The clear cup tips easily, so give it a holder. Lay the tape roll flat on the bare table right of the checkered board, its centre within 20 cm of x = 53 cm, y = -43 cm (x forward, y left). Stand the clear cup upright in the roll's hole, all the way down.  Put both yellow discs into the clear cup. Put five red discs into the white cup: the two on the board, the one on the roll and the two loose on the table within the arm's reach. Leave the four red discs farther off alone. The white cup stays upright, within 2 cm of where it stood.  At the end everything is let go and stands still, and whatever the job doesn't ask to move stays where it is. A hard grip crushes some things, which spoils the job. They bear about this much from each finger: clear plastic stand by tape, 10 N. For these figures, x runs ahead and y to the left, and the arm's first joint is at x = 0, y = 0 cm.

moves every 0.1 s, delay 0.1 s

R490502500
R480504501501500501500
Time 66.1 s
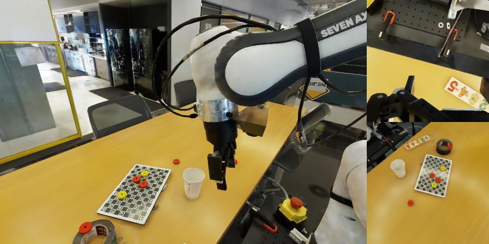C525 R532583338523596488456499410084e619482297

R461508502501500503500
R445510502502500503500
R427513501502501504500
R414516500501501504500
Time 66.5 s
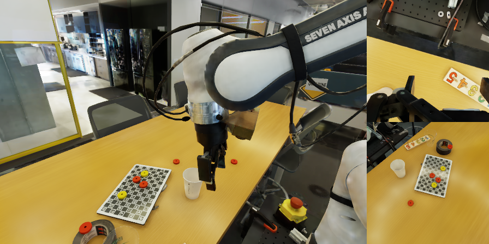C525 R521586339519598491457500410084e612480301

R405519500501502504500
R401520500500502504500
R400521502501502504500
R400521504502502504500
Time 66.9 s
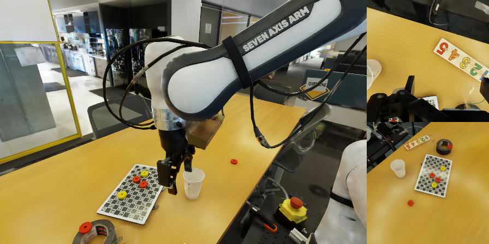C525 R495591339513599492457499410084e593478310

R401521506503501504500
R400521506503501504500
R400521506503501504500
R400521506503501505500
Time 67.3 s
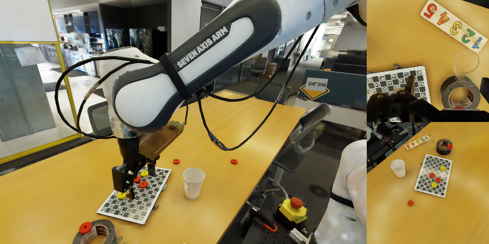C525 R466597340507600496457499410084e570483322

R401527506503502506500
R404533506503502506500
R415542506503502505500
R425549506503502504500
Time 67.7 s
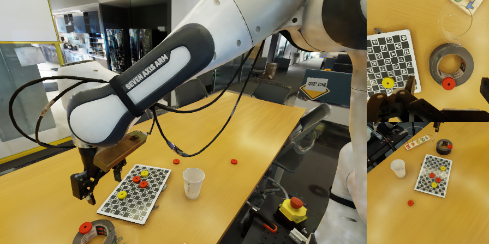C525 R444605340502600498457499410084e554492328

R443554507502502502500
R456555507
R470546507
R479536507
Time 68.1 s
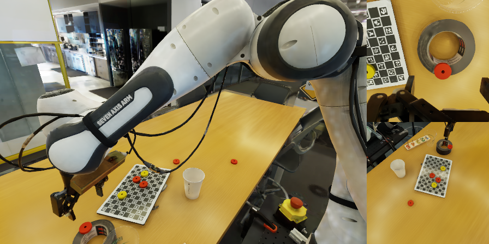C525 R432622340501600497456498410084e541503332

R485519506503501501500
R489506506503501501500
R491498505503501502500
R493495505503501502500
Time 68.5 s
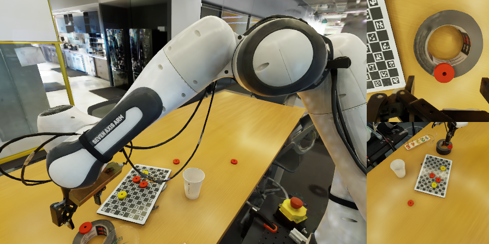C525 R429628341501600497457498410084e537508333

R494496505503501501500
R495496505503501501500
R496497504
R498498502
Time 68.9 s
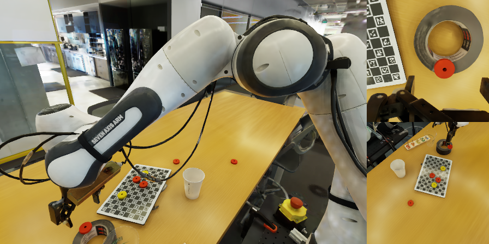C525 R428627342500600499456499410084e536508333

hold
hold
hold
hold
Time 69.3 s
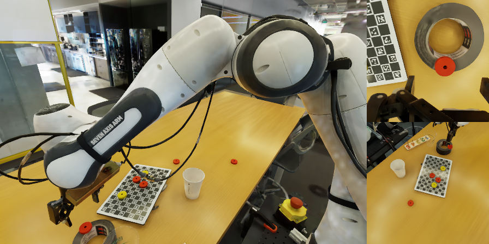C525 R428627342500600500456500410084e536509333

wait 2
R499509498
R497519497
R496533496
R495544496
R495542497
R495536499
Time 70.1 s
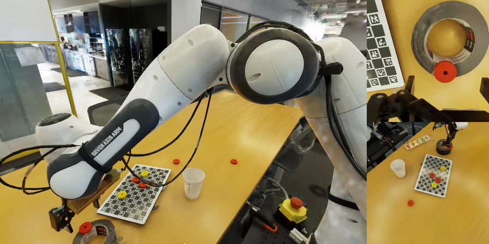C525 R428636341500600500456500410084e533512333

R495522500
R495510501
R495503501
R496500500
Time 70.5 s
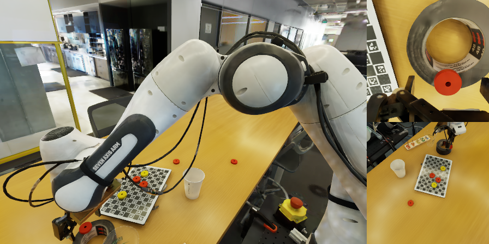C525 R427641341500600500456500410084e531516333

R497501500
R499502500
R500503500
R500502500
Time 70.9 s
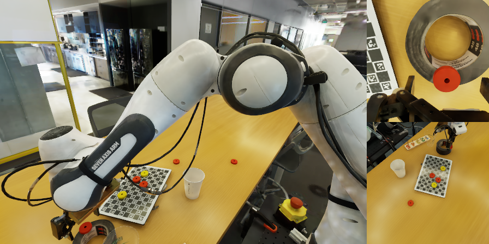C525 R426641341500600500456500410084e531516333

hold
hold
hold
hold
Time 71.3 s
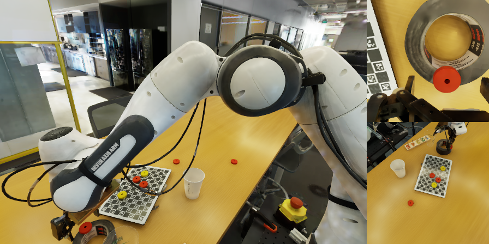C525 R426642341499600500456499410084e531517333

hold
R501500500500500499460
R501500500500500499460
R502500500500500499460
R502500500500500499460
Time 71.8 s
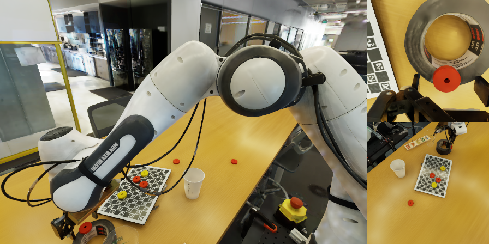C525 R426642341500600500456500410062e531517333

R501500500500500499464
R501500500500500500474
R500500500500500500484
R500500500500500500489
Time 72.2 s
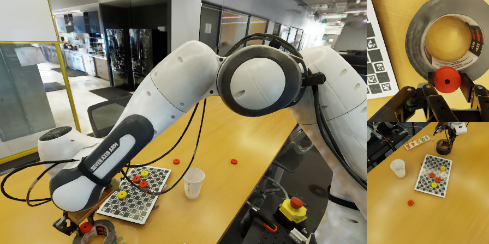C525 R426641341500600500456500410036e531516333

R500500500500500500489
R500500500500500500489
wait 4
R500490500
R501481500
R510467505
R519455509
R540451520499501500490
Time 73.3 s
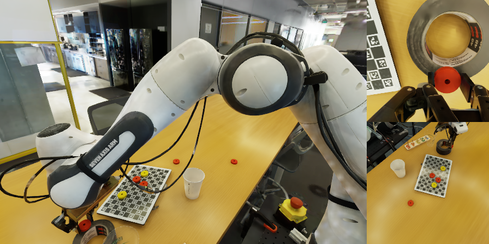C525 R426636342500600501455501410036e533513333

R561453528
R579463535
R589471536497500500490
R591478534497499501490
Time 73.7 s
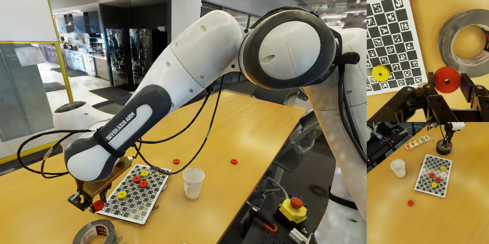C525 R443625356502600502453503412036e545501335

R590483532497499502490
R589485531497499503490
R588485532497499503490
R587484533498498504490
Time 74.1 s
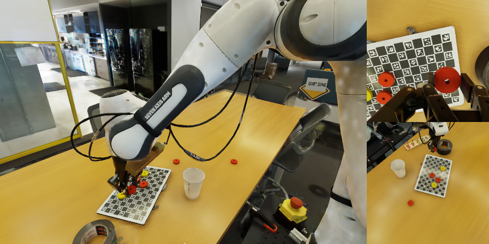C525 R467622369504600500451502413036e559491335

R586484533499498504490
R584484533499498504490
R583484533499499504490
R580486532499499505490
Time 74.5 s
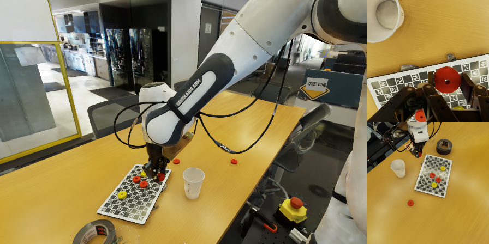C525 R488619380504600500451502413036e570485333

R578489532500499505490
R567498526500498505490
R557506521500498504490
R538514510500498504490
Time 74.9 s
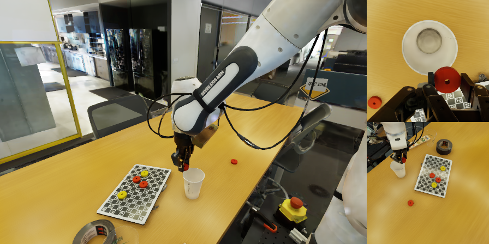C525 R510618392504600499450501414036e579481331

R523519504500498504490
R511514499500498504490
R504509497500498504490
R501505499500498504490
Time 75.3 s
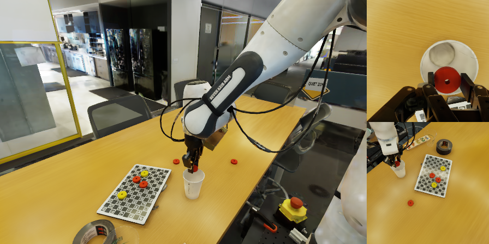C525 R514622393504600499450501414036e580481331

R501503499500498504490
R501502499500498504490
R501503499500498504490
R502502499500498503490
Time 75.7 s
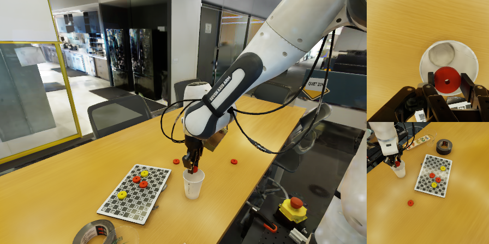C525 R514622393502600499450500413036e580481331

R502501499
hold
R499498498
R499497498
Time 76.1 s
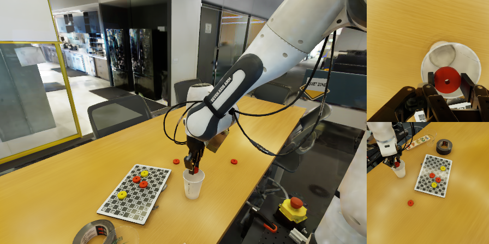C525 R514623393500600499451499413036e580481331

R499497499
R500498500
hold
hold
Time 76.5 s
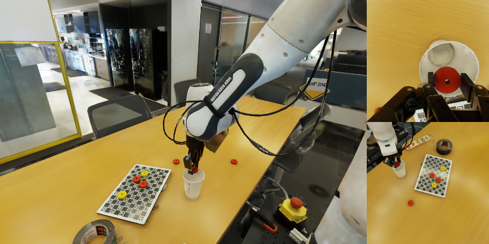C525 R514622393500600499452499412036e580481331

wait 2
R501501496
R502502493
R502508493
R500514495
R499522498
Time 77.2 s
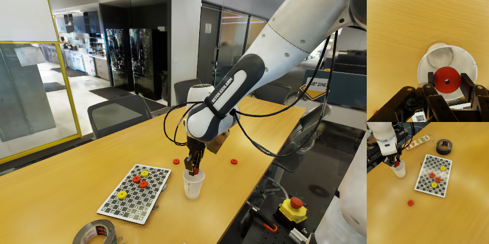C525 R515624391500600499452499412036e580481331

R497528500
R496531501
R496531502
R496527503
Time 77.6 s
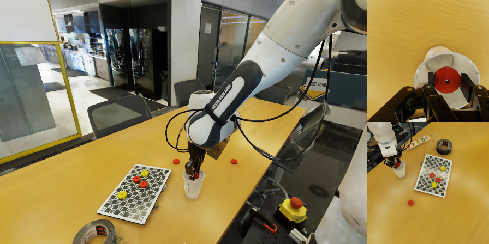C525 R515630390500600499452499412036e577483334

R496524503
R496517504
R496512504
R496508505501501499514
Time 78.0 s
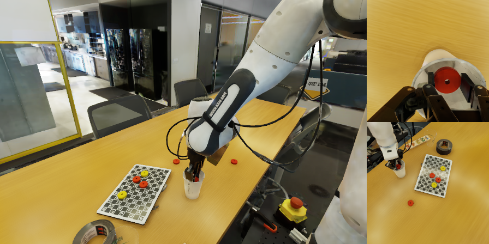C525 R515634390500600498452498412036e575484337

R496506505501501499506
R497505505501501499506
R497504504
R498503503
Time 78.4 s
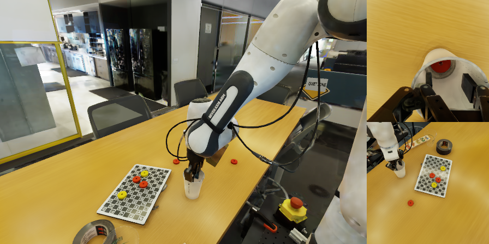C525 R515635390500600499452499413042e574485338

R499502502
hold
hold
hold
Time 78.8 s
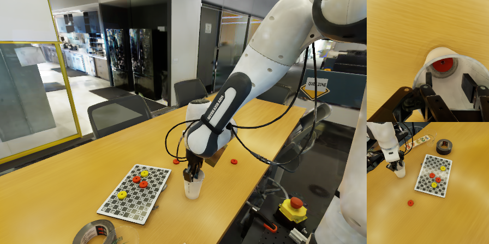C525 R514636391500600499451499413042e573485339

hold
hold
R501489499
R502479499
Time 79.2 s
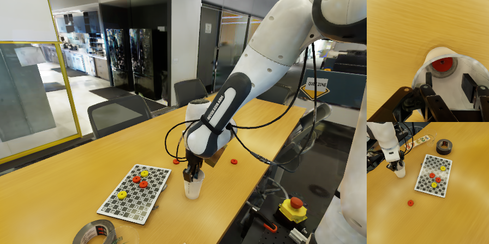C525 R514636391500600499451500413042e574485337

R502465499
R504452497
R496444496
R488440495
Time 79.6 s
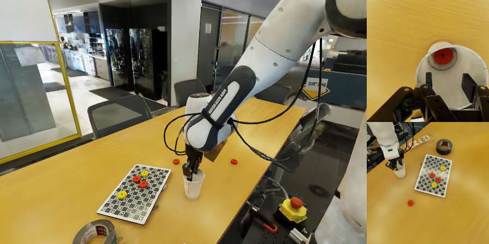C525 R513627393500600501451501413042e577483334

R465465496498500500540
R446492497498500500540
R432519498497500499540
R424539501496500498530
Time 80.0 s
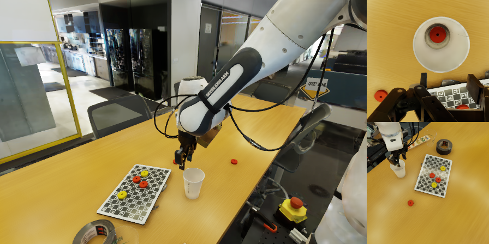C525 R498619393498600503452502413068e574484334

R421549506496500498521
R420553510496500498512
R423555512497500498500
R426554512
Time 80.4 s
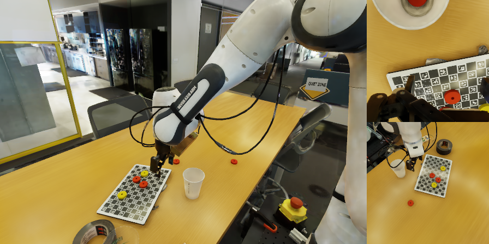C525 R476632394499600501452501412084e558495343

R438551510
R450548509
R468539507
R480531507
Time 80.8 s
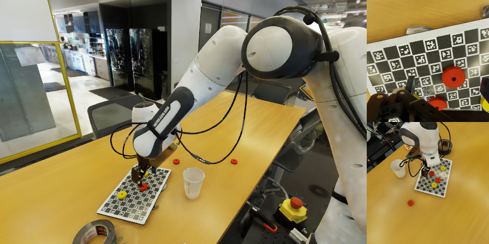C525 R463646396499600500452500412084e547507350

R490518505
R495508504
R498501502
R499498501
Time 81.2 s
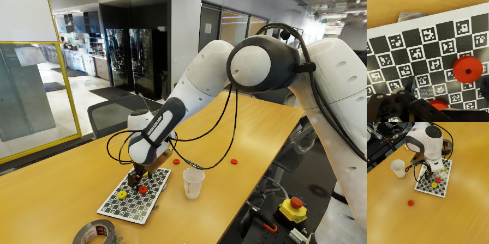C525 R460650397499600500452500412084e543512352

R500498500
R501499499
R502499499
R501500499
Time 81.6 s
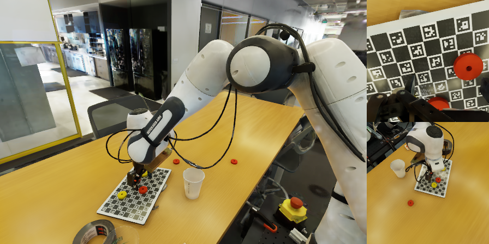C525 R460649397500600500452500412084e543512352

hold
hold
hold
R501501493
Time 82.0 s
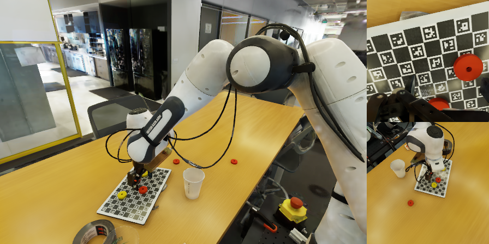C525 R461649397501600500452500412084e543512351

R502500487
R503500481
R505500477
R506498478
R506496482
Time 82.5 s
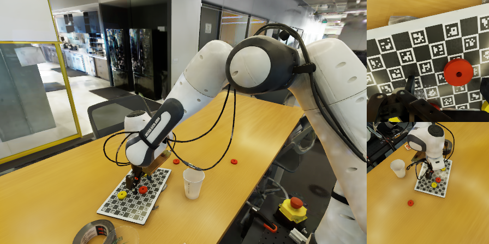C525 R460651392502600499452500412084e542512351

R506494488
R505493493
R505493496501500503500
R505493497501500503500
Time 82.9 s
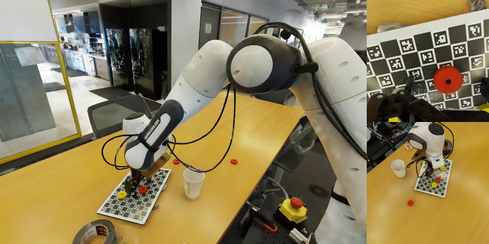C525 R461651390503600498452500412084e542511349

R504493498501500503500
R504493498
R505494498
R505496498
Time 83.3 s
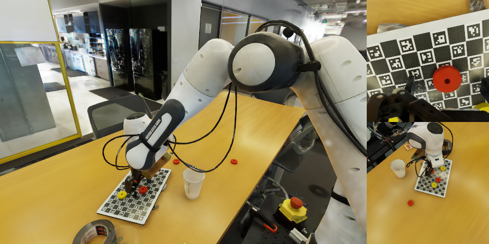C525 R461650389501600499452500412084e543510349

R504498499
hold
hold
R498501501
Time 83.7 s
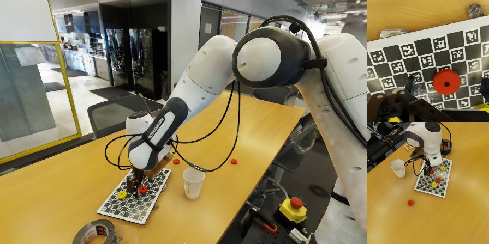C525 R463649389500600500452500413084e544508348

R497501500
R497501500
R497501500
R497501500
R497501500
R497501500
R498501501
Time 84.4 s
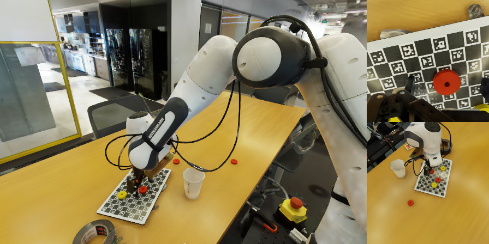C525 R462649389500600499452500412084e544508349

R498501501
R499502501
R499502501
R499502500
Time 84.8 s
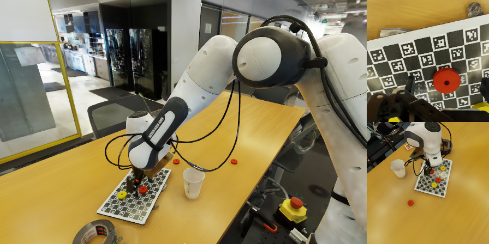C525 R462649389500600499452499413084e544508349

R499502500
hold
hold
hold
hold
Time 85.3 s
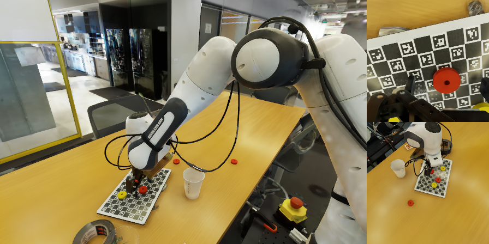C525 R462650389500600499452499413084e544509349

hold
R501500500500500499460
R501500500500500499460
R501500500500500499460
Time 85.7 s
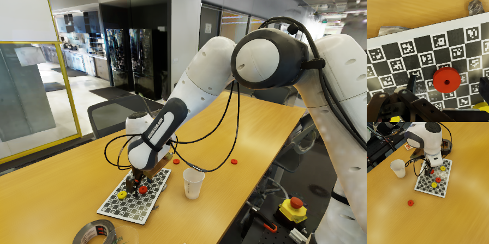C525 R462649389500600499452499413067e544509349

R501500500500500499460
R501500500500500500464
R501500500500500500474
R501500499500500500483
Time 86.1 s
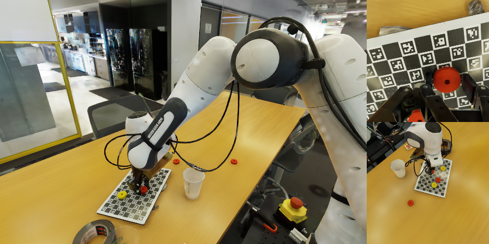C525 R461649389500600499451499413036e544509349

R502501499500500500489
R502501499500500500489
R502501499500500500489
R502501499
R502501499
R502501499
R502501499
R502492499
R502483499
R506466499
R509449499
R524434499
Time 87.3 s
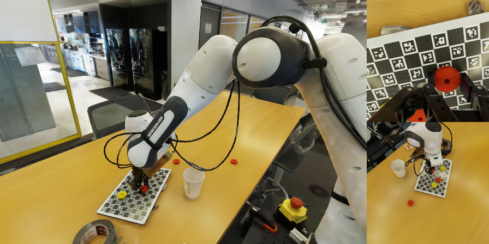C525 R462644390501600500451500413036e548504347

R538426499
R557431498
R571438496
R582451494
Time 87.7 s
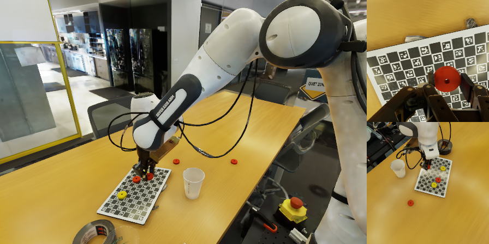C525 R476627392501600500451501413036e559493342

R587461493
R587469492
R584473494
R571483495
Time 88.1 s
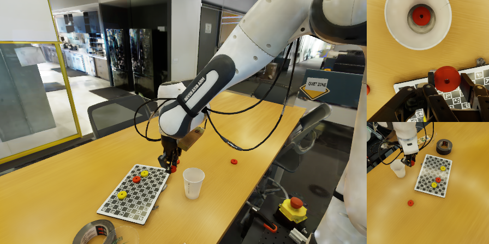C525 R501620391504600498451500413036e573484334

R560492497501499504490
R538502498501499504490
R522509499501499504490
R507506501501499504490
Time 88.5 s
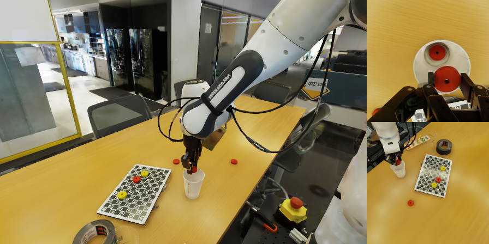C525 R514622390504600498451500413036e580481330

R500501503502500504490
R496497505502500504490
R495496506502500504490
R495495506501500504490
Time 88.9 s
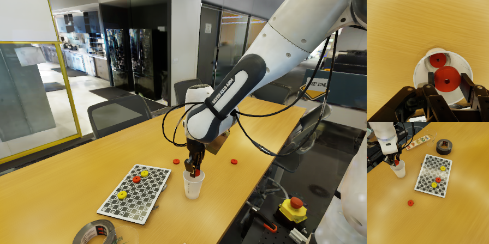C525 R515623390503600498451500413036e580481330

R495495506501500504490
R496495505501500503490
R498496504
R499497502
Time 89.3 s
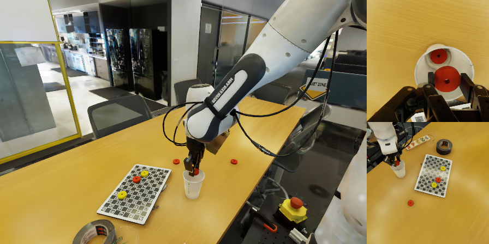C525 R514623391501600499451500413036e581481330

R500497500
R500498500
hold
hold
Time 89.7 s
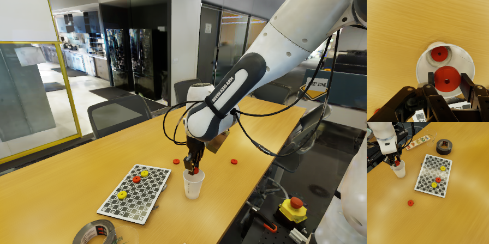C525 R514622391500600500451500413036e581481330

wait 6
R500508500
R500515500
R499524500
R498532502
R497534503
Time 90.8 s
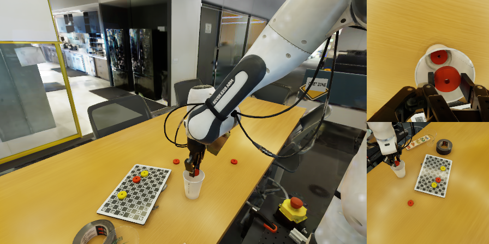C525 R515625390500600499451499413036e579481331

R497533503
R496528503
R496524503
R496517504
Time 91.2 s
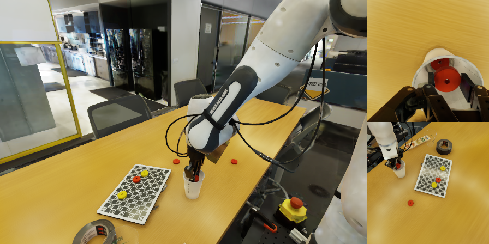C525 R515633390500600499451499413036e576483335

R496512504
R496508505501499500514
R496506505501499500506
R496505505501499500506
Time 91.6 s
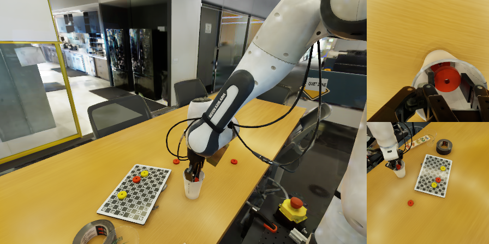C525 R515634390500600498451499413044e574484337

R496505504
R496505504
R497505504
R498503503
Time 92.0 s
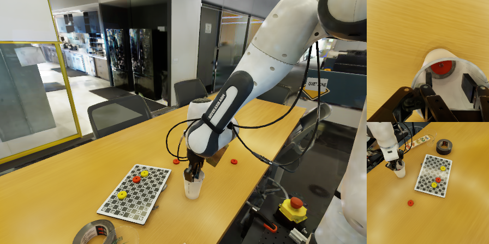C525 R515635390500600499451499413042e574485337

R499502502
hold
hold
hold
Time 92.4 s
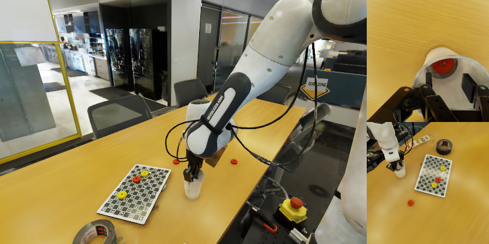C525 R514636391500600499452499412042e573485338

R500488499
R501478499
R501462498
R504449496
R501442505
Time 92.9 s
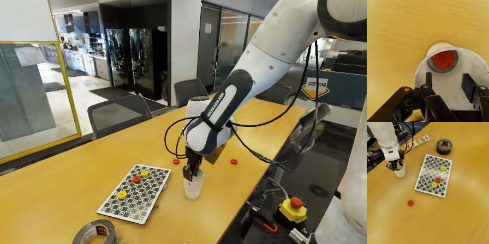C525 R513630393499600500452500412042e576484336

R497441515
R489468536498501499540
R483497553498500499540
R479525566497500499540
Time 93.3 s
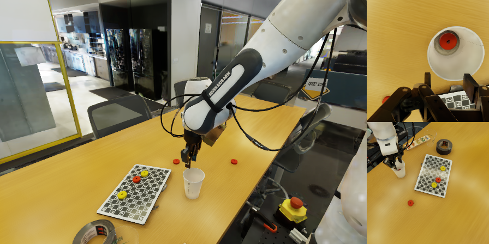C525 R510617402499600503451502413054e578483334

R475544573496499498530
R471552577496499498521
R467554579496499498512
R466554575496499499500
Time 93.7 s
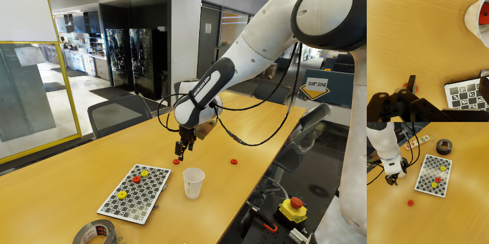C525 R504628423500600502450502413084e568493349

R467555570496499499500
R473555552496499500500
R478555537496499500500
R484546520496499500500
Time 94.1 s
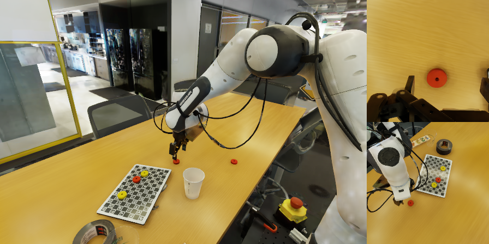C525 R498644441501600502450502413084e558508363

R487535509497499500500
R490519503497499501500
R492506501
R493499500
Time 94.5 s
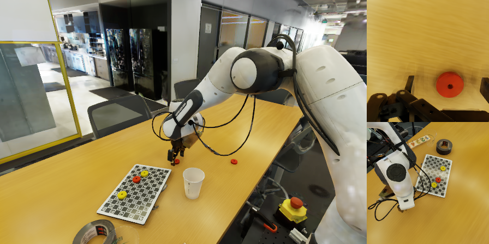C525 R496654444502600501450501413084e555517369

R494496498
R495497497
R496498496
R496498495
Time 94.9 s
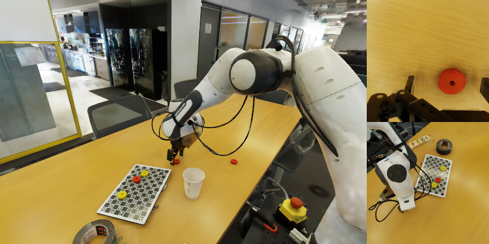C525 R495653445501600501451501413084e554517369

R497499495
R497499495
R498499496
R499499498
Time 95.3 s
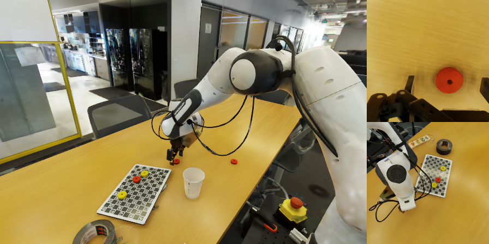C525 R495653444500600499451499413084e554517369

hold
hold
hold
R501500500500500500460
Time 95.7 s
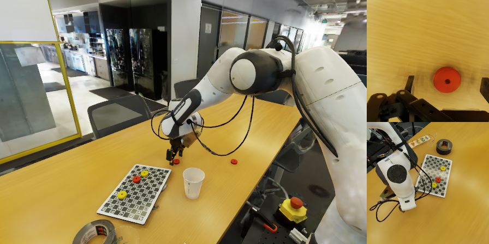C525 R495653444500600499451499413083e554517369

R500500500500500500460
R500500500500500500460
R500500499501500500460
R500500500501500500464
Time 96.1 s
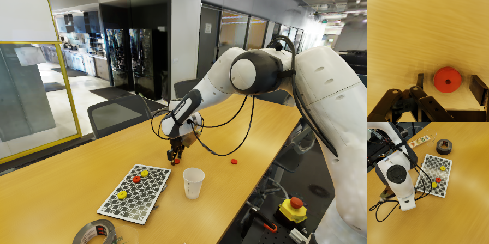C525 R495653444500600499451499413047e555517369

R500500500501500500474
R500500500501500500484
R500500500501500500489
R500500500501500500489
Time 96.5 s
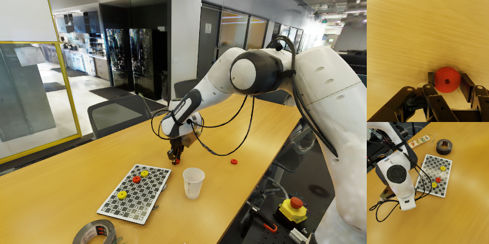C525 R495653444500600499451499413036e555517369

R500500500501500500489
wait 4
R501490499
R501480499
R503462495
R505446491
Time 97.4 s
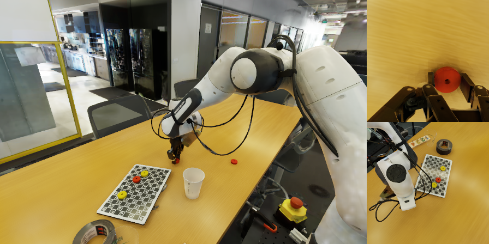C525 R494648445499600501451500413036e556513366

R511433475
R518425460
R526431440498500498490
R532439425498501498490
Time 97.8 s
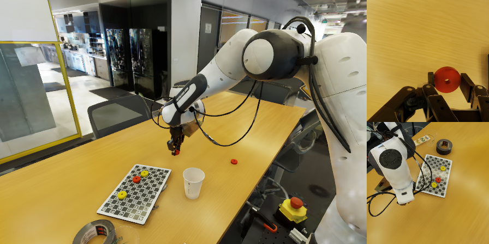C525 R496630437498600501453500412036e562501357

R538454413498502498490
R541465407498502498490
R541474407499502498490
R540478410
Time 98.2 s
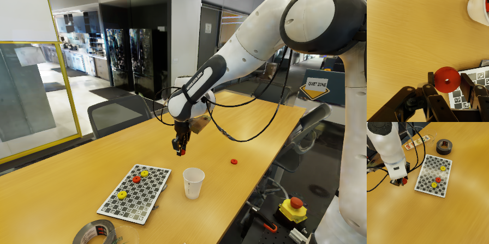C525 R504621415500600499453499412036e571489344

R535488422
R531496433
R523505455502503500490
R515512473501503500490
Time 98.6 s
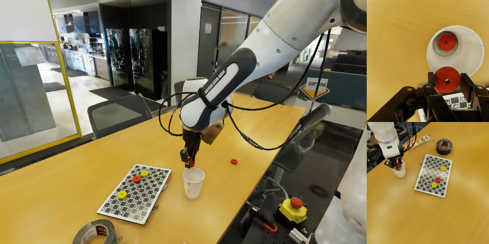C525 R513620393501600498453499412036e580481332

R507509489
R502505498
R498500502
R497499503
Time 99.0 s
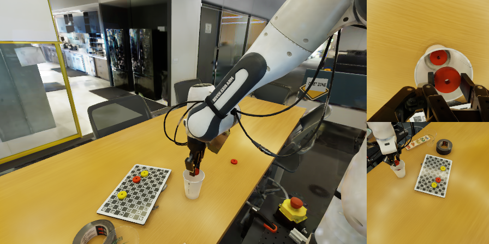C525 R515622390501600498453499412036e581481330

R497498503
R497498503
R497498503
R498499502
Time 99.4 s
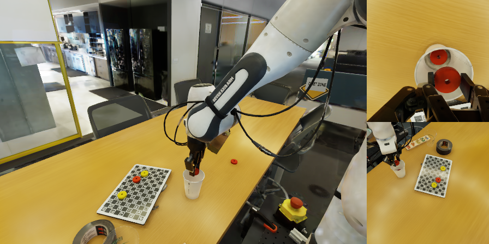C525 R515622390500600499451499413036e581481330

R498499502
R498499502
R498499501
hold
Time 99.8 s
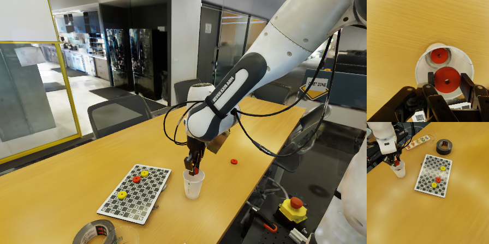C525 R514622391500600499451499413036e581481330

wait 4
R501509500
R501516500
R500525501
R499531502
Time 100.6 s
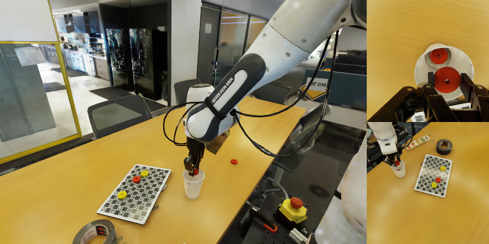C525 R514625391501600499451499413036e579482332

R499531503
R499529503
R500524503
R500519503
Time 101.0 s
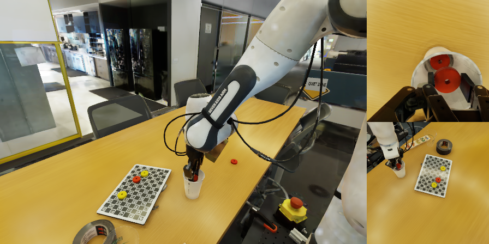C525 R514633390501600498451499413036e575484335

R500512504
R500507504
R499503505501500501514
R500501505502500501506
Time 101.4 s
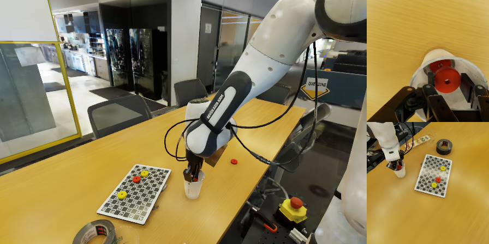C525 R514635390501600498451499413036e573485338

R500501505501500501506
R501501504
R501502503
R501502502
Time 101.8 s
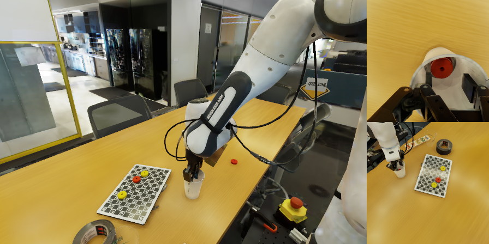C525 R514635391501600499451499413042e573485338

R501501501
hold
hold
hold
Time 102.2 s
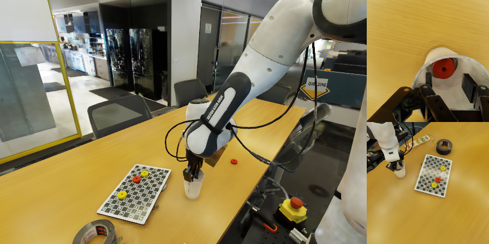C525 R514636391500600499451499413042e574485337

hold
R500490499
R500480499
R501465499
R502451497
R510441502499500500500
R518436507499501500500
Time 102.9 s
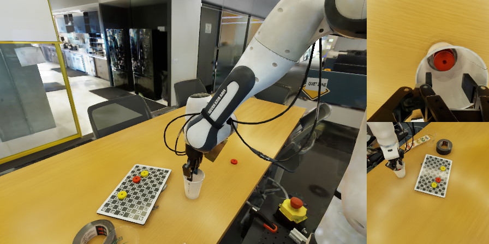C525 R514625393500600501451501413042e579482333

R536458522499505500540
R552482536498508500540
R563506545497509499539
R567522549497510499530
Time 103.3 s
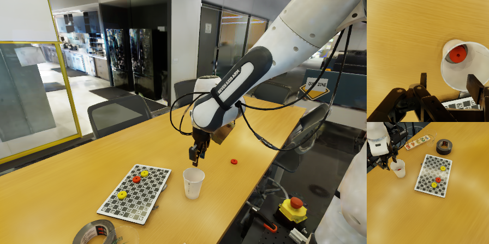C525 R528618406500600502444501417068e584480331

R564529550497510500521
R558532553498510501511
R555532556498510501500
R554532558498510501500
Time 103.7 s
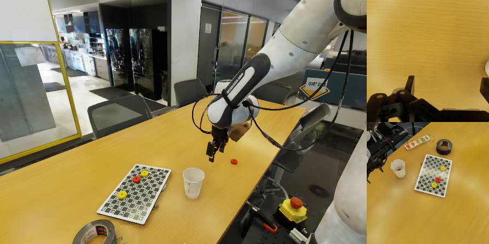C525 R548626421501600500435501424084e584483340

R553534560499510501500
R552536561499510501500
R548541557499510501500
R544545553499510501500
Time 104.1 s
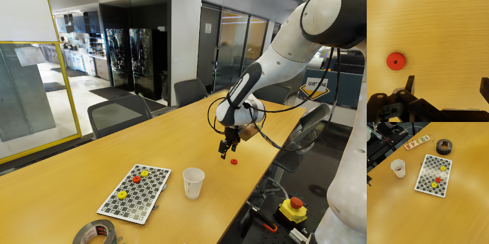C525 R565636438501600500426501433084e582490353

R533548543499507501500
R524549535499503501500
R511542524
R502535516
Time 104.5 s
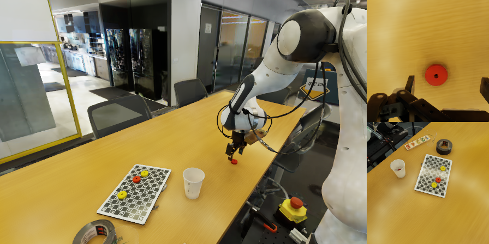C525 R575647446502600500423502436084e581497364

R495521509
R492511506500500503500
R492503504500500503500
R493500503500500503500
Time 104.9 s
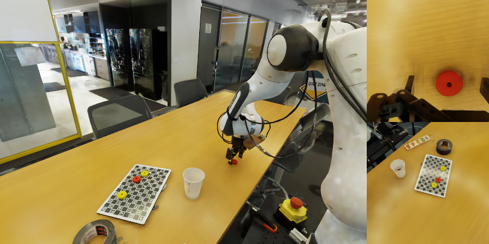C525 R575653448503600500423502436084e580502369

R494499502500500503500
R494500501500500503500
R495500500
R497500500
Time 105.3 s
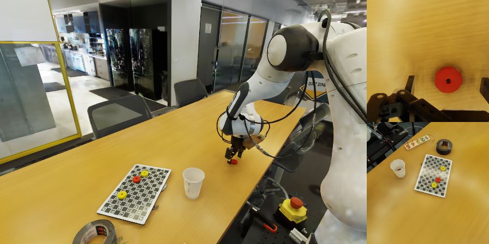C525 R574653448501600500423500436084e580502369

hold
hold
hold
hold
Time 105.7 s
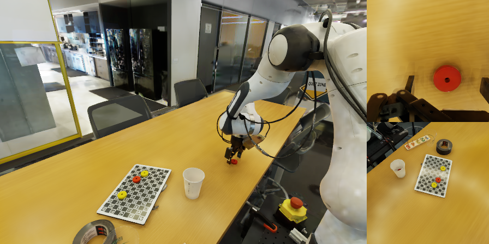C525 R573653449500600500423500436084e581502369

hold
R500500500500500500460
R500500500500500500460
R500500500500500500460
R500500500500500500460
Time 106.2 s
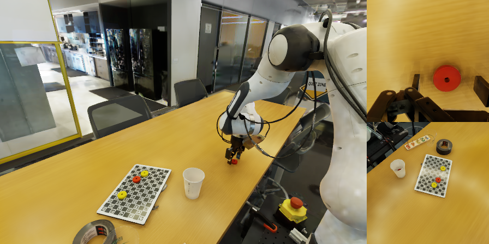C525 R573653449500600500423500436061e581502369

R500500500500500500464
R500500500500500500474
R500500500500500500484
R501500499500500500489
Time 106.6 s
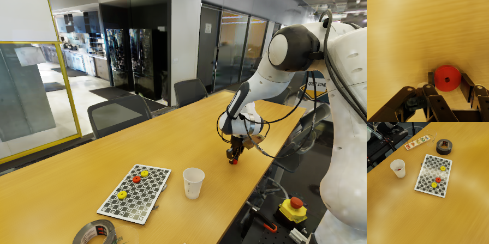C525 R573653449500600500423500436036e581502369

R501500499500500500489
R501500499500500500489
R501500499
R500500499
R500500499
R500500499
R500490499
R500480499
R498462497
R496446493
R486432479
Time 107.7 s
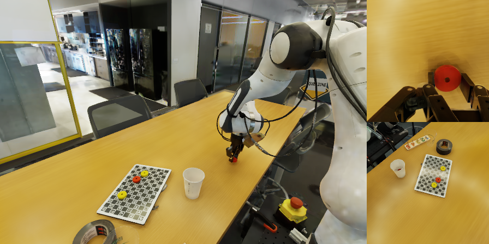C525 R572645451498600502424500436036e582498364

R478424466
R464431449497501498490
R455441437497502498490
R449458428498502497490
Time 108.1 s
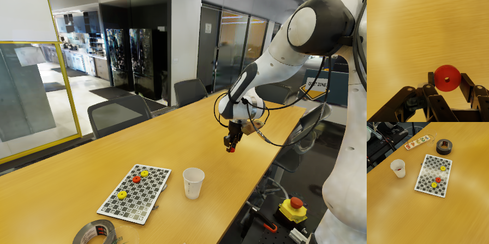C525 R559627441497600501425498434036e583488351

R447470425498502497490
R447479425498502497490
R446482426498502497490
R447483429499503497490
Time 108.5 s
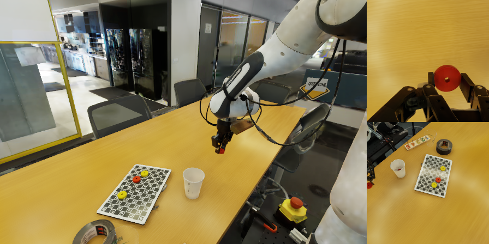C525 R540621421497600500425498434036e584482338

R448482430499503497490
R449483432500503497490
R451485435500503496490
R459494443500503496490
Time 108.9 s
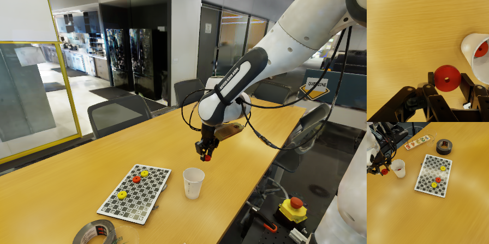C525 R524618404497600500425497434036e584480331

R466502452500503496490
R481511467500503496490
R492517481500502496490
R500515493501502497490
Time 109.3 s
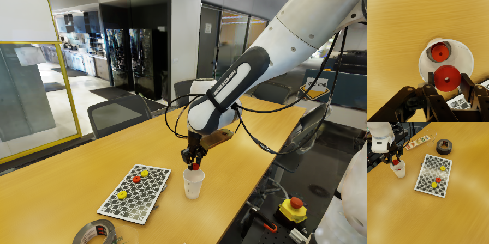C525 R514620391498600498425497434036e582480329

R502512499501502497490
R502507501501503498490
R501503501502503498490
R501501501502503498490
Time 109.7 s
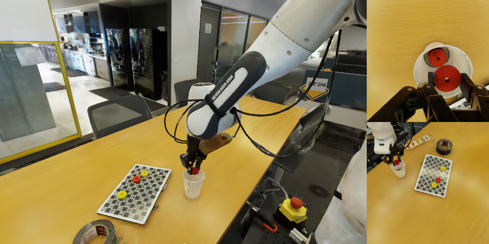C525 R514622391498600498425497434036e581481329

R501501501502502498490
hold
hold
hold
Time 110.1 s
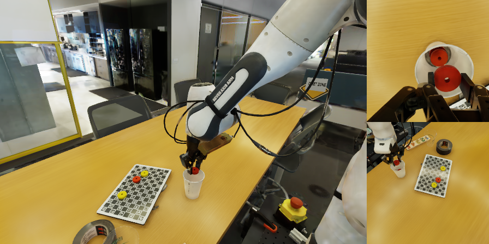C525 R514622391500600499424499435036e581481329

hold
hold
hold
hold
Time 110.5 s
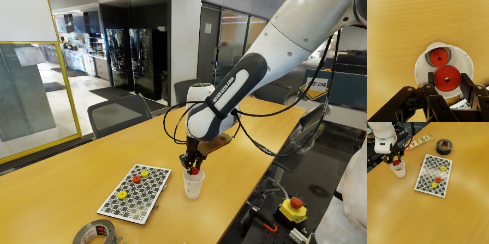C525 R514622391500600500423500436036e581481329

hold
hold
R500507500
R500514500
R500522500
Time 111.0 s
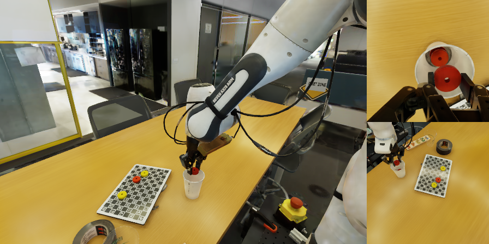C525 R514623391500600500423500436036e580481330

R501527501
R501526501
R500523501
R500519500
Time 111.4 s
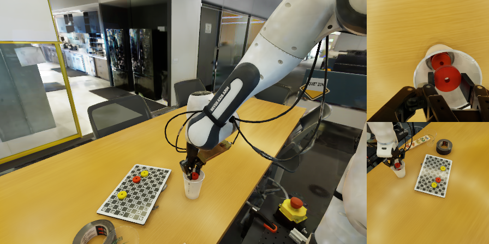C525 R515631391500600500424500435036e576483334

R500515500
R500509501
R499505501
R499501501500501500514
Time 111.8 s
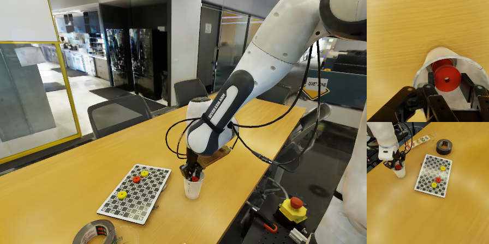C525 R515634391500600500424500435036e574484336

R499499501500501500506
R499499501500501500506
R499499501
hold
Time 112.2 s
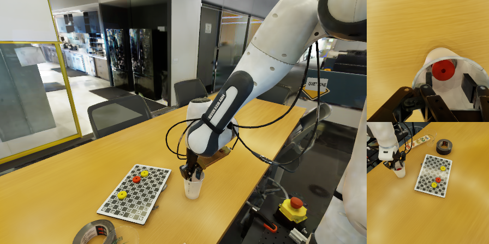C525 R515635391500600500423500436042e574484337

hold
hold
hold
hold
hold
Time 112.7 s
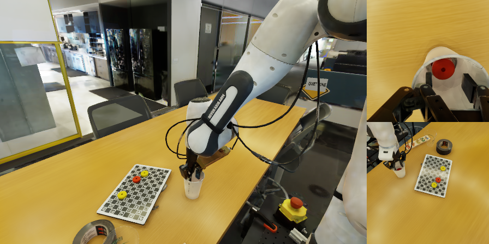C525 R514634391500600500423500436042e574484336

hold
R501491500
R501482500
R502468499
R503455497
R494447498499502499500
R485443499499505499500
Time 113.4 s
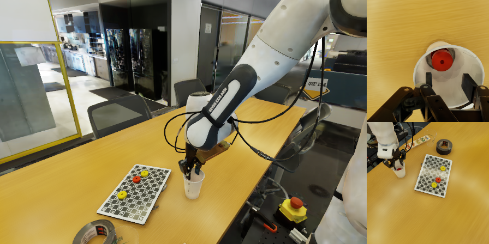C525 R513624393500600501422500437042e577482333

R463466503499512500540
R445492507499518500540
R433517509498522499540
R426535512497523498530
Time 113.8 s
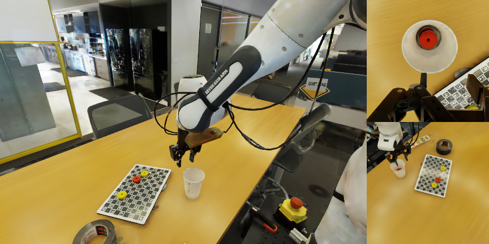C525 R498617395497600502412499452068e574484333

R423544516496523497521
R421546518497523498512
R420546520497525498500
R421545520497526498500
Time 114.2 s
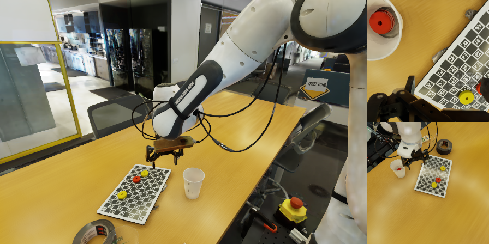C525 R479627398498600501404498472085e560493341

R427545520498526498500
R431547520498525498500
R444546516498518498500
R454545512497511498500
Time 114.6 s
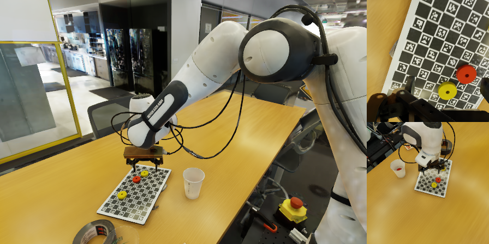C525 R459639403499600502400499495085e545508348

R469538508497505499500
R481531505497503499500
R490519503497502499500
R494509500497502500500
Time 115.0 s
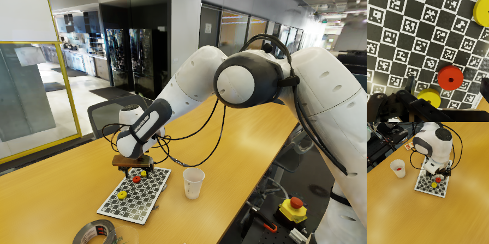C525 R452650406500600503400500499085e537518350

R496502498497502500500
R498500497496501500500
R499500496496501500500
R500501495496501499500
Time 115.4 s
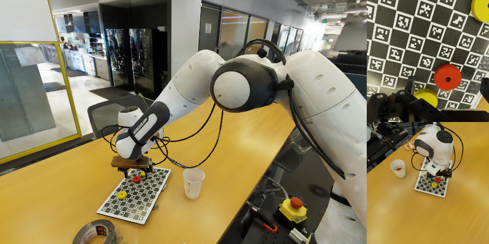C525 R451650406500600503400500499085e536520351

R500501496497501500500
R500501497
R500501498
hold
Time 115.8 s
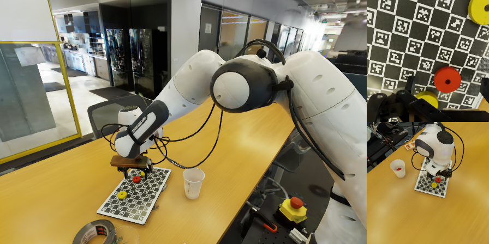C525 R451650405500600500400500502085e536520351

hold
hold
hold
R500500500500499500460
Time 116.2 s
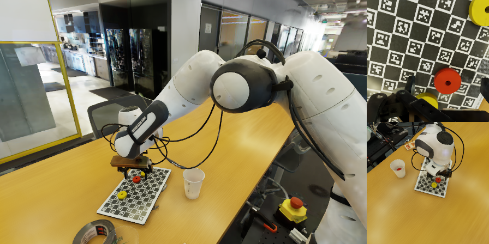C525 R451650405500600500400500501085e536521351

R500500500500499500460
R500500500500500500460
R500500500500500500460
R500500500500500500464
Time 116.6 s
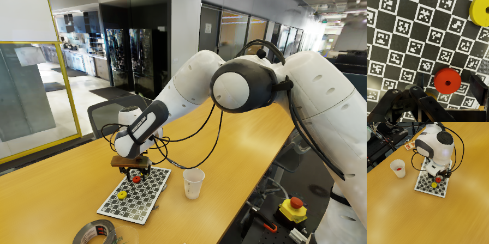C525 R451650405500600500400500500047e536521351

R500500500500500500474
R501501500500500500483
R501501499500500500489
R501501499500500500489
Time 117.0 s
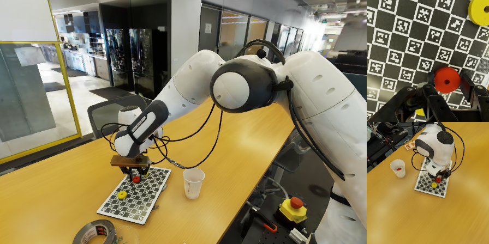C525 R451650405500600500400500500036e537519351

R501501499500500500489
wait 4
R501492500
R501483500500499500490
R505466499500496500490
R508450498500492500490
R523435494500488500490
R539427490500485499490
R560432485499483499490
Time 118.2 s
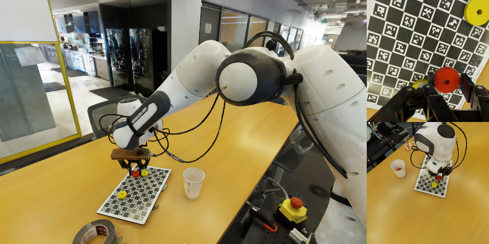C525 R452638406499600500401499490036e541512349

R576440481500481499490
R587454477500481499490
R593464474500482500490
R593471473501483501490
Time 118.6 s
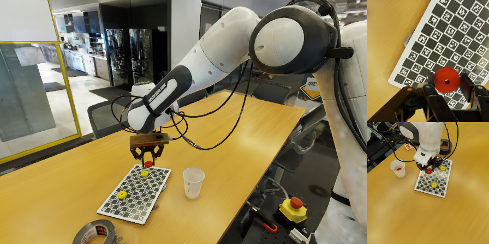C525 R473624402502600498404501473036e555497343

R592475473502483502490
R589478474503483502490
R585479475503483503490
R573488478503485503490
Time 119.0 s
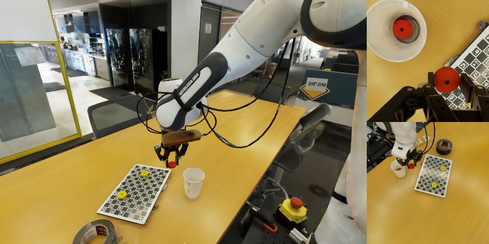C525 R501620395502600496410501456036e572485335

R563496482504488503490
R543504488504492503490
R528510493504495503490
R514507499503497502490
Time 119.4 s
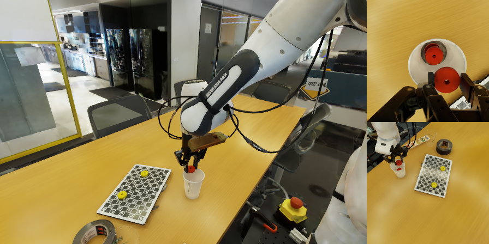C525 R513622391502600497414500449036e579481331

R506502503503498502490
R502497506503499502490
R500495507503499502490
R500495507503499502490
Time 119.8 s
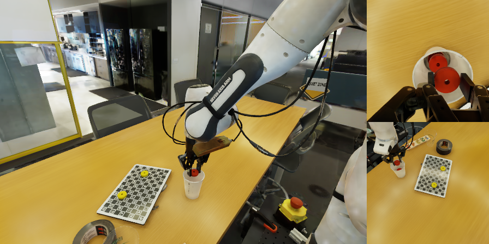C525 R515623390502600497414500448036e580481330

R500495507503499502490
R501496506503500502490
R502497503
R502497501
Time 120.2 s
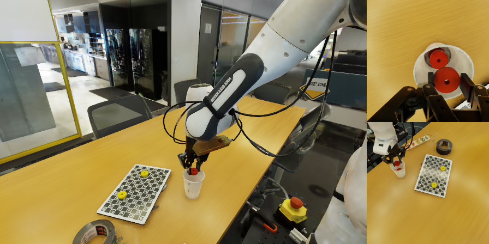C525 R514623391500600499414499448036e580481330

R502498499
R501498499
hold
hold
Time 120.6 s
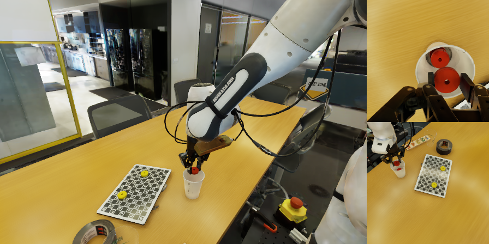C525 R515622391499600500415499448036e581481329

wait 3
R499510500
R499519500
R499526501
R498531501
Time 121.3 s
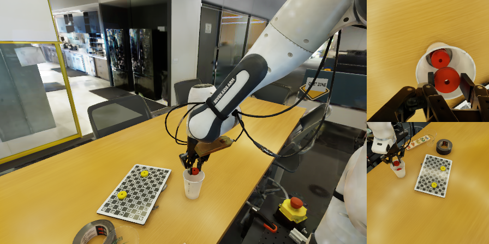C525 R515625391499600500415499448036e580481331

R498530502
R498527502
R497519502
R497512502
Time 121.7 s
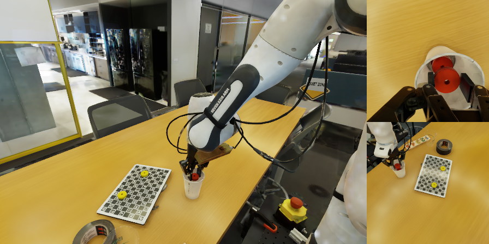C525 R515631391499600500415499448036e577483334

R497507503500500499514
R497504503500500499506
R496504503500501499506
R496504503
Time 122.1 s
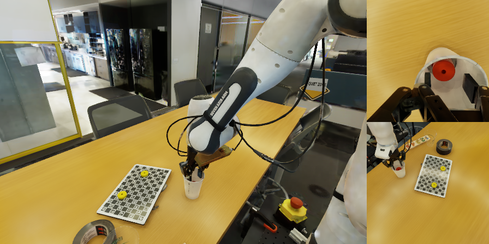C525 R515632391500600500415500447042e575483335

R497503502
R498503501
R499501500
hold
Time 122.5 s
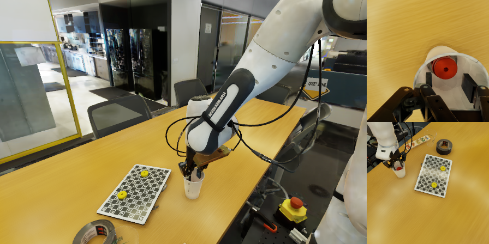C525 R515633392500600500415500448042e575484335

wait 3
R501489499
R501479498
R501463497
R501450496
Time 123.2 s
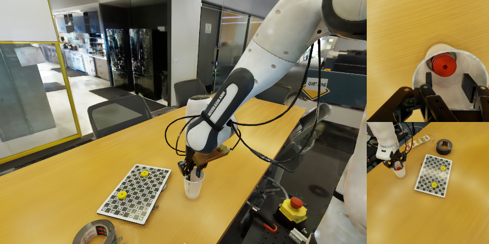C525 R514629392500600500414500448042e577483333

R488445485
R474446474
R455466459499499500515
R442486449499499500515
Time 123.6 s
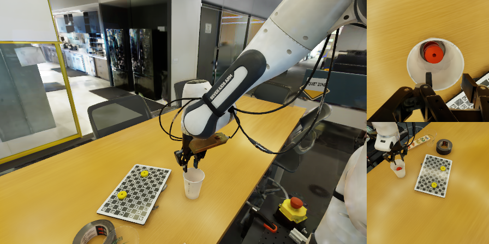C525 R507616388499600501415500448045e580481328

R436503445498500499512
R433513446
R431518450
R430520453
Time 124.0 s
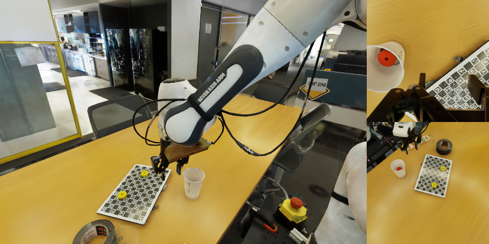C525 R484617369498600501415499448057e573483327

R428521454
R428520454
R427520454
R427519454
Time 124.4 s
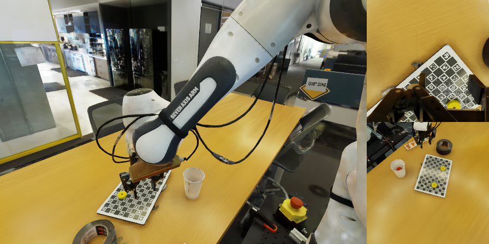C525 R466621355498600500415498448057e561488329

R426520454
R426520454
R427523456
R429526457
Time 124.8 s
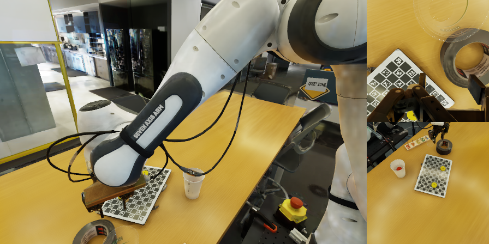C525 R443626338498600499415498448057e546498328

R439530464
R448532471
R464531482
R476528491
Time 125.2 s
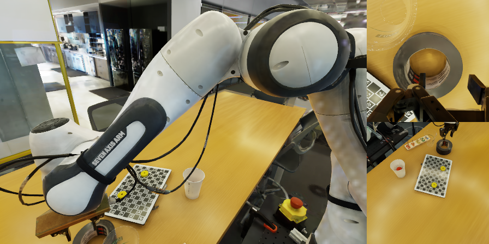C525 R429633329499600498414498448057e536508327

R487519498
R493510502
R497503503
R500499502
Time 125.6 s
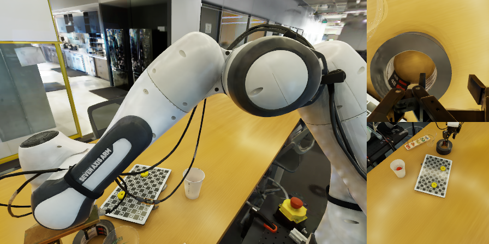C525 R426638328499600498414498449057e531513327

R501499501
R502500501
R502501500
hold
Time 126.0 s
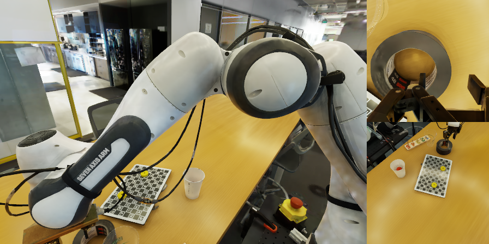C525 R426638328500600499414500448057e531514326

hold
hold
hold
hold
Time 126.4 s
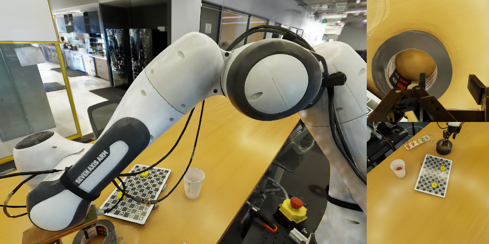C525 R426638328501600500414500448057e530514326

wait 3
R500508499
R500516499
R500525499
R499531500
R496528500
R495523500500499503500
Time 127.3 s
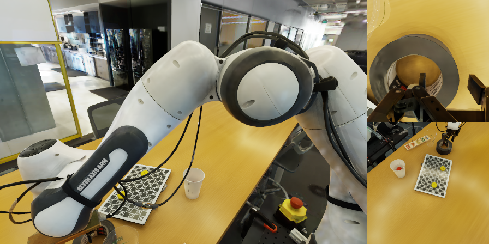C525 R428646328503600499414502448057e528517326

R494513500501499503500
R493506500501499503500
R493501501501499503460
R494499501501499503460
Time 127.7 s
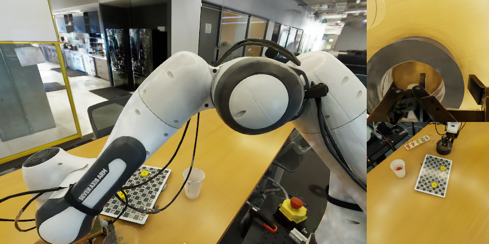C525 R428649328503600499414502448054e527519326

R495490501501499503461
R496481501501499503471
R497464501501499502480
R500449501501499502487
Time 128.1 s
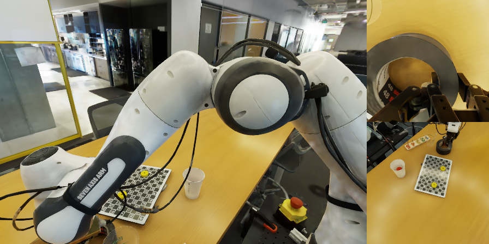C525 R426647328501600499414500448027e528518326

R502428501500499501488
R506412500500499500488
R519411509
R531417517
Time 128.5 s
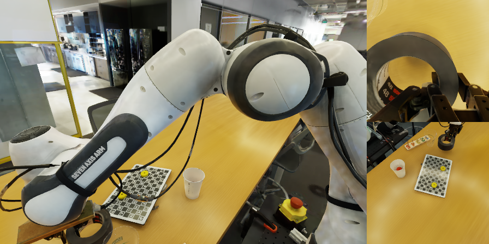C525 R424628330499600501414500449027e533511325

R550443534
R565468549498499499490
R575486559498499498490
R578494562
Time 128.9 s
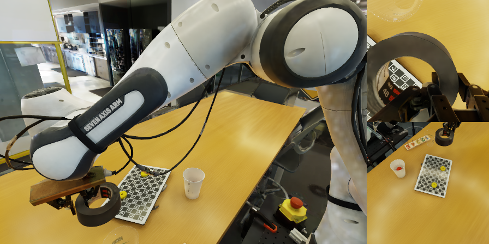C525 R438616346502600501414502449027e544499328

R576494560
R574492557498498502490
R572490555498498503490
R571489555499498503490
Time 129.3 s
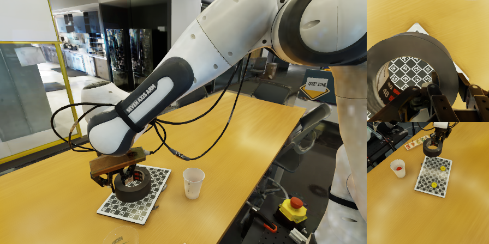C525 R455617364503600500414503449027e553493332

R570488555499498503490
R569489555499498503490
R568489554499498504490
R566490555500498504490
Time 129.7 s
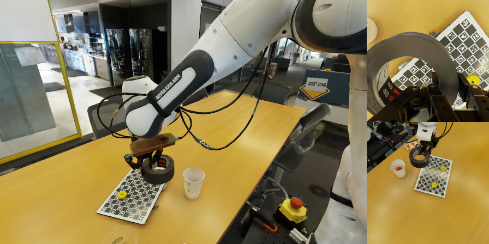C525 R476616387503600500414503450027e563488335

R566491555500498504490
R564491555500498504490
R563491554500498503490
R562491555500497503490
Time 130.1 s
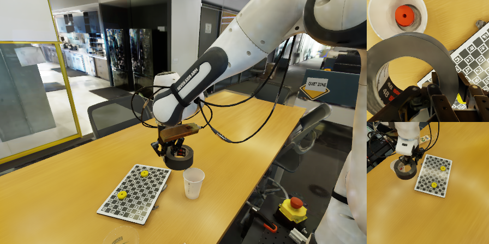C525 R496616406503600499414502450027e569487339

R561492555500497503490
R560492556500498504490
R559492557500498504490
R557492559501498504490
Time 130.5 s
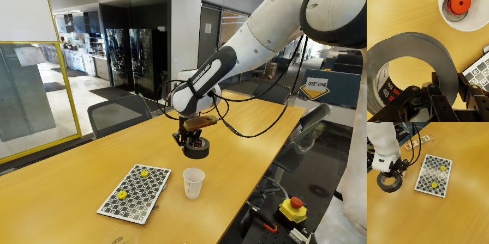C525 R513615422503600499414502450027e573487342

R555493561501498503490
R554495563501498503490
R549498560500498502490
R546499557499498502490
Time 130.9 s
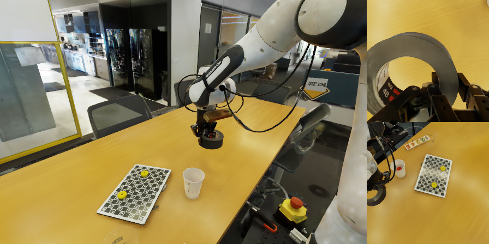C525 R531614441501600500414501450027e576488347

R535509546499497502490
R526518536499497502490
R513529522499498501490
R503537513
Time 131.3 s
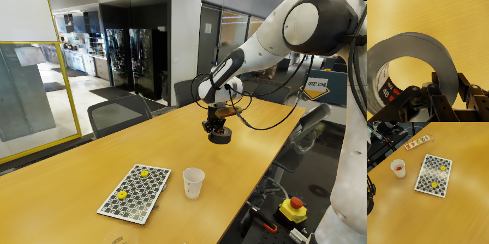C525 R542618452502600499414501449027e576492355

R497541508
R496542507501498503490
R495542506501498503490
R495541506501498503490
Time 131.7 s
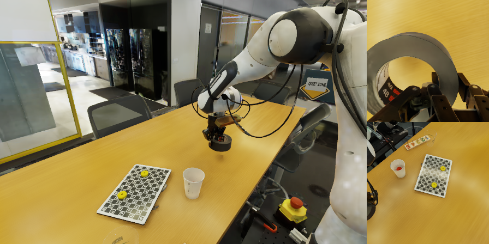C525 R543632453503600498414502449027e573498361

R495537506501498503490
R495533507502498504490
R495524507502499504490
R496516507502499504490
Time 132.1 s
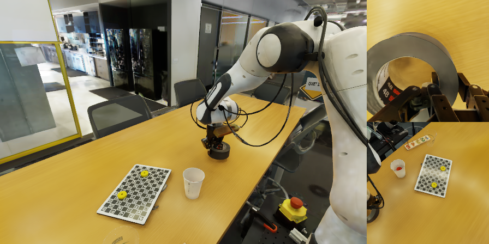C525 R543644453503600498414502449027e570503366

R496509506501499504490
R495506506501499504490
R495502505501499504490
R496500505502499504490
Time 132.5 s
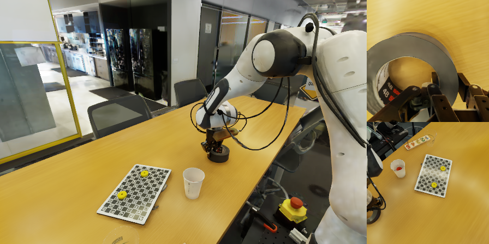C525 R543647453503600498414502449027e569505368

R496498504502499504490
R496497504501499504490
R496497503501499504490
R496497503501499504490
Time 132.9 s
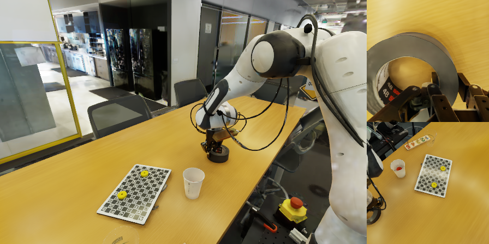C525 R542647453503600498414501449027e569506368

R498497503501499503490
R499497501
R499497500
R499497499
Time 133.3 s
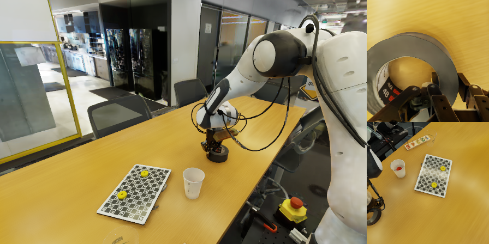C525 R542647455500600499415500448027e570506369

R499497498
R500497498
R500497498
R501498498
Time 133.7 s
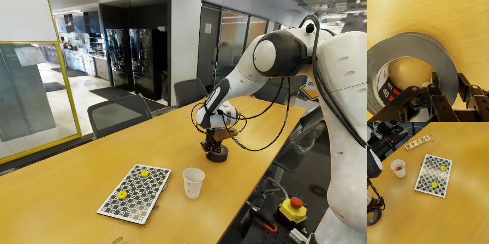C525 R541647455500600500415499448027e570506369

R501499498
R501500497
R502500497
R502500497
R501500498
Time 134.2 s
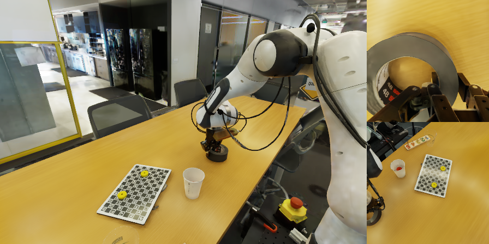C525 R541647454500600500415499448027e570505368

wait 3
R500502500
R500505500
R500505500500500500521
R500504500500500500521
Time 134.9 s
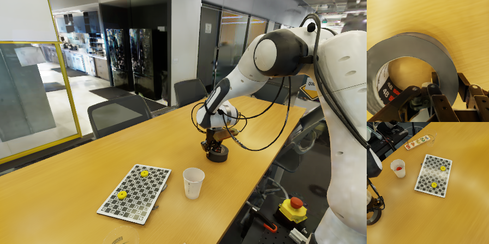C525 R542647454500600499415499448027e570505368

R500504501500500500520
R500504501500500500511
R500506500
R500506500
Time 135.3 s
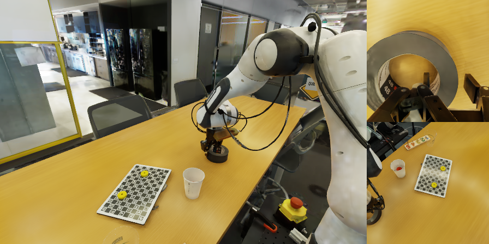C525 R542646454500600500415499448047e570505368

R501506500
R500506500
R500506501
R500505502
R499504502
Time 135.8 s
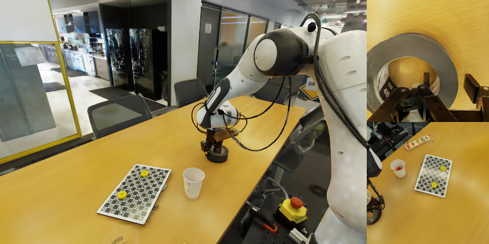C525 R542647453500600499415499448047e570505368

R499502503
R499491504
R499480503
R499463503
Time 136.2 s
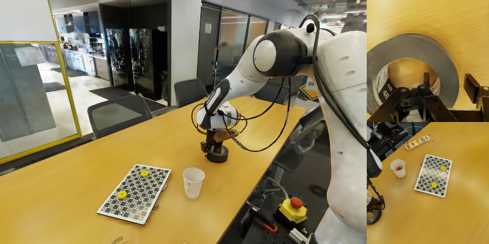C525 R542647454500600499415499448047e571505368

R500448500
R501429495
R503416492
R494420472498497498507
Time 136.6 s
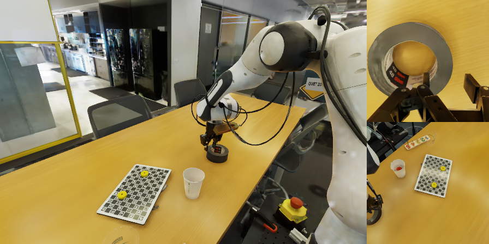C525 R540633456497600501415498448047e573499362

R485429454499494497507
R474455432499492496506
R469476417499491496500
R466490410499491495500
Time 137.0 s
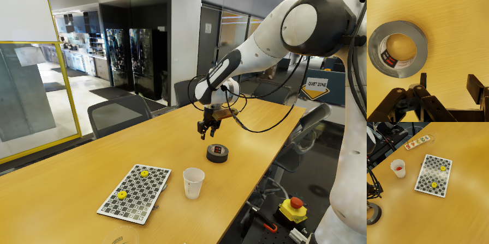C525 R529616441497600499421497439055e576489350

R467495410500491496500
R467495415501491497500
R467494418502491498500
R468493419502491498500
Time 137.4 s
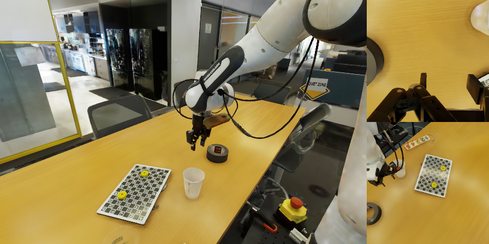C525 R517617419498600497427497431055e577485340

R467493420503491498500
R467493421503491498500
R467494422503491498500
R466494424503491498500
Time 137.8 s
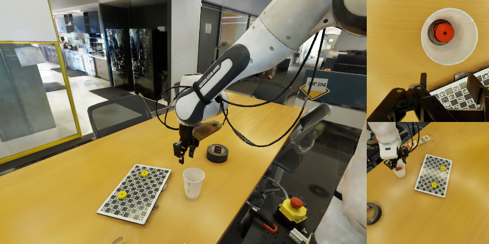C525 R501616392499600496437496422055e577482332

R466494425504491498500
R466495427504492498500
R466495427504492499500
R465496428503491499500
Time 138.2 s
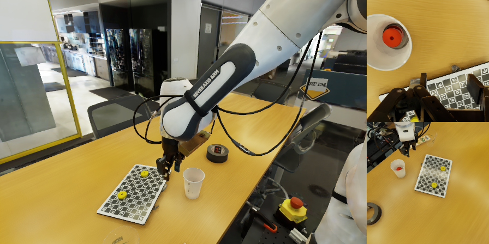C525 R488616368499600496447496415055e575481326

R464496429503491499500
R463497430504491499500
R460498432504491499500
R459502434503490499500
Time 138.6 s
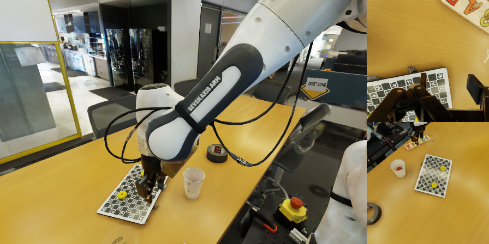C525 R478615347499600497456497410055e573482323

R458506437503489499500
R463513447503492498500
R467518456503496498500
R477521473502500498500
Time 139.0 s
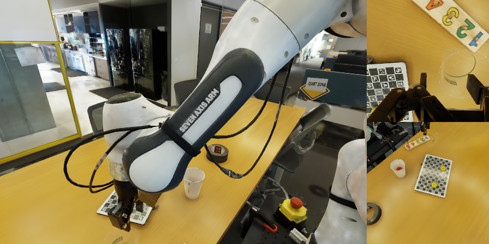C525 R468617327499600497467497406055e567484321

R484522486502501498500
R490516497502502499500
R493509502503502499500
R495503503503502500500
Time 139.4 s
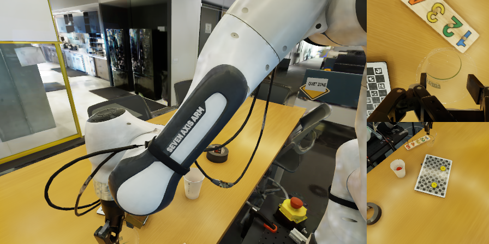C525 R464623323500600496468496405055e561487323

R497500504504502500500
R498499504504502500500
R499499503504502500500
R499499502503502500500
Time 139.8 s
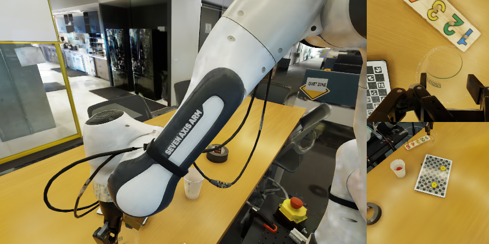C525 R464623324500600498468498405055e560487323

hold
hold
hold
hold
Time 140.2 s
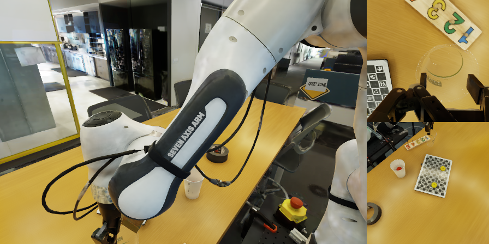C525 R463622323500600500466500406055e560487323

hold
hold
hold
hold
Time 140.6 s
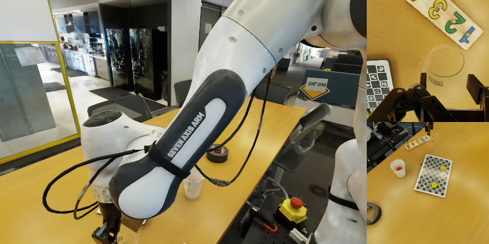C525 R463623324500600500466500406055e560487323

R499504498
R498507496
R498508496
R497509496
R496507497
R496505499
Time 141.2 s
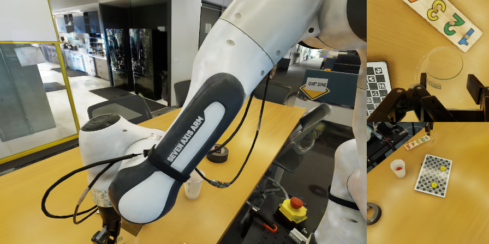C525 R464624323501600500466500406055e559488323

R496503499
R497502500
R497501500
R498501500
R498502500
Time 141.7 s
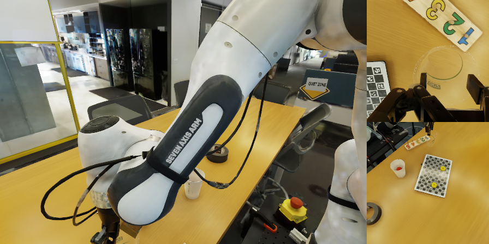C525 R463625323500600500466500406055e558488323

hold
hold
hold
hold
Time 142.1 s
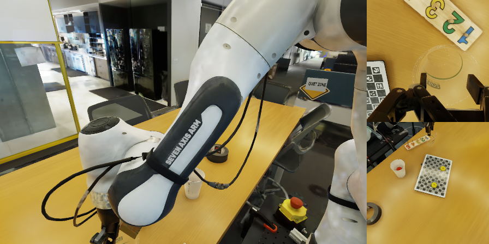C525 R463625322500600500466500406055e558488323

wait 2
R500502500
R501505500
R501507500
R501509500
R501510500
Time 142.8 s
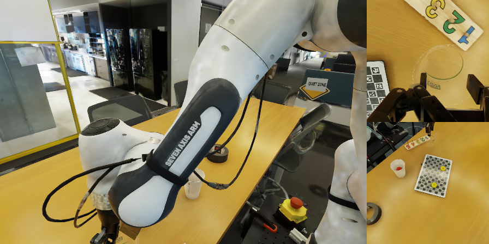C525 R463627323500600500466500406055e557489323

R501509499
R501508499
R501507499
R500506499
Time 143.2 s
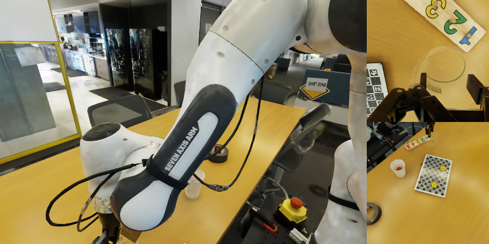C525 R463629323500600500466500406055e555490324

R500505500
R500505500
R500505500
R500505500
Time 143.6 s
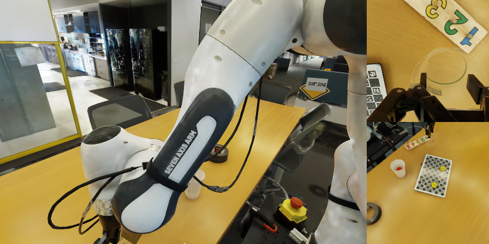C525 R463631323500600500466500406055e554490324

R500505499
R500505499
R500506499
R501506500
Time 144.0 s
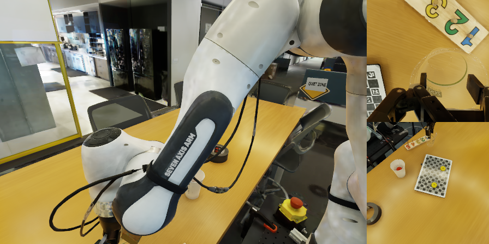C525 R462632323500600500466500406055e554491324

R501507500
R501508500
R502510500
R502511500
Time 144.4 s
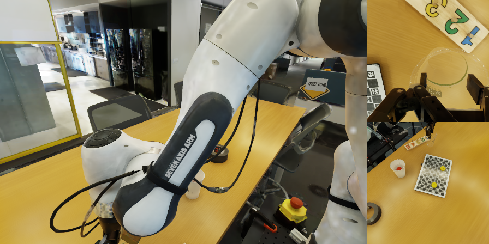C525 R462632323499600500466500406054e554491324

R502512500
R500500500
R500500500500500500500
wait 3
R501492500
R501483500
R501469500500501500500
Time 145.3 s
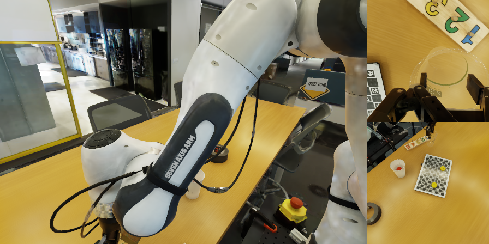C525 R461632323499600500466500406054e554490324

R503457499500503499500
R507440499500504498500
R509427498499506498500
R518420507498507498500
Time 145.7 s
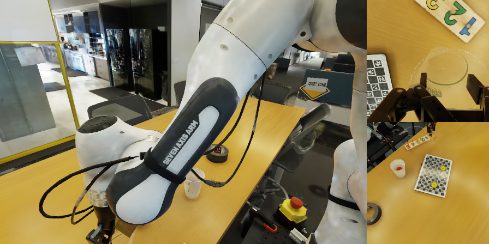C525 R459620324498600502463501407054e560487322

R527417518498508499500
R541434538498508499500
R552452554498508498500
R561475565498507498500
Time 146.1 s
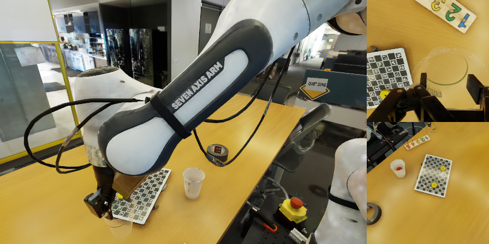C525 R464598334497600503453501412054e573481319

R565490568497506498500
R566497567497505499500
R564499564496505499500
R561498563497505500500
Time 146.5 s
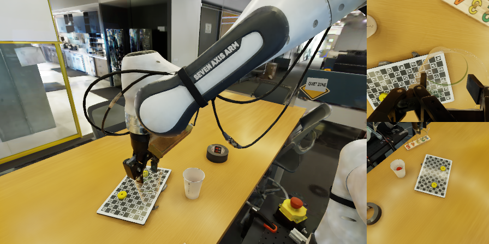C525 R483597361500600503445503417054e583479319

R559497562497505501500
R557496562497505501500
R556496562497505502500
R555497563498505502500
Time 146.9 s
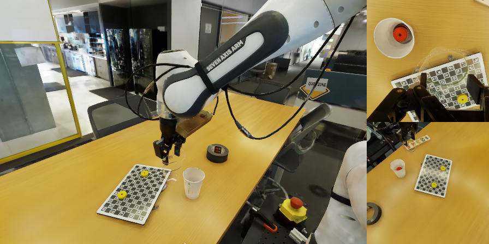C525 R499596384501600502438502422054e588478320

R554497563498504502500
R552498563498504501500
R550497565498504501500
R548498568499504501500
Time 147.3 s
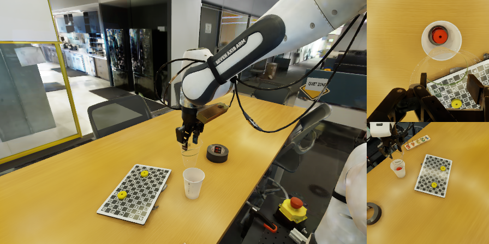C525 R515596404500600502432501427054e589478324

R546499570499504501500
R546501571498504501500
R545502572498504501500
R544502573497504501500
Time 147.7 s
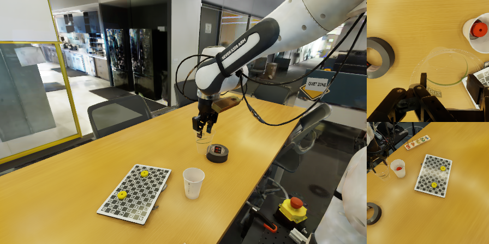C525 R531595427500600504426503432054e588480331

R542502572497505501500
R540504569496505501500
R538507566496504501500
R530515556496503502500
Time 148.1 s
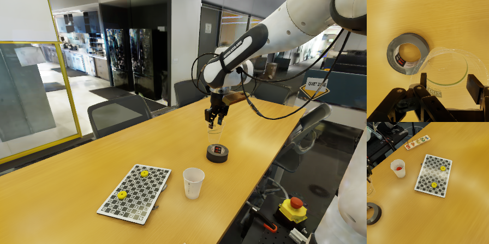C525 R544596446501600504422504438054e584483339

R524523548496503502500
R516531535496501502500
R510536526496499502500
R504539518497498503500
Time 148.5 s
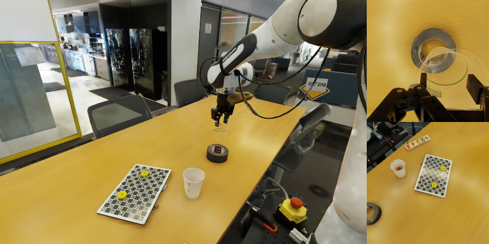C525 R552603458502600502419503441054e580488349

R501541514498498503500
R498535510499498504500
R497528507499498504500
R496516504499498504500
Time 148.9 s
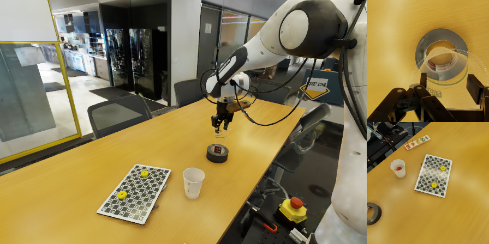C525 R553615461503600501419503442054e577492356

R495507503499498504500
R495501502499497505500
R495499502499498505500
R495499501499498505500
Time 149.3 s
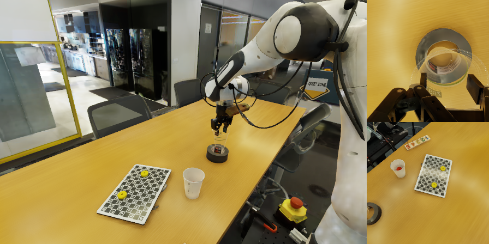C525 R553616461503600501419504442054e576494357

R495499500499498504500
R496500500499498504500
R497500499499498502500
hold
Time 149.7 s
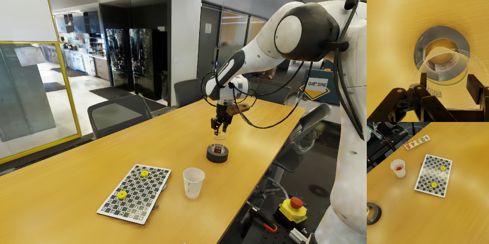C525 R552616461500600501420500440054e577494358

hold
hold
hold
hold
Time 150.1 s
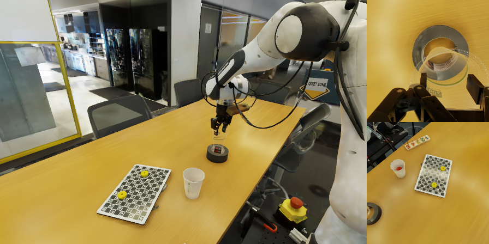C525 R552616461500600501420500440054e577494358

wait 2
R500502499
R499505498
R499506498
R499508498
R499510498
R499508499
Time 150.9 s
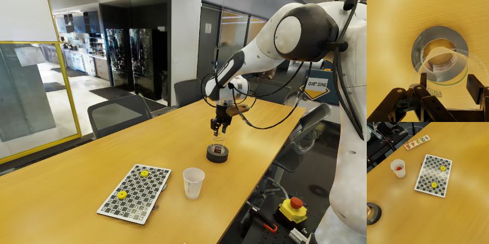C525 R552618461500600500420500440054e576494358

R499509500
R499509501
R499509502
R499510502
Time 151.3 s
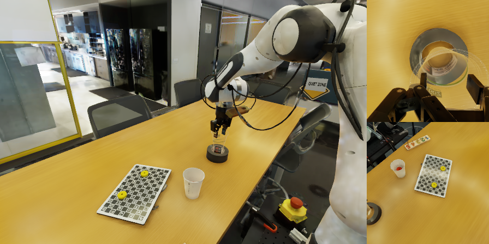C525 R552620460500600499420499440054e576495359

R500511503
R500510503
R500511503
R500511502
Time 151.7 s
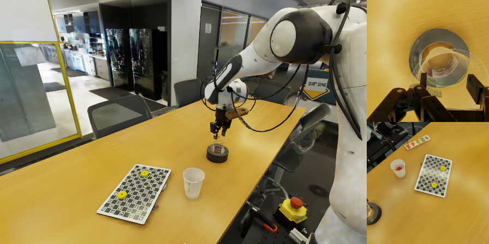C525 R552622460500600499420499440054e575496360

R499510502
R499511502
R500511502
R500510502
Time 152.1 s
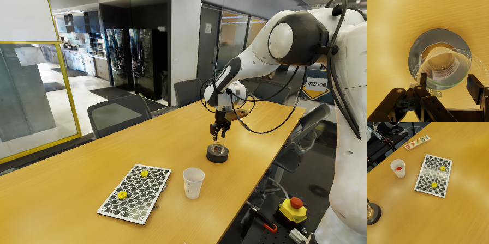C525 R552625460500600499420499440054e575497361

R500511502
R500511502
R500500500500500500500
R500500500
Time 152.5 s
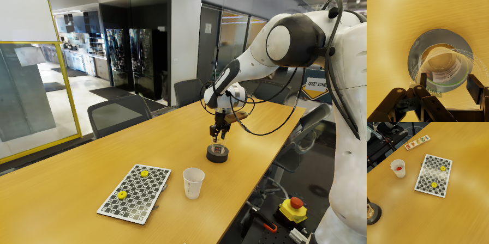C525 R552627460500600498420499440054e574498362

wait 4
R501502500
R502505500
R502508500
R501510500
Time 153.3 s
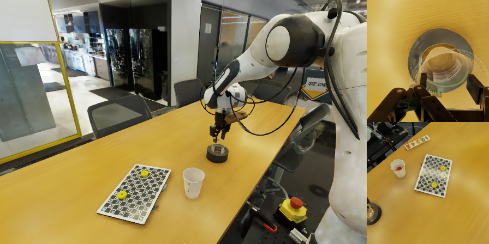C525 R552627460500600498420499440054e574498362

R500509501
R499509501
R499509502
R499509503
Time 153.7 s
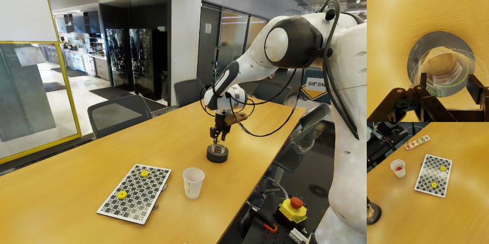C525 R552630459501600497420499440054e574499363

R499508504
R500507504502500500489
R499505504502500500489
R499504505502500501491
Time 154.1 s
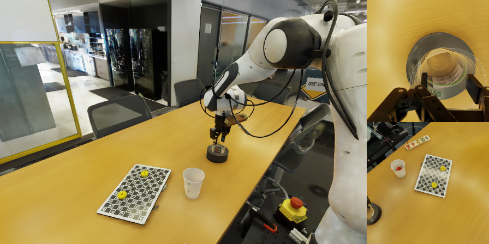C525 R552631459501600497420499440043e574499363

R499503505
R499503505
R500500500500500500500
R500500500
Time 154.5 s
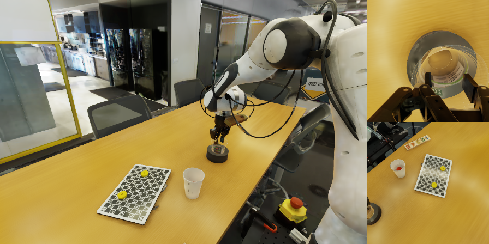C525 R552631460500600498420499440043e574499364

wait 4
R500490498
R501481496
R499465494
R498451490
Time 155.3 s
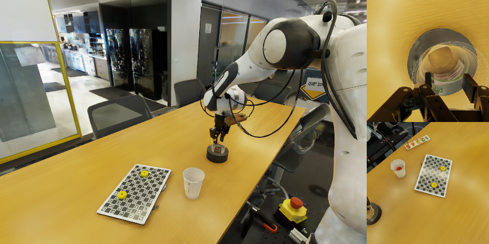C525 R551627461499600498420498440043e574498362

R480452481500500499540
R463458471500500499540
R445481461500501498538
R434501454499502497529
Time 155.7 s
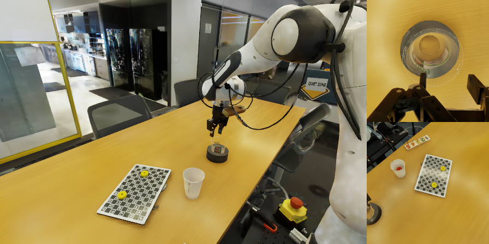C525 R541617458497600499421497439065e574495358

R432515452499502496520
R433521454500502496510
R435523460502502496500
R436524465503502496500
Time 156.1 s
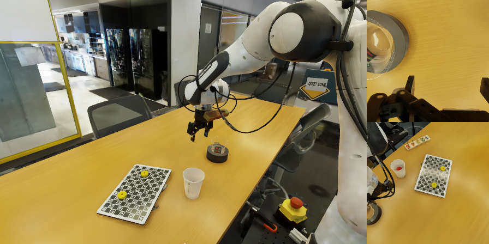C525 R515622442497600496421495438084e567495354

R435525467503503497500
R433524468503503497500
R431524471503503497500
R429524472504502497500
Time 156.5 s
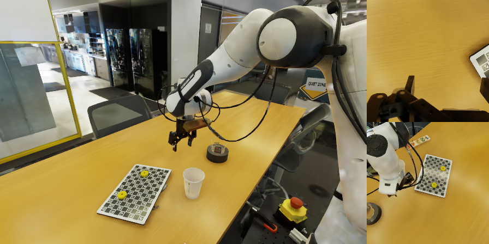C525 R496628431497600496421495439084e559499353

R429525474504502497500
R428526474504502497500
R431530476504502497500
R434533478504502497500
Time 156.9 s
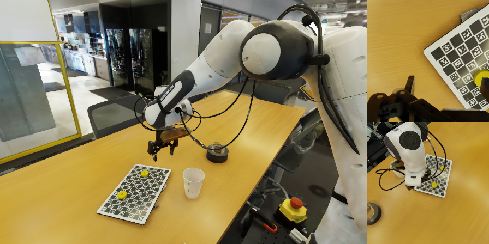C525 R474635420498600496421496439084e549506352

R446536484504502497500
R457537490504502497500
R473533497504502498500
R484528503504502498500
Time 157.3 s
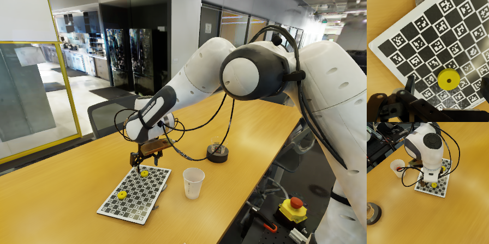C525 R460645413498600496421496439084e541515352

R492517506504502498500
R496508506504502498500
R497501505504502498500
R498499504504502498500
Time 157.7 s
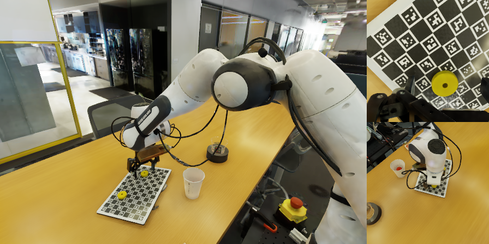C525 R458650414498600496421496439084e538520353

R500498503503502498500
R501499503503502498500
R501500501503501498500
hold
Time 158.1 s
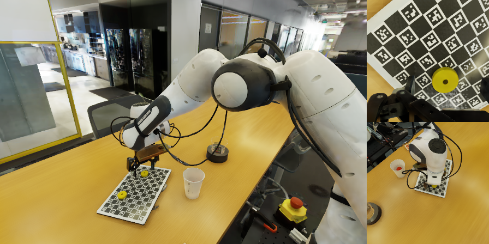C525 R458650414499600498420498440084e538520353

hold
hold
R502500502
R502500502
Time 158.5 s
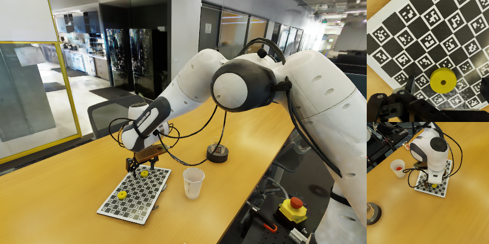C525 R457650414500600499420500440084e537520352

R501500502
hold
hold
hold
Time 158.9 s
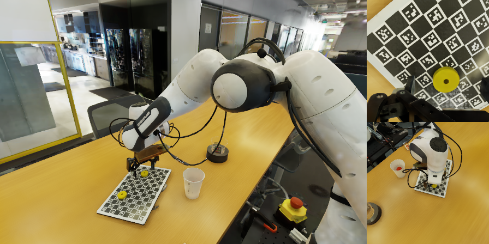C525 R458650415500600500420500440084e537520352

hold
R500500499500500500460
R501500499500500500460
R501500500500500500460
R501500500500500500460
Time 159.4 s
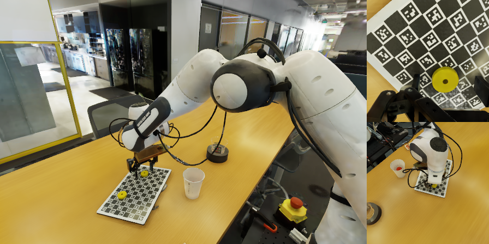C525 R458650415500600500420500440062e537520352

R501500500500500500464
R501500499499500500474
R501500499499500500484
R501500499499500500489
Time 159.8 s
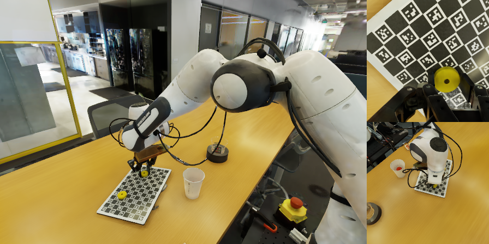C525 R458650415500600500420500440036e537520352

R501500499499500500489
R501500499499500500489
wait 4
R501490499
R501480499
R506461501500501500490
R511443503
R531432509499502500490
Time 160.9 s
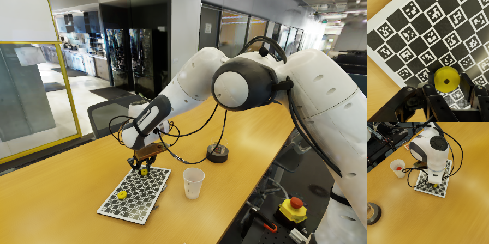C525 R458642417499600501419500441036e541515351

R549428514
R570440521499502499490
R583453525
R589468526499501499490
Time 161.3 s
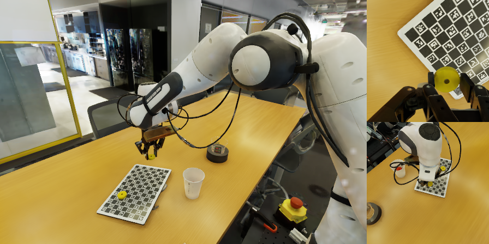C525 R472627425499600501417500444036e549506350

R590477525
R588482525
R585483526500500500490
R582483528
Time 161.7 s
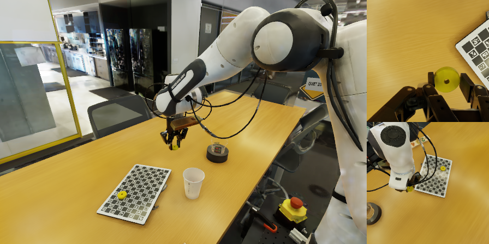C525 R503622437502600499416501446036e561497351

R580482529
R578482530502500502490
R578482531502500502490
R576483531502500503490
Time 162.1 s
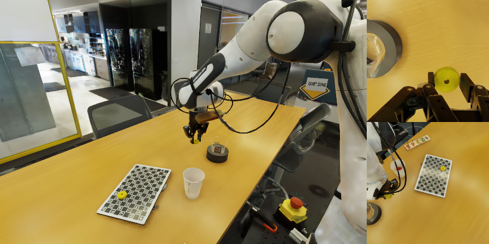C525 R525619446503600499415502447036e569494353

R574485532502500503490
R564494528502500503490
R554502524
R533511516
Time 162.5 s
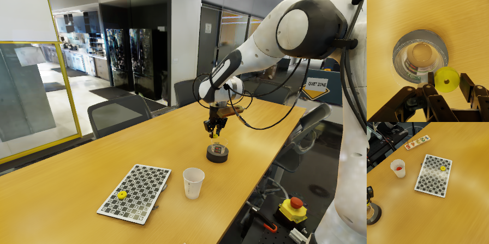C525 R550617456502600500414502449036e575493355

R516518511
R502515508
R496510506
R494504506
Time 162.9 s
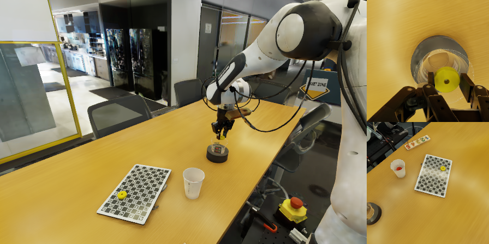C525 R554621457502600500414502449036e577493357

R494500506
R493498506
R493498506
R494499505
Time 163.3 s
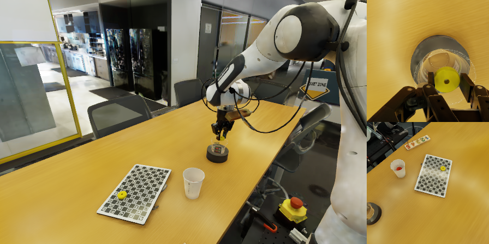C525 R553621458501600500414501448036e576494357

R496499503
R498499502
R499500502
hold
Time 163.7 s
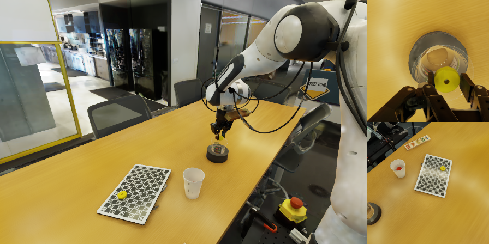C525 R552621458500600501415501447036e576494357

hold
hold
hold
hold
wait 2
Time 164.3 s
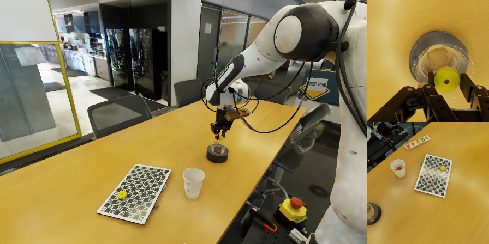C525 R552622458500600501415501448036e576494358

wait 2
R500507500
R500515501
R500524502
R500530504
R500530504
R500527504
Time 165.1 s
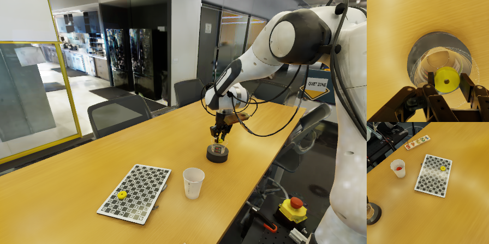C525 R552629459500600501415500448036e575497361

R500522504
R500517503
R500510502
R500504502
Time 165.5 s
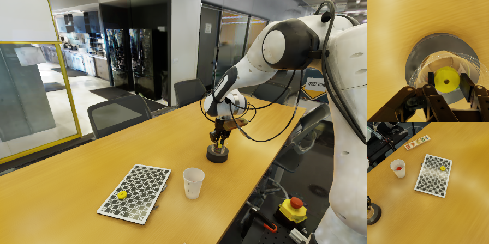C525 R553636459500600500415501448036e573500364

R499500502500500500514
R499499501500500500506
R499499501500500500506
hold
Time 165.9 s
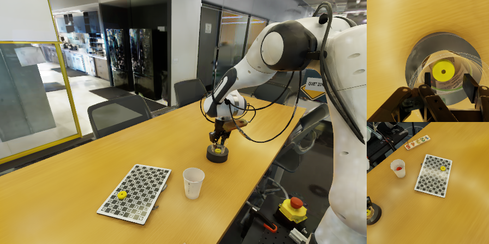C525 R552636460500600501415501448042e573500364

hold
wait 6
R500489499
R500479498
R500463497
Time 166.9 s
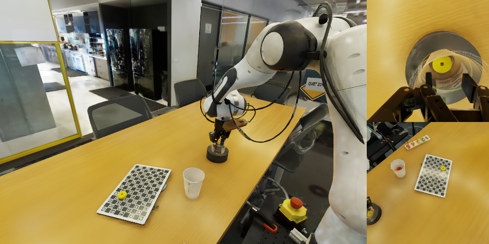C525 R552635460500600501415501448042e573500364

R502450495
R494440487
R487436480
R467456464500500497540
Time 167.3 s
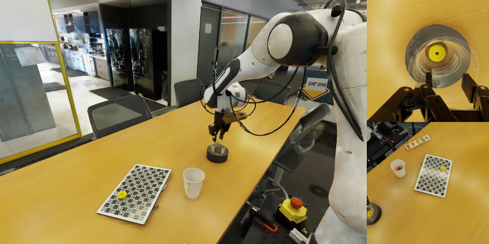C525 R549621460497600501415498447042e575496359

R450479451500500497540
R439502441500500496540
R435515437500500496530
R435519440501501496521
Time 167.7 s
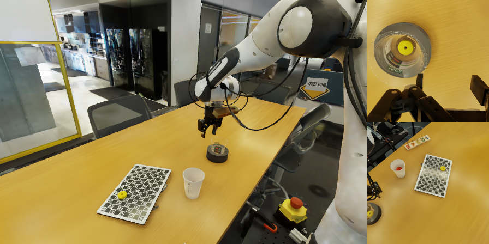C525 R529617447498600499417498445073e573492352

R437518444502501497512
R438517448503501498500
R438518450503501498500
R437520452503501498500
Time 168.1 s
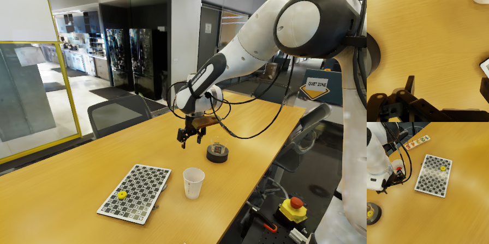C525 R505623427498600497417497444084e565493348

R435521453503501498500
R434522454503501498500
R432522456504501498500
R430521458504501498500
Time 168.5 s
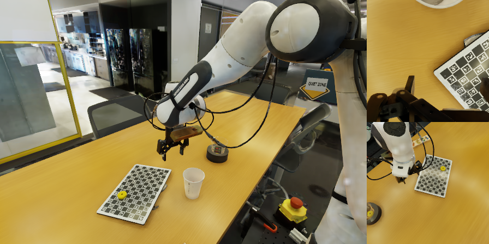C525 R484629410498600497418497443084e557496345

R429522459504501498500
R428523460504500498500
R428524461504500498500
R430528462503500498500
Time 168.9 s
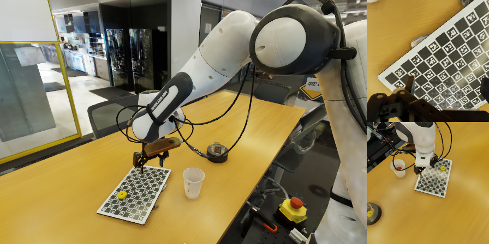C525 R464634396498600497419497442084e548502343

R432531463503501497500
R444535471503501497500
R454538478503501497500
R471535490503502497500
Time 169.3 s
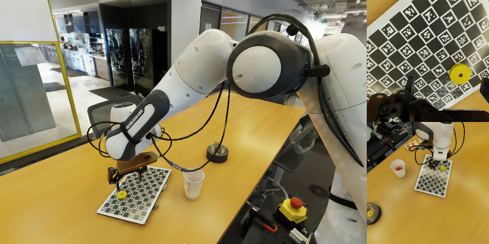C525 R446643383497600497420496441084e537511341

R483531499504502497500
R492519504504502497500
R496509506504502497500
R498501505504501498500
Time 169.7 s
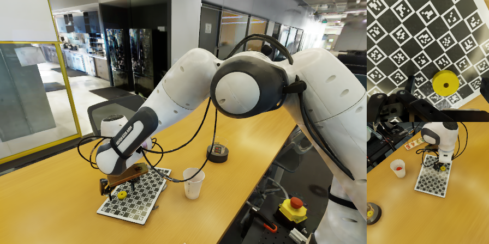C525 R441651382498600497419497441084e532519341

R500498504504501498500
R502498503504501498500
R503499503503501497500
R503499502503501498500
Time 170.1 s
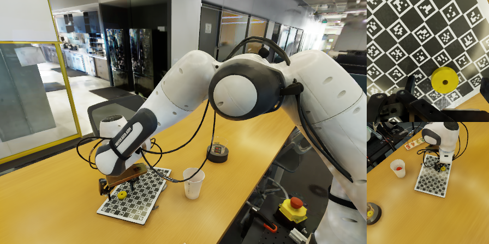C525 R441651383499600498419498441084e532519341

R503499501
R502499501
R502499501
R502499501
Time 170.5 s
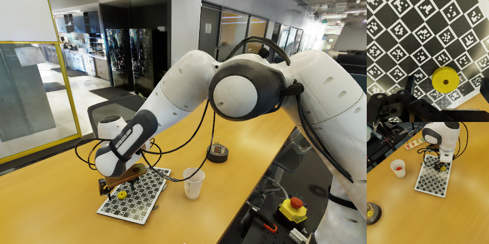C525 R441651383500600500419500442084e532519341

R502499501
hold
hold
hold
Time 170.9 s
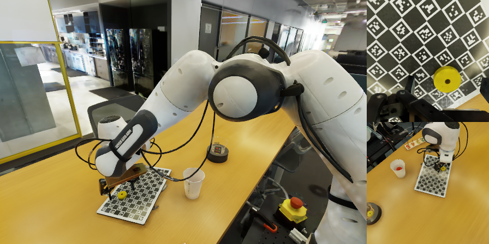C525 R441651383500600500419500442084e532519340

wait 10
R501500499500500500460
R501500499500500500460
R501500499500500500460
R501500499500500500460
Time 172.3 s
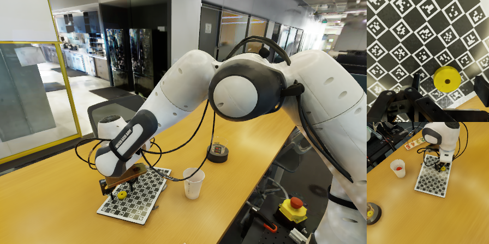C525 R442651383500600500419500442057e532519340

R500500499500500500464
R500500500500500500474
R500501500500500500484
R500501500500500500489
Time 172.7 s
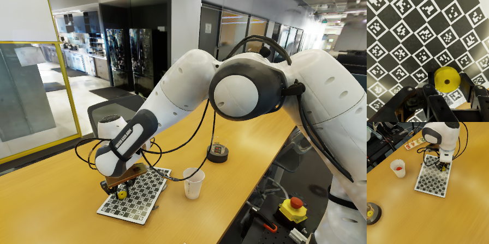C525 R442650383500600500419500442036e532518340

R500501500500500500489
R500501500500500500489
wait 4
R500492500
R500482500
R503465502
R507449505
R522438514500501500490
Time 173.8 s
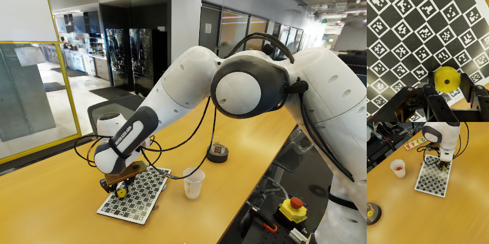C525 R442642384500600500418500442036e535514340

R536433522
R554443533499501500490
R566455539
R574470544
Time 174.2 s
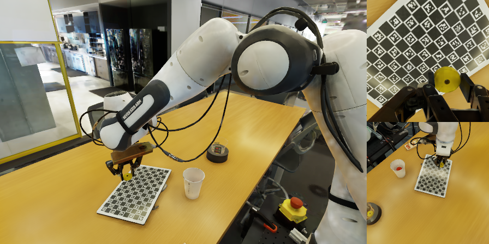C525 R452627392500600501417501444036e543504339

R577481544499499500490
R575487543
R571489542499499502490
R568489543500499503490
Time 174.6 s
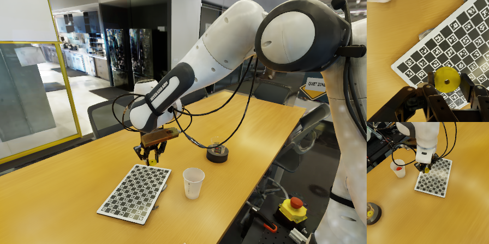C525 R476623407503600500416503445036e554496342

R566489545500499504490
R565488546500499504490
R564488546500499504490
R563488547501499505490
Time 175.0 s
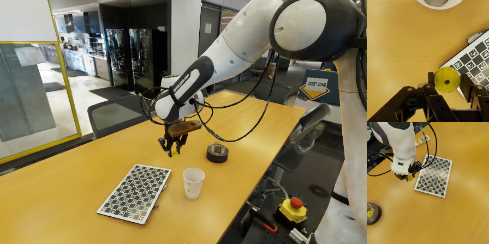C525 R501621423504600499416503446036e564492345

R562488547501499505490
R562489548501499505490
R562489549501499504490
R562489550501499504490
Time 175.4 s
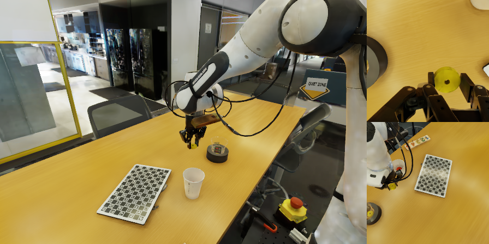C525 R520619435504600499415502447036e570490347

R561489551501499504490
R560490550501499504490
R558491551501499503490
R548499546500499503490
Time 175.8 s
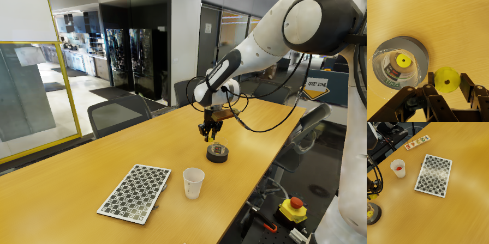C525 R542616448503600500415502448036e575490351

R539508542
R522518533
R510524526
R499519520
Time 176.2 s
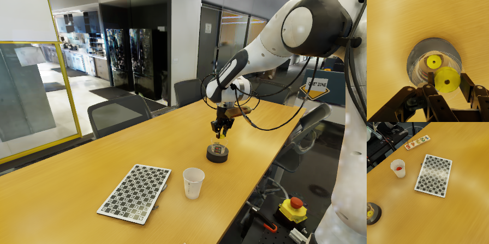C525 R554620455502600498414501448036e577492355

R494512518501498502490
R493505518502498503490
R492501518503499503490
R493500517503499503490
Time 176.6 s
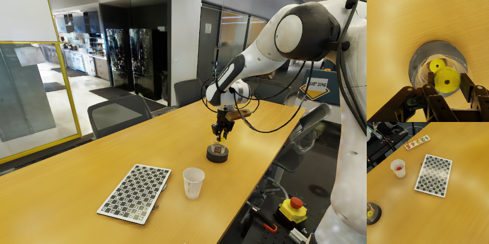C525 R554622456502600498415501448036e576494357

R495501514502499502490
R497503510
R498503506
R499502502
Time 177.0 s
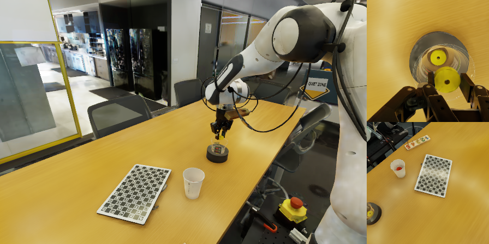C525 R553622459500600499415500447036e576495359

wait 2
R500498498
R500498498
R500498498
R500498498
R501498498
R501498498
R501498498
R500498498
R501498498
R501499498
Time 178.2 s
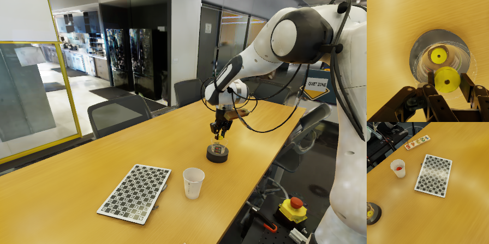C525 R552622460500600500415500447036e576495359

R501500498
R501500497
R501501497
R501500498
hold
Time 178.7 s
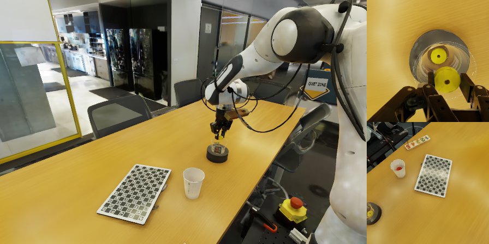C525 R552622459500600499415500447036e576495359

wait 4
R500508500
R500516500
R500525501
R499532504
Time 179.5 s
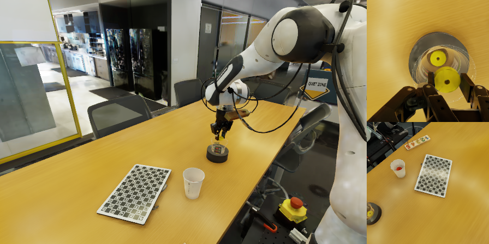C525 R553624458500600499415500447036e575496360

R498534505
R498533506
R498528507
R498524507
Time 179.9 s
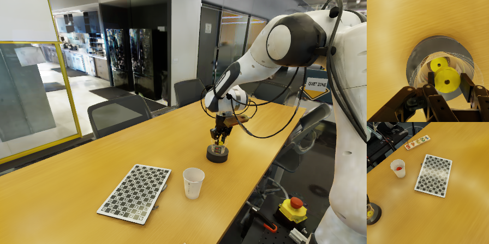C525 R553632457501600498415500448036e574498362

R498517507
R497512507
R497508507501499501514
R497506507501499501506
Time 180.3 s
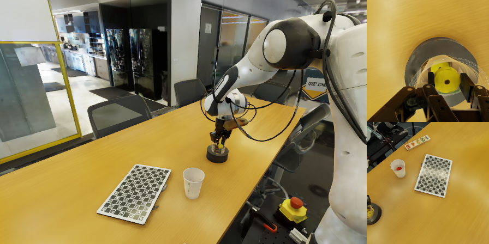C525 R553634458501600499415500448036e573499364

R498505507501499501506
R499504506
R499503505
R499501503
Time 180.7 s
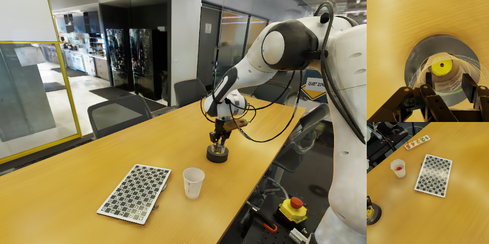C525 R553636459500600499415500447042e573500364

hold
hold
hold
hold
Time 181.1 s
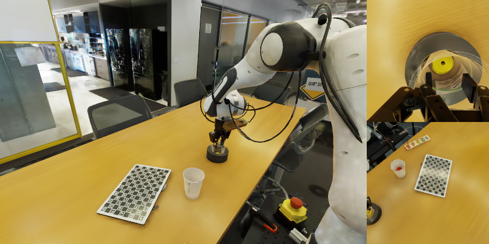C525 R552636460500600500415500447042e573500365

hold
R500490498
R500481498
R501467497
R501454495
R503442493
R505434492
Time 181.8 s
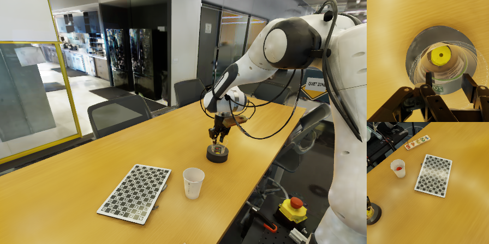C525 R550625461497600501415498447042e575497361

R507433492498500497540
R508436491499501496540
R508449490499501496540
R508460490499502496530
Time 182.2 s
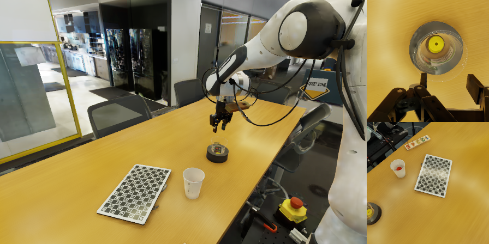C525 R550609462496600501416497446063e579492356

R507476490498502496521
R508488491498503495512
R508495492498503495500
R508497493498503495500
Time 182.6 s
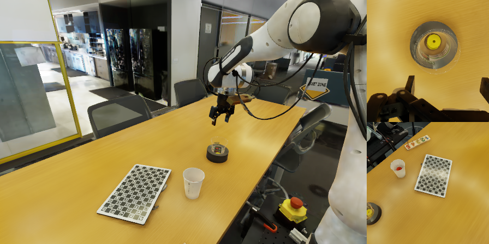C525 R550603461496600501416497445084e580490353

R507497493499502495500
R507497494499502495500
R505497494499502496500
R503497495499502498500
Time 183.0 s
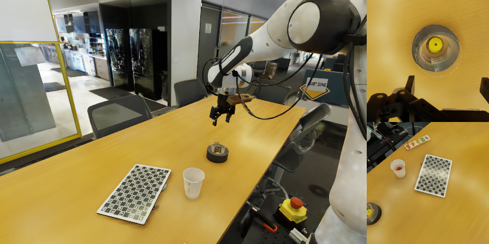C525 R552604460499600500416499446084e580490353

R502497497
R502498499
R501499499
hold
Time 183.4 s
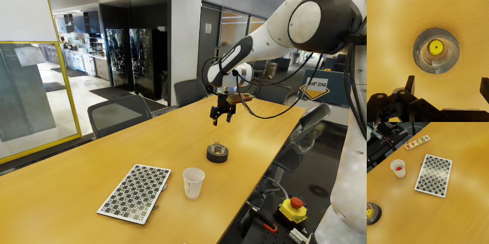C525 R552603459500600499415500448084e580489352

hold
hold
hold
hold
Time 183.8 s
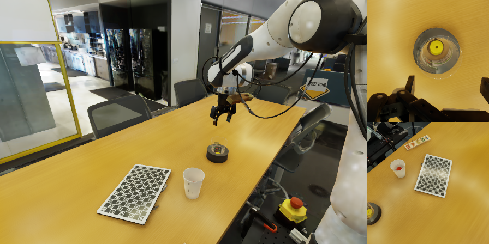C525 R552603459500600499415500448084e580489352

hold
hold
hold
hold
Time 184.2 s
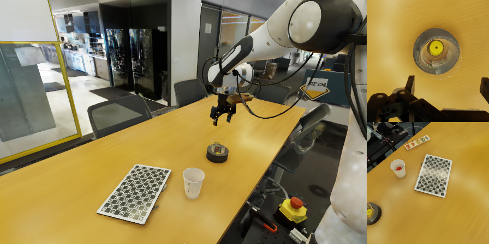C525 R552603459500600499415500448084e580489352

hold
hold
hold
hold
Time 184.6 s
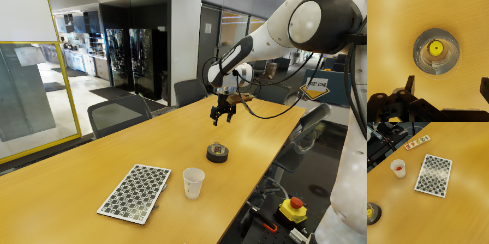C525 R552603459500600499415500448084e580489352

done
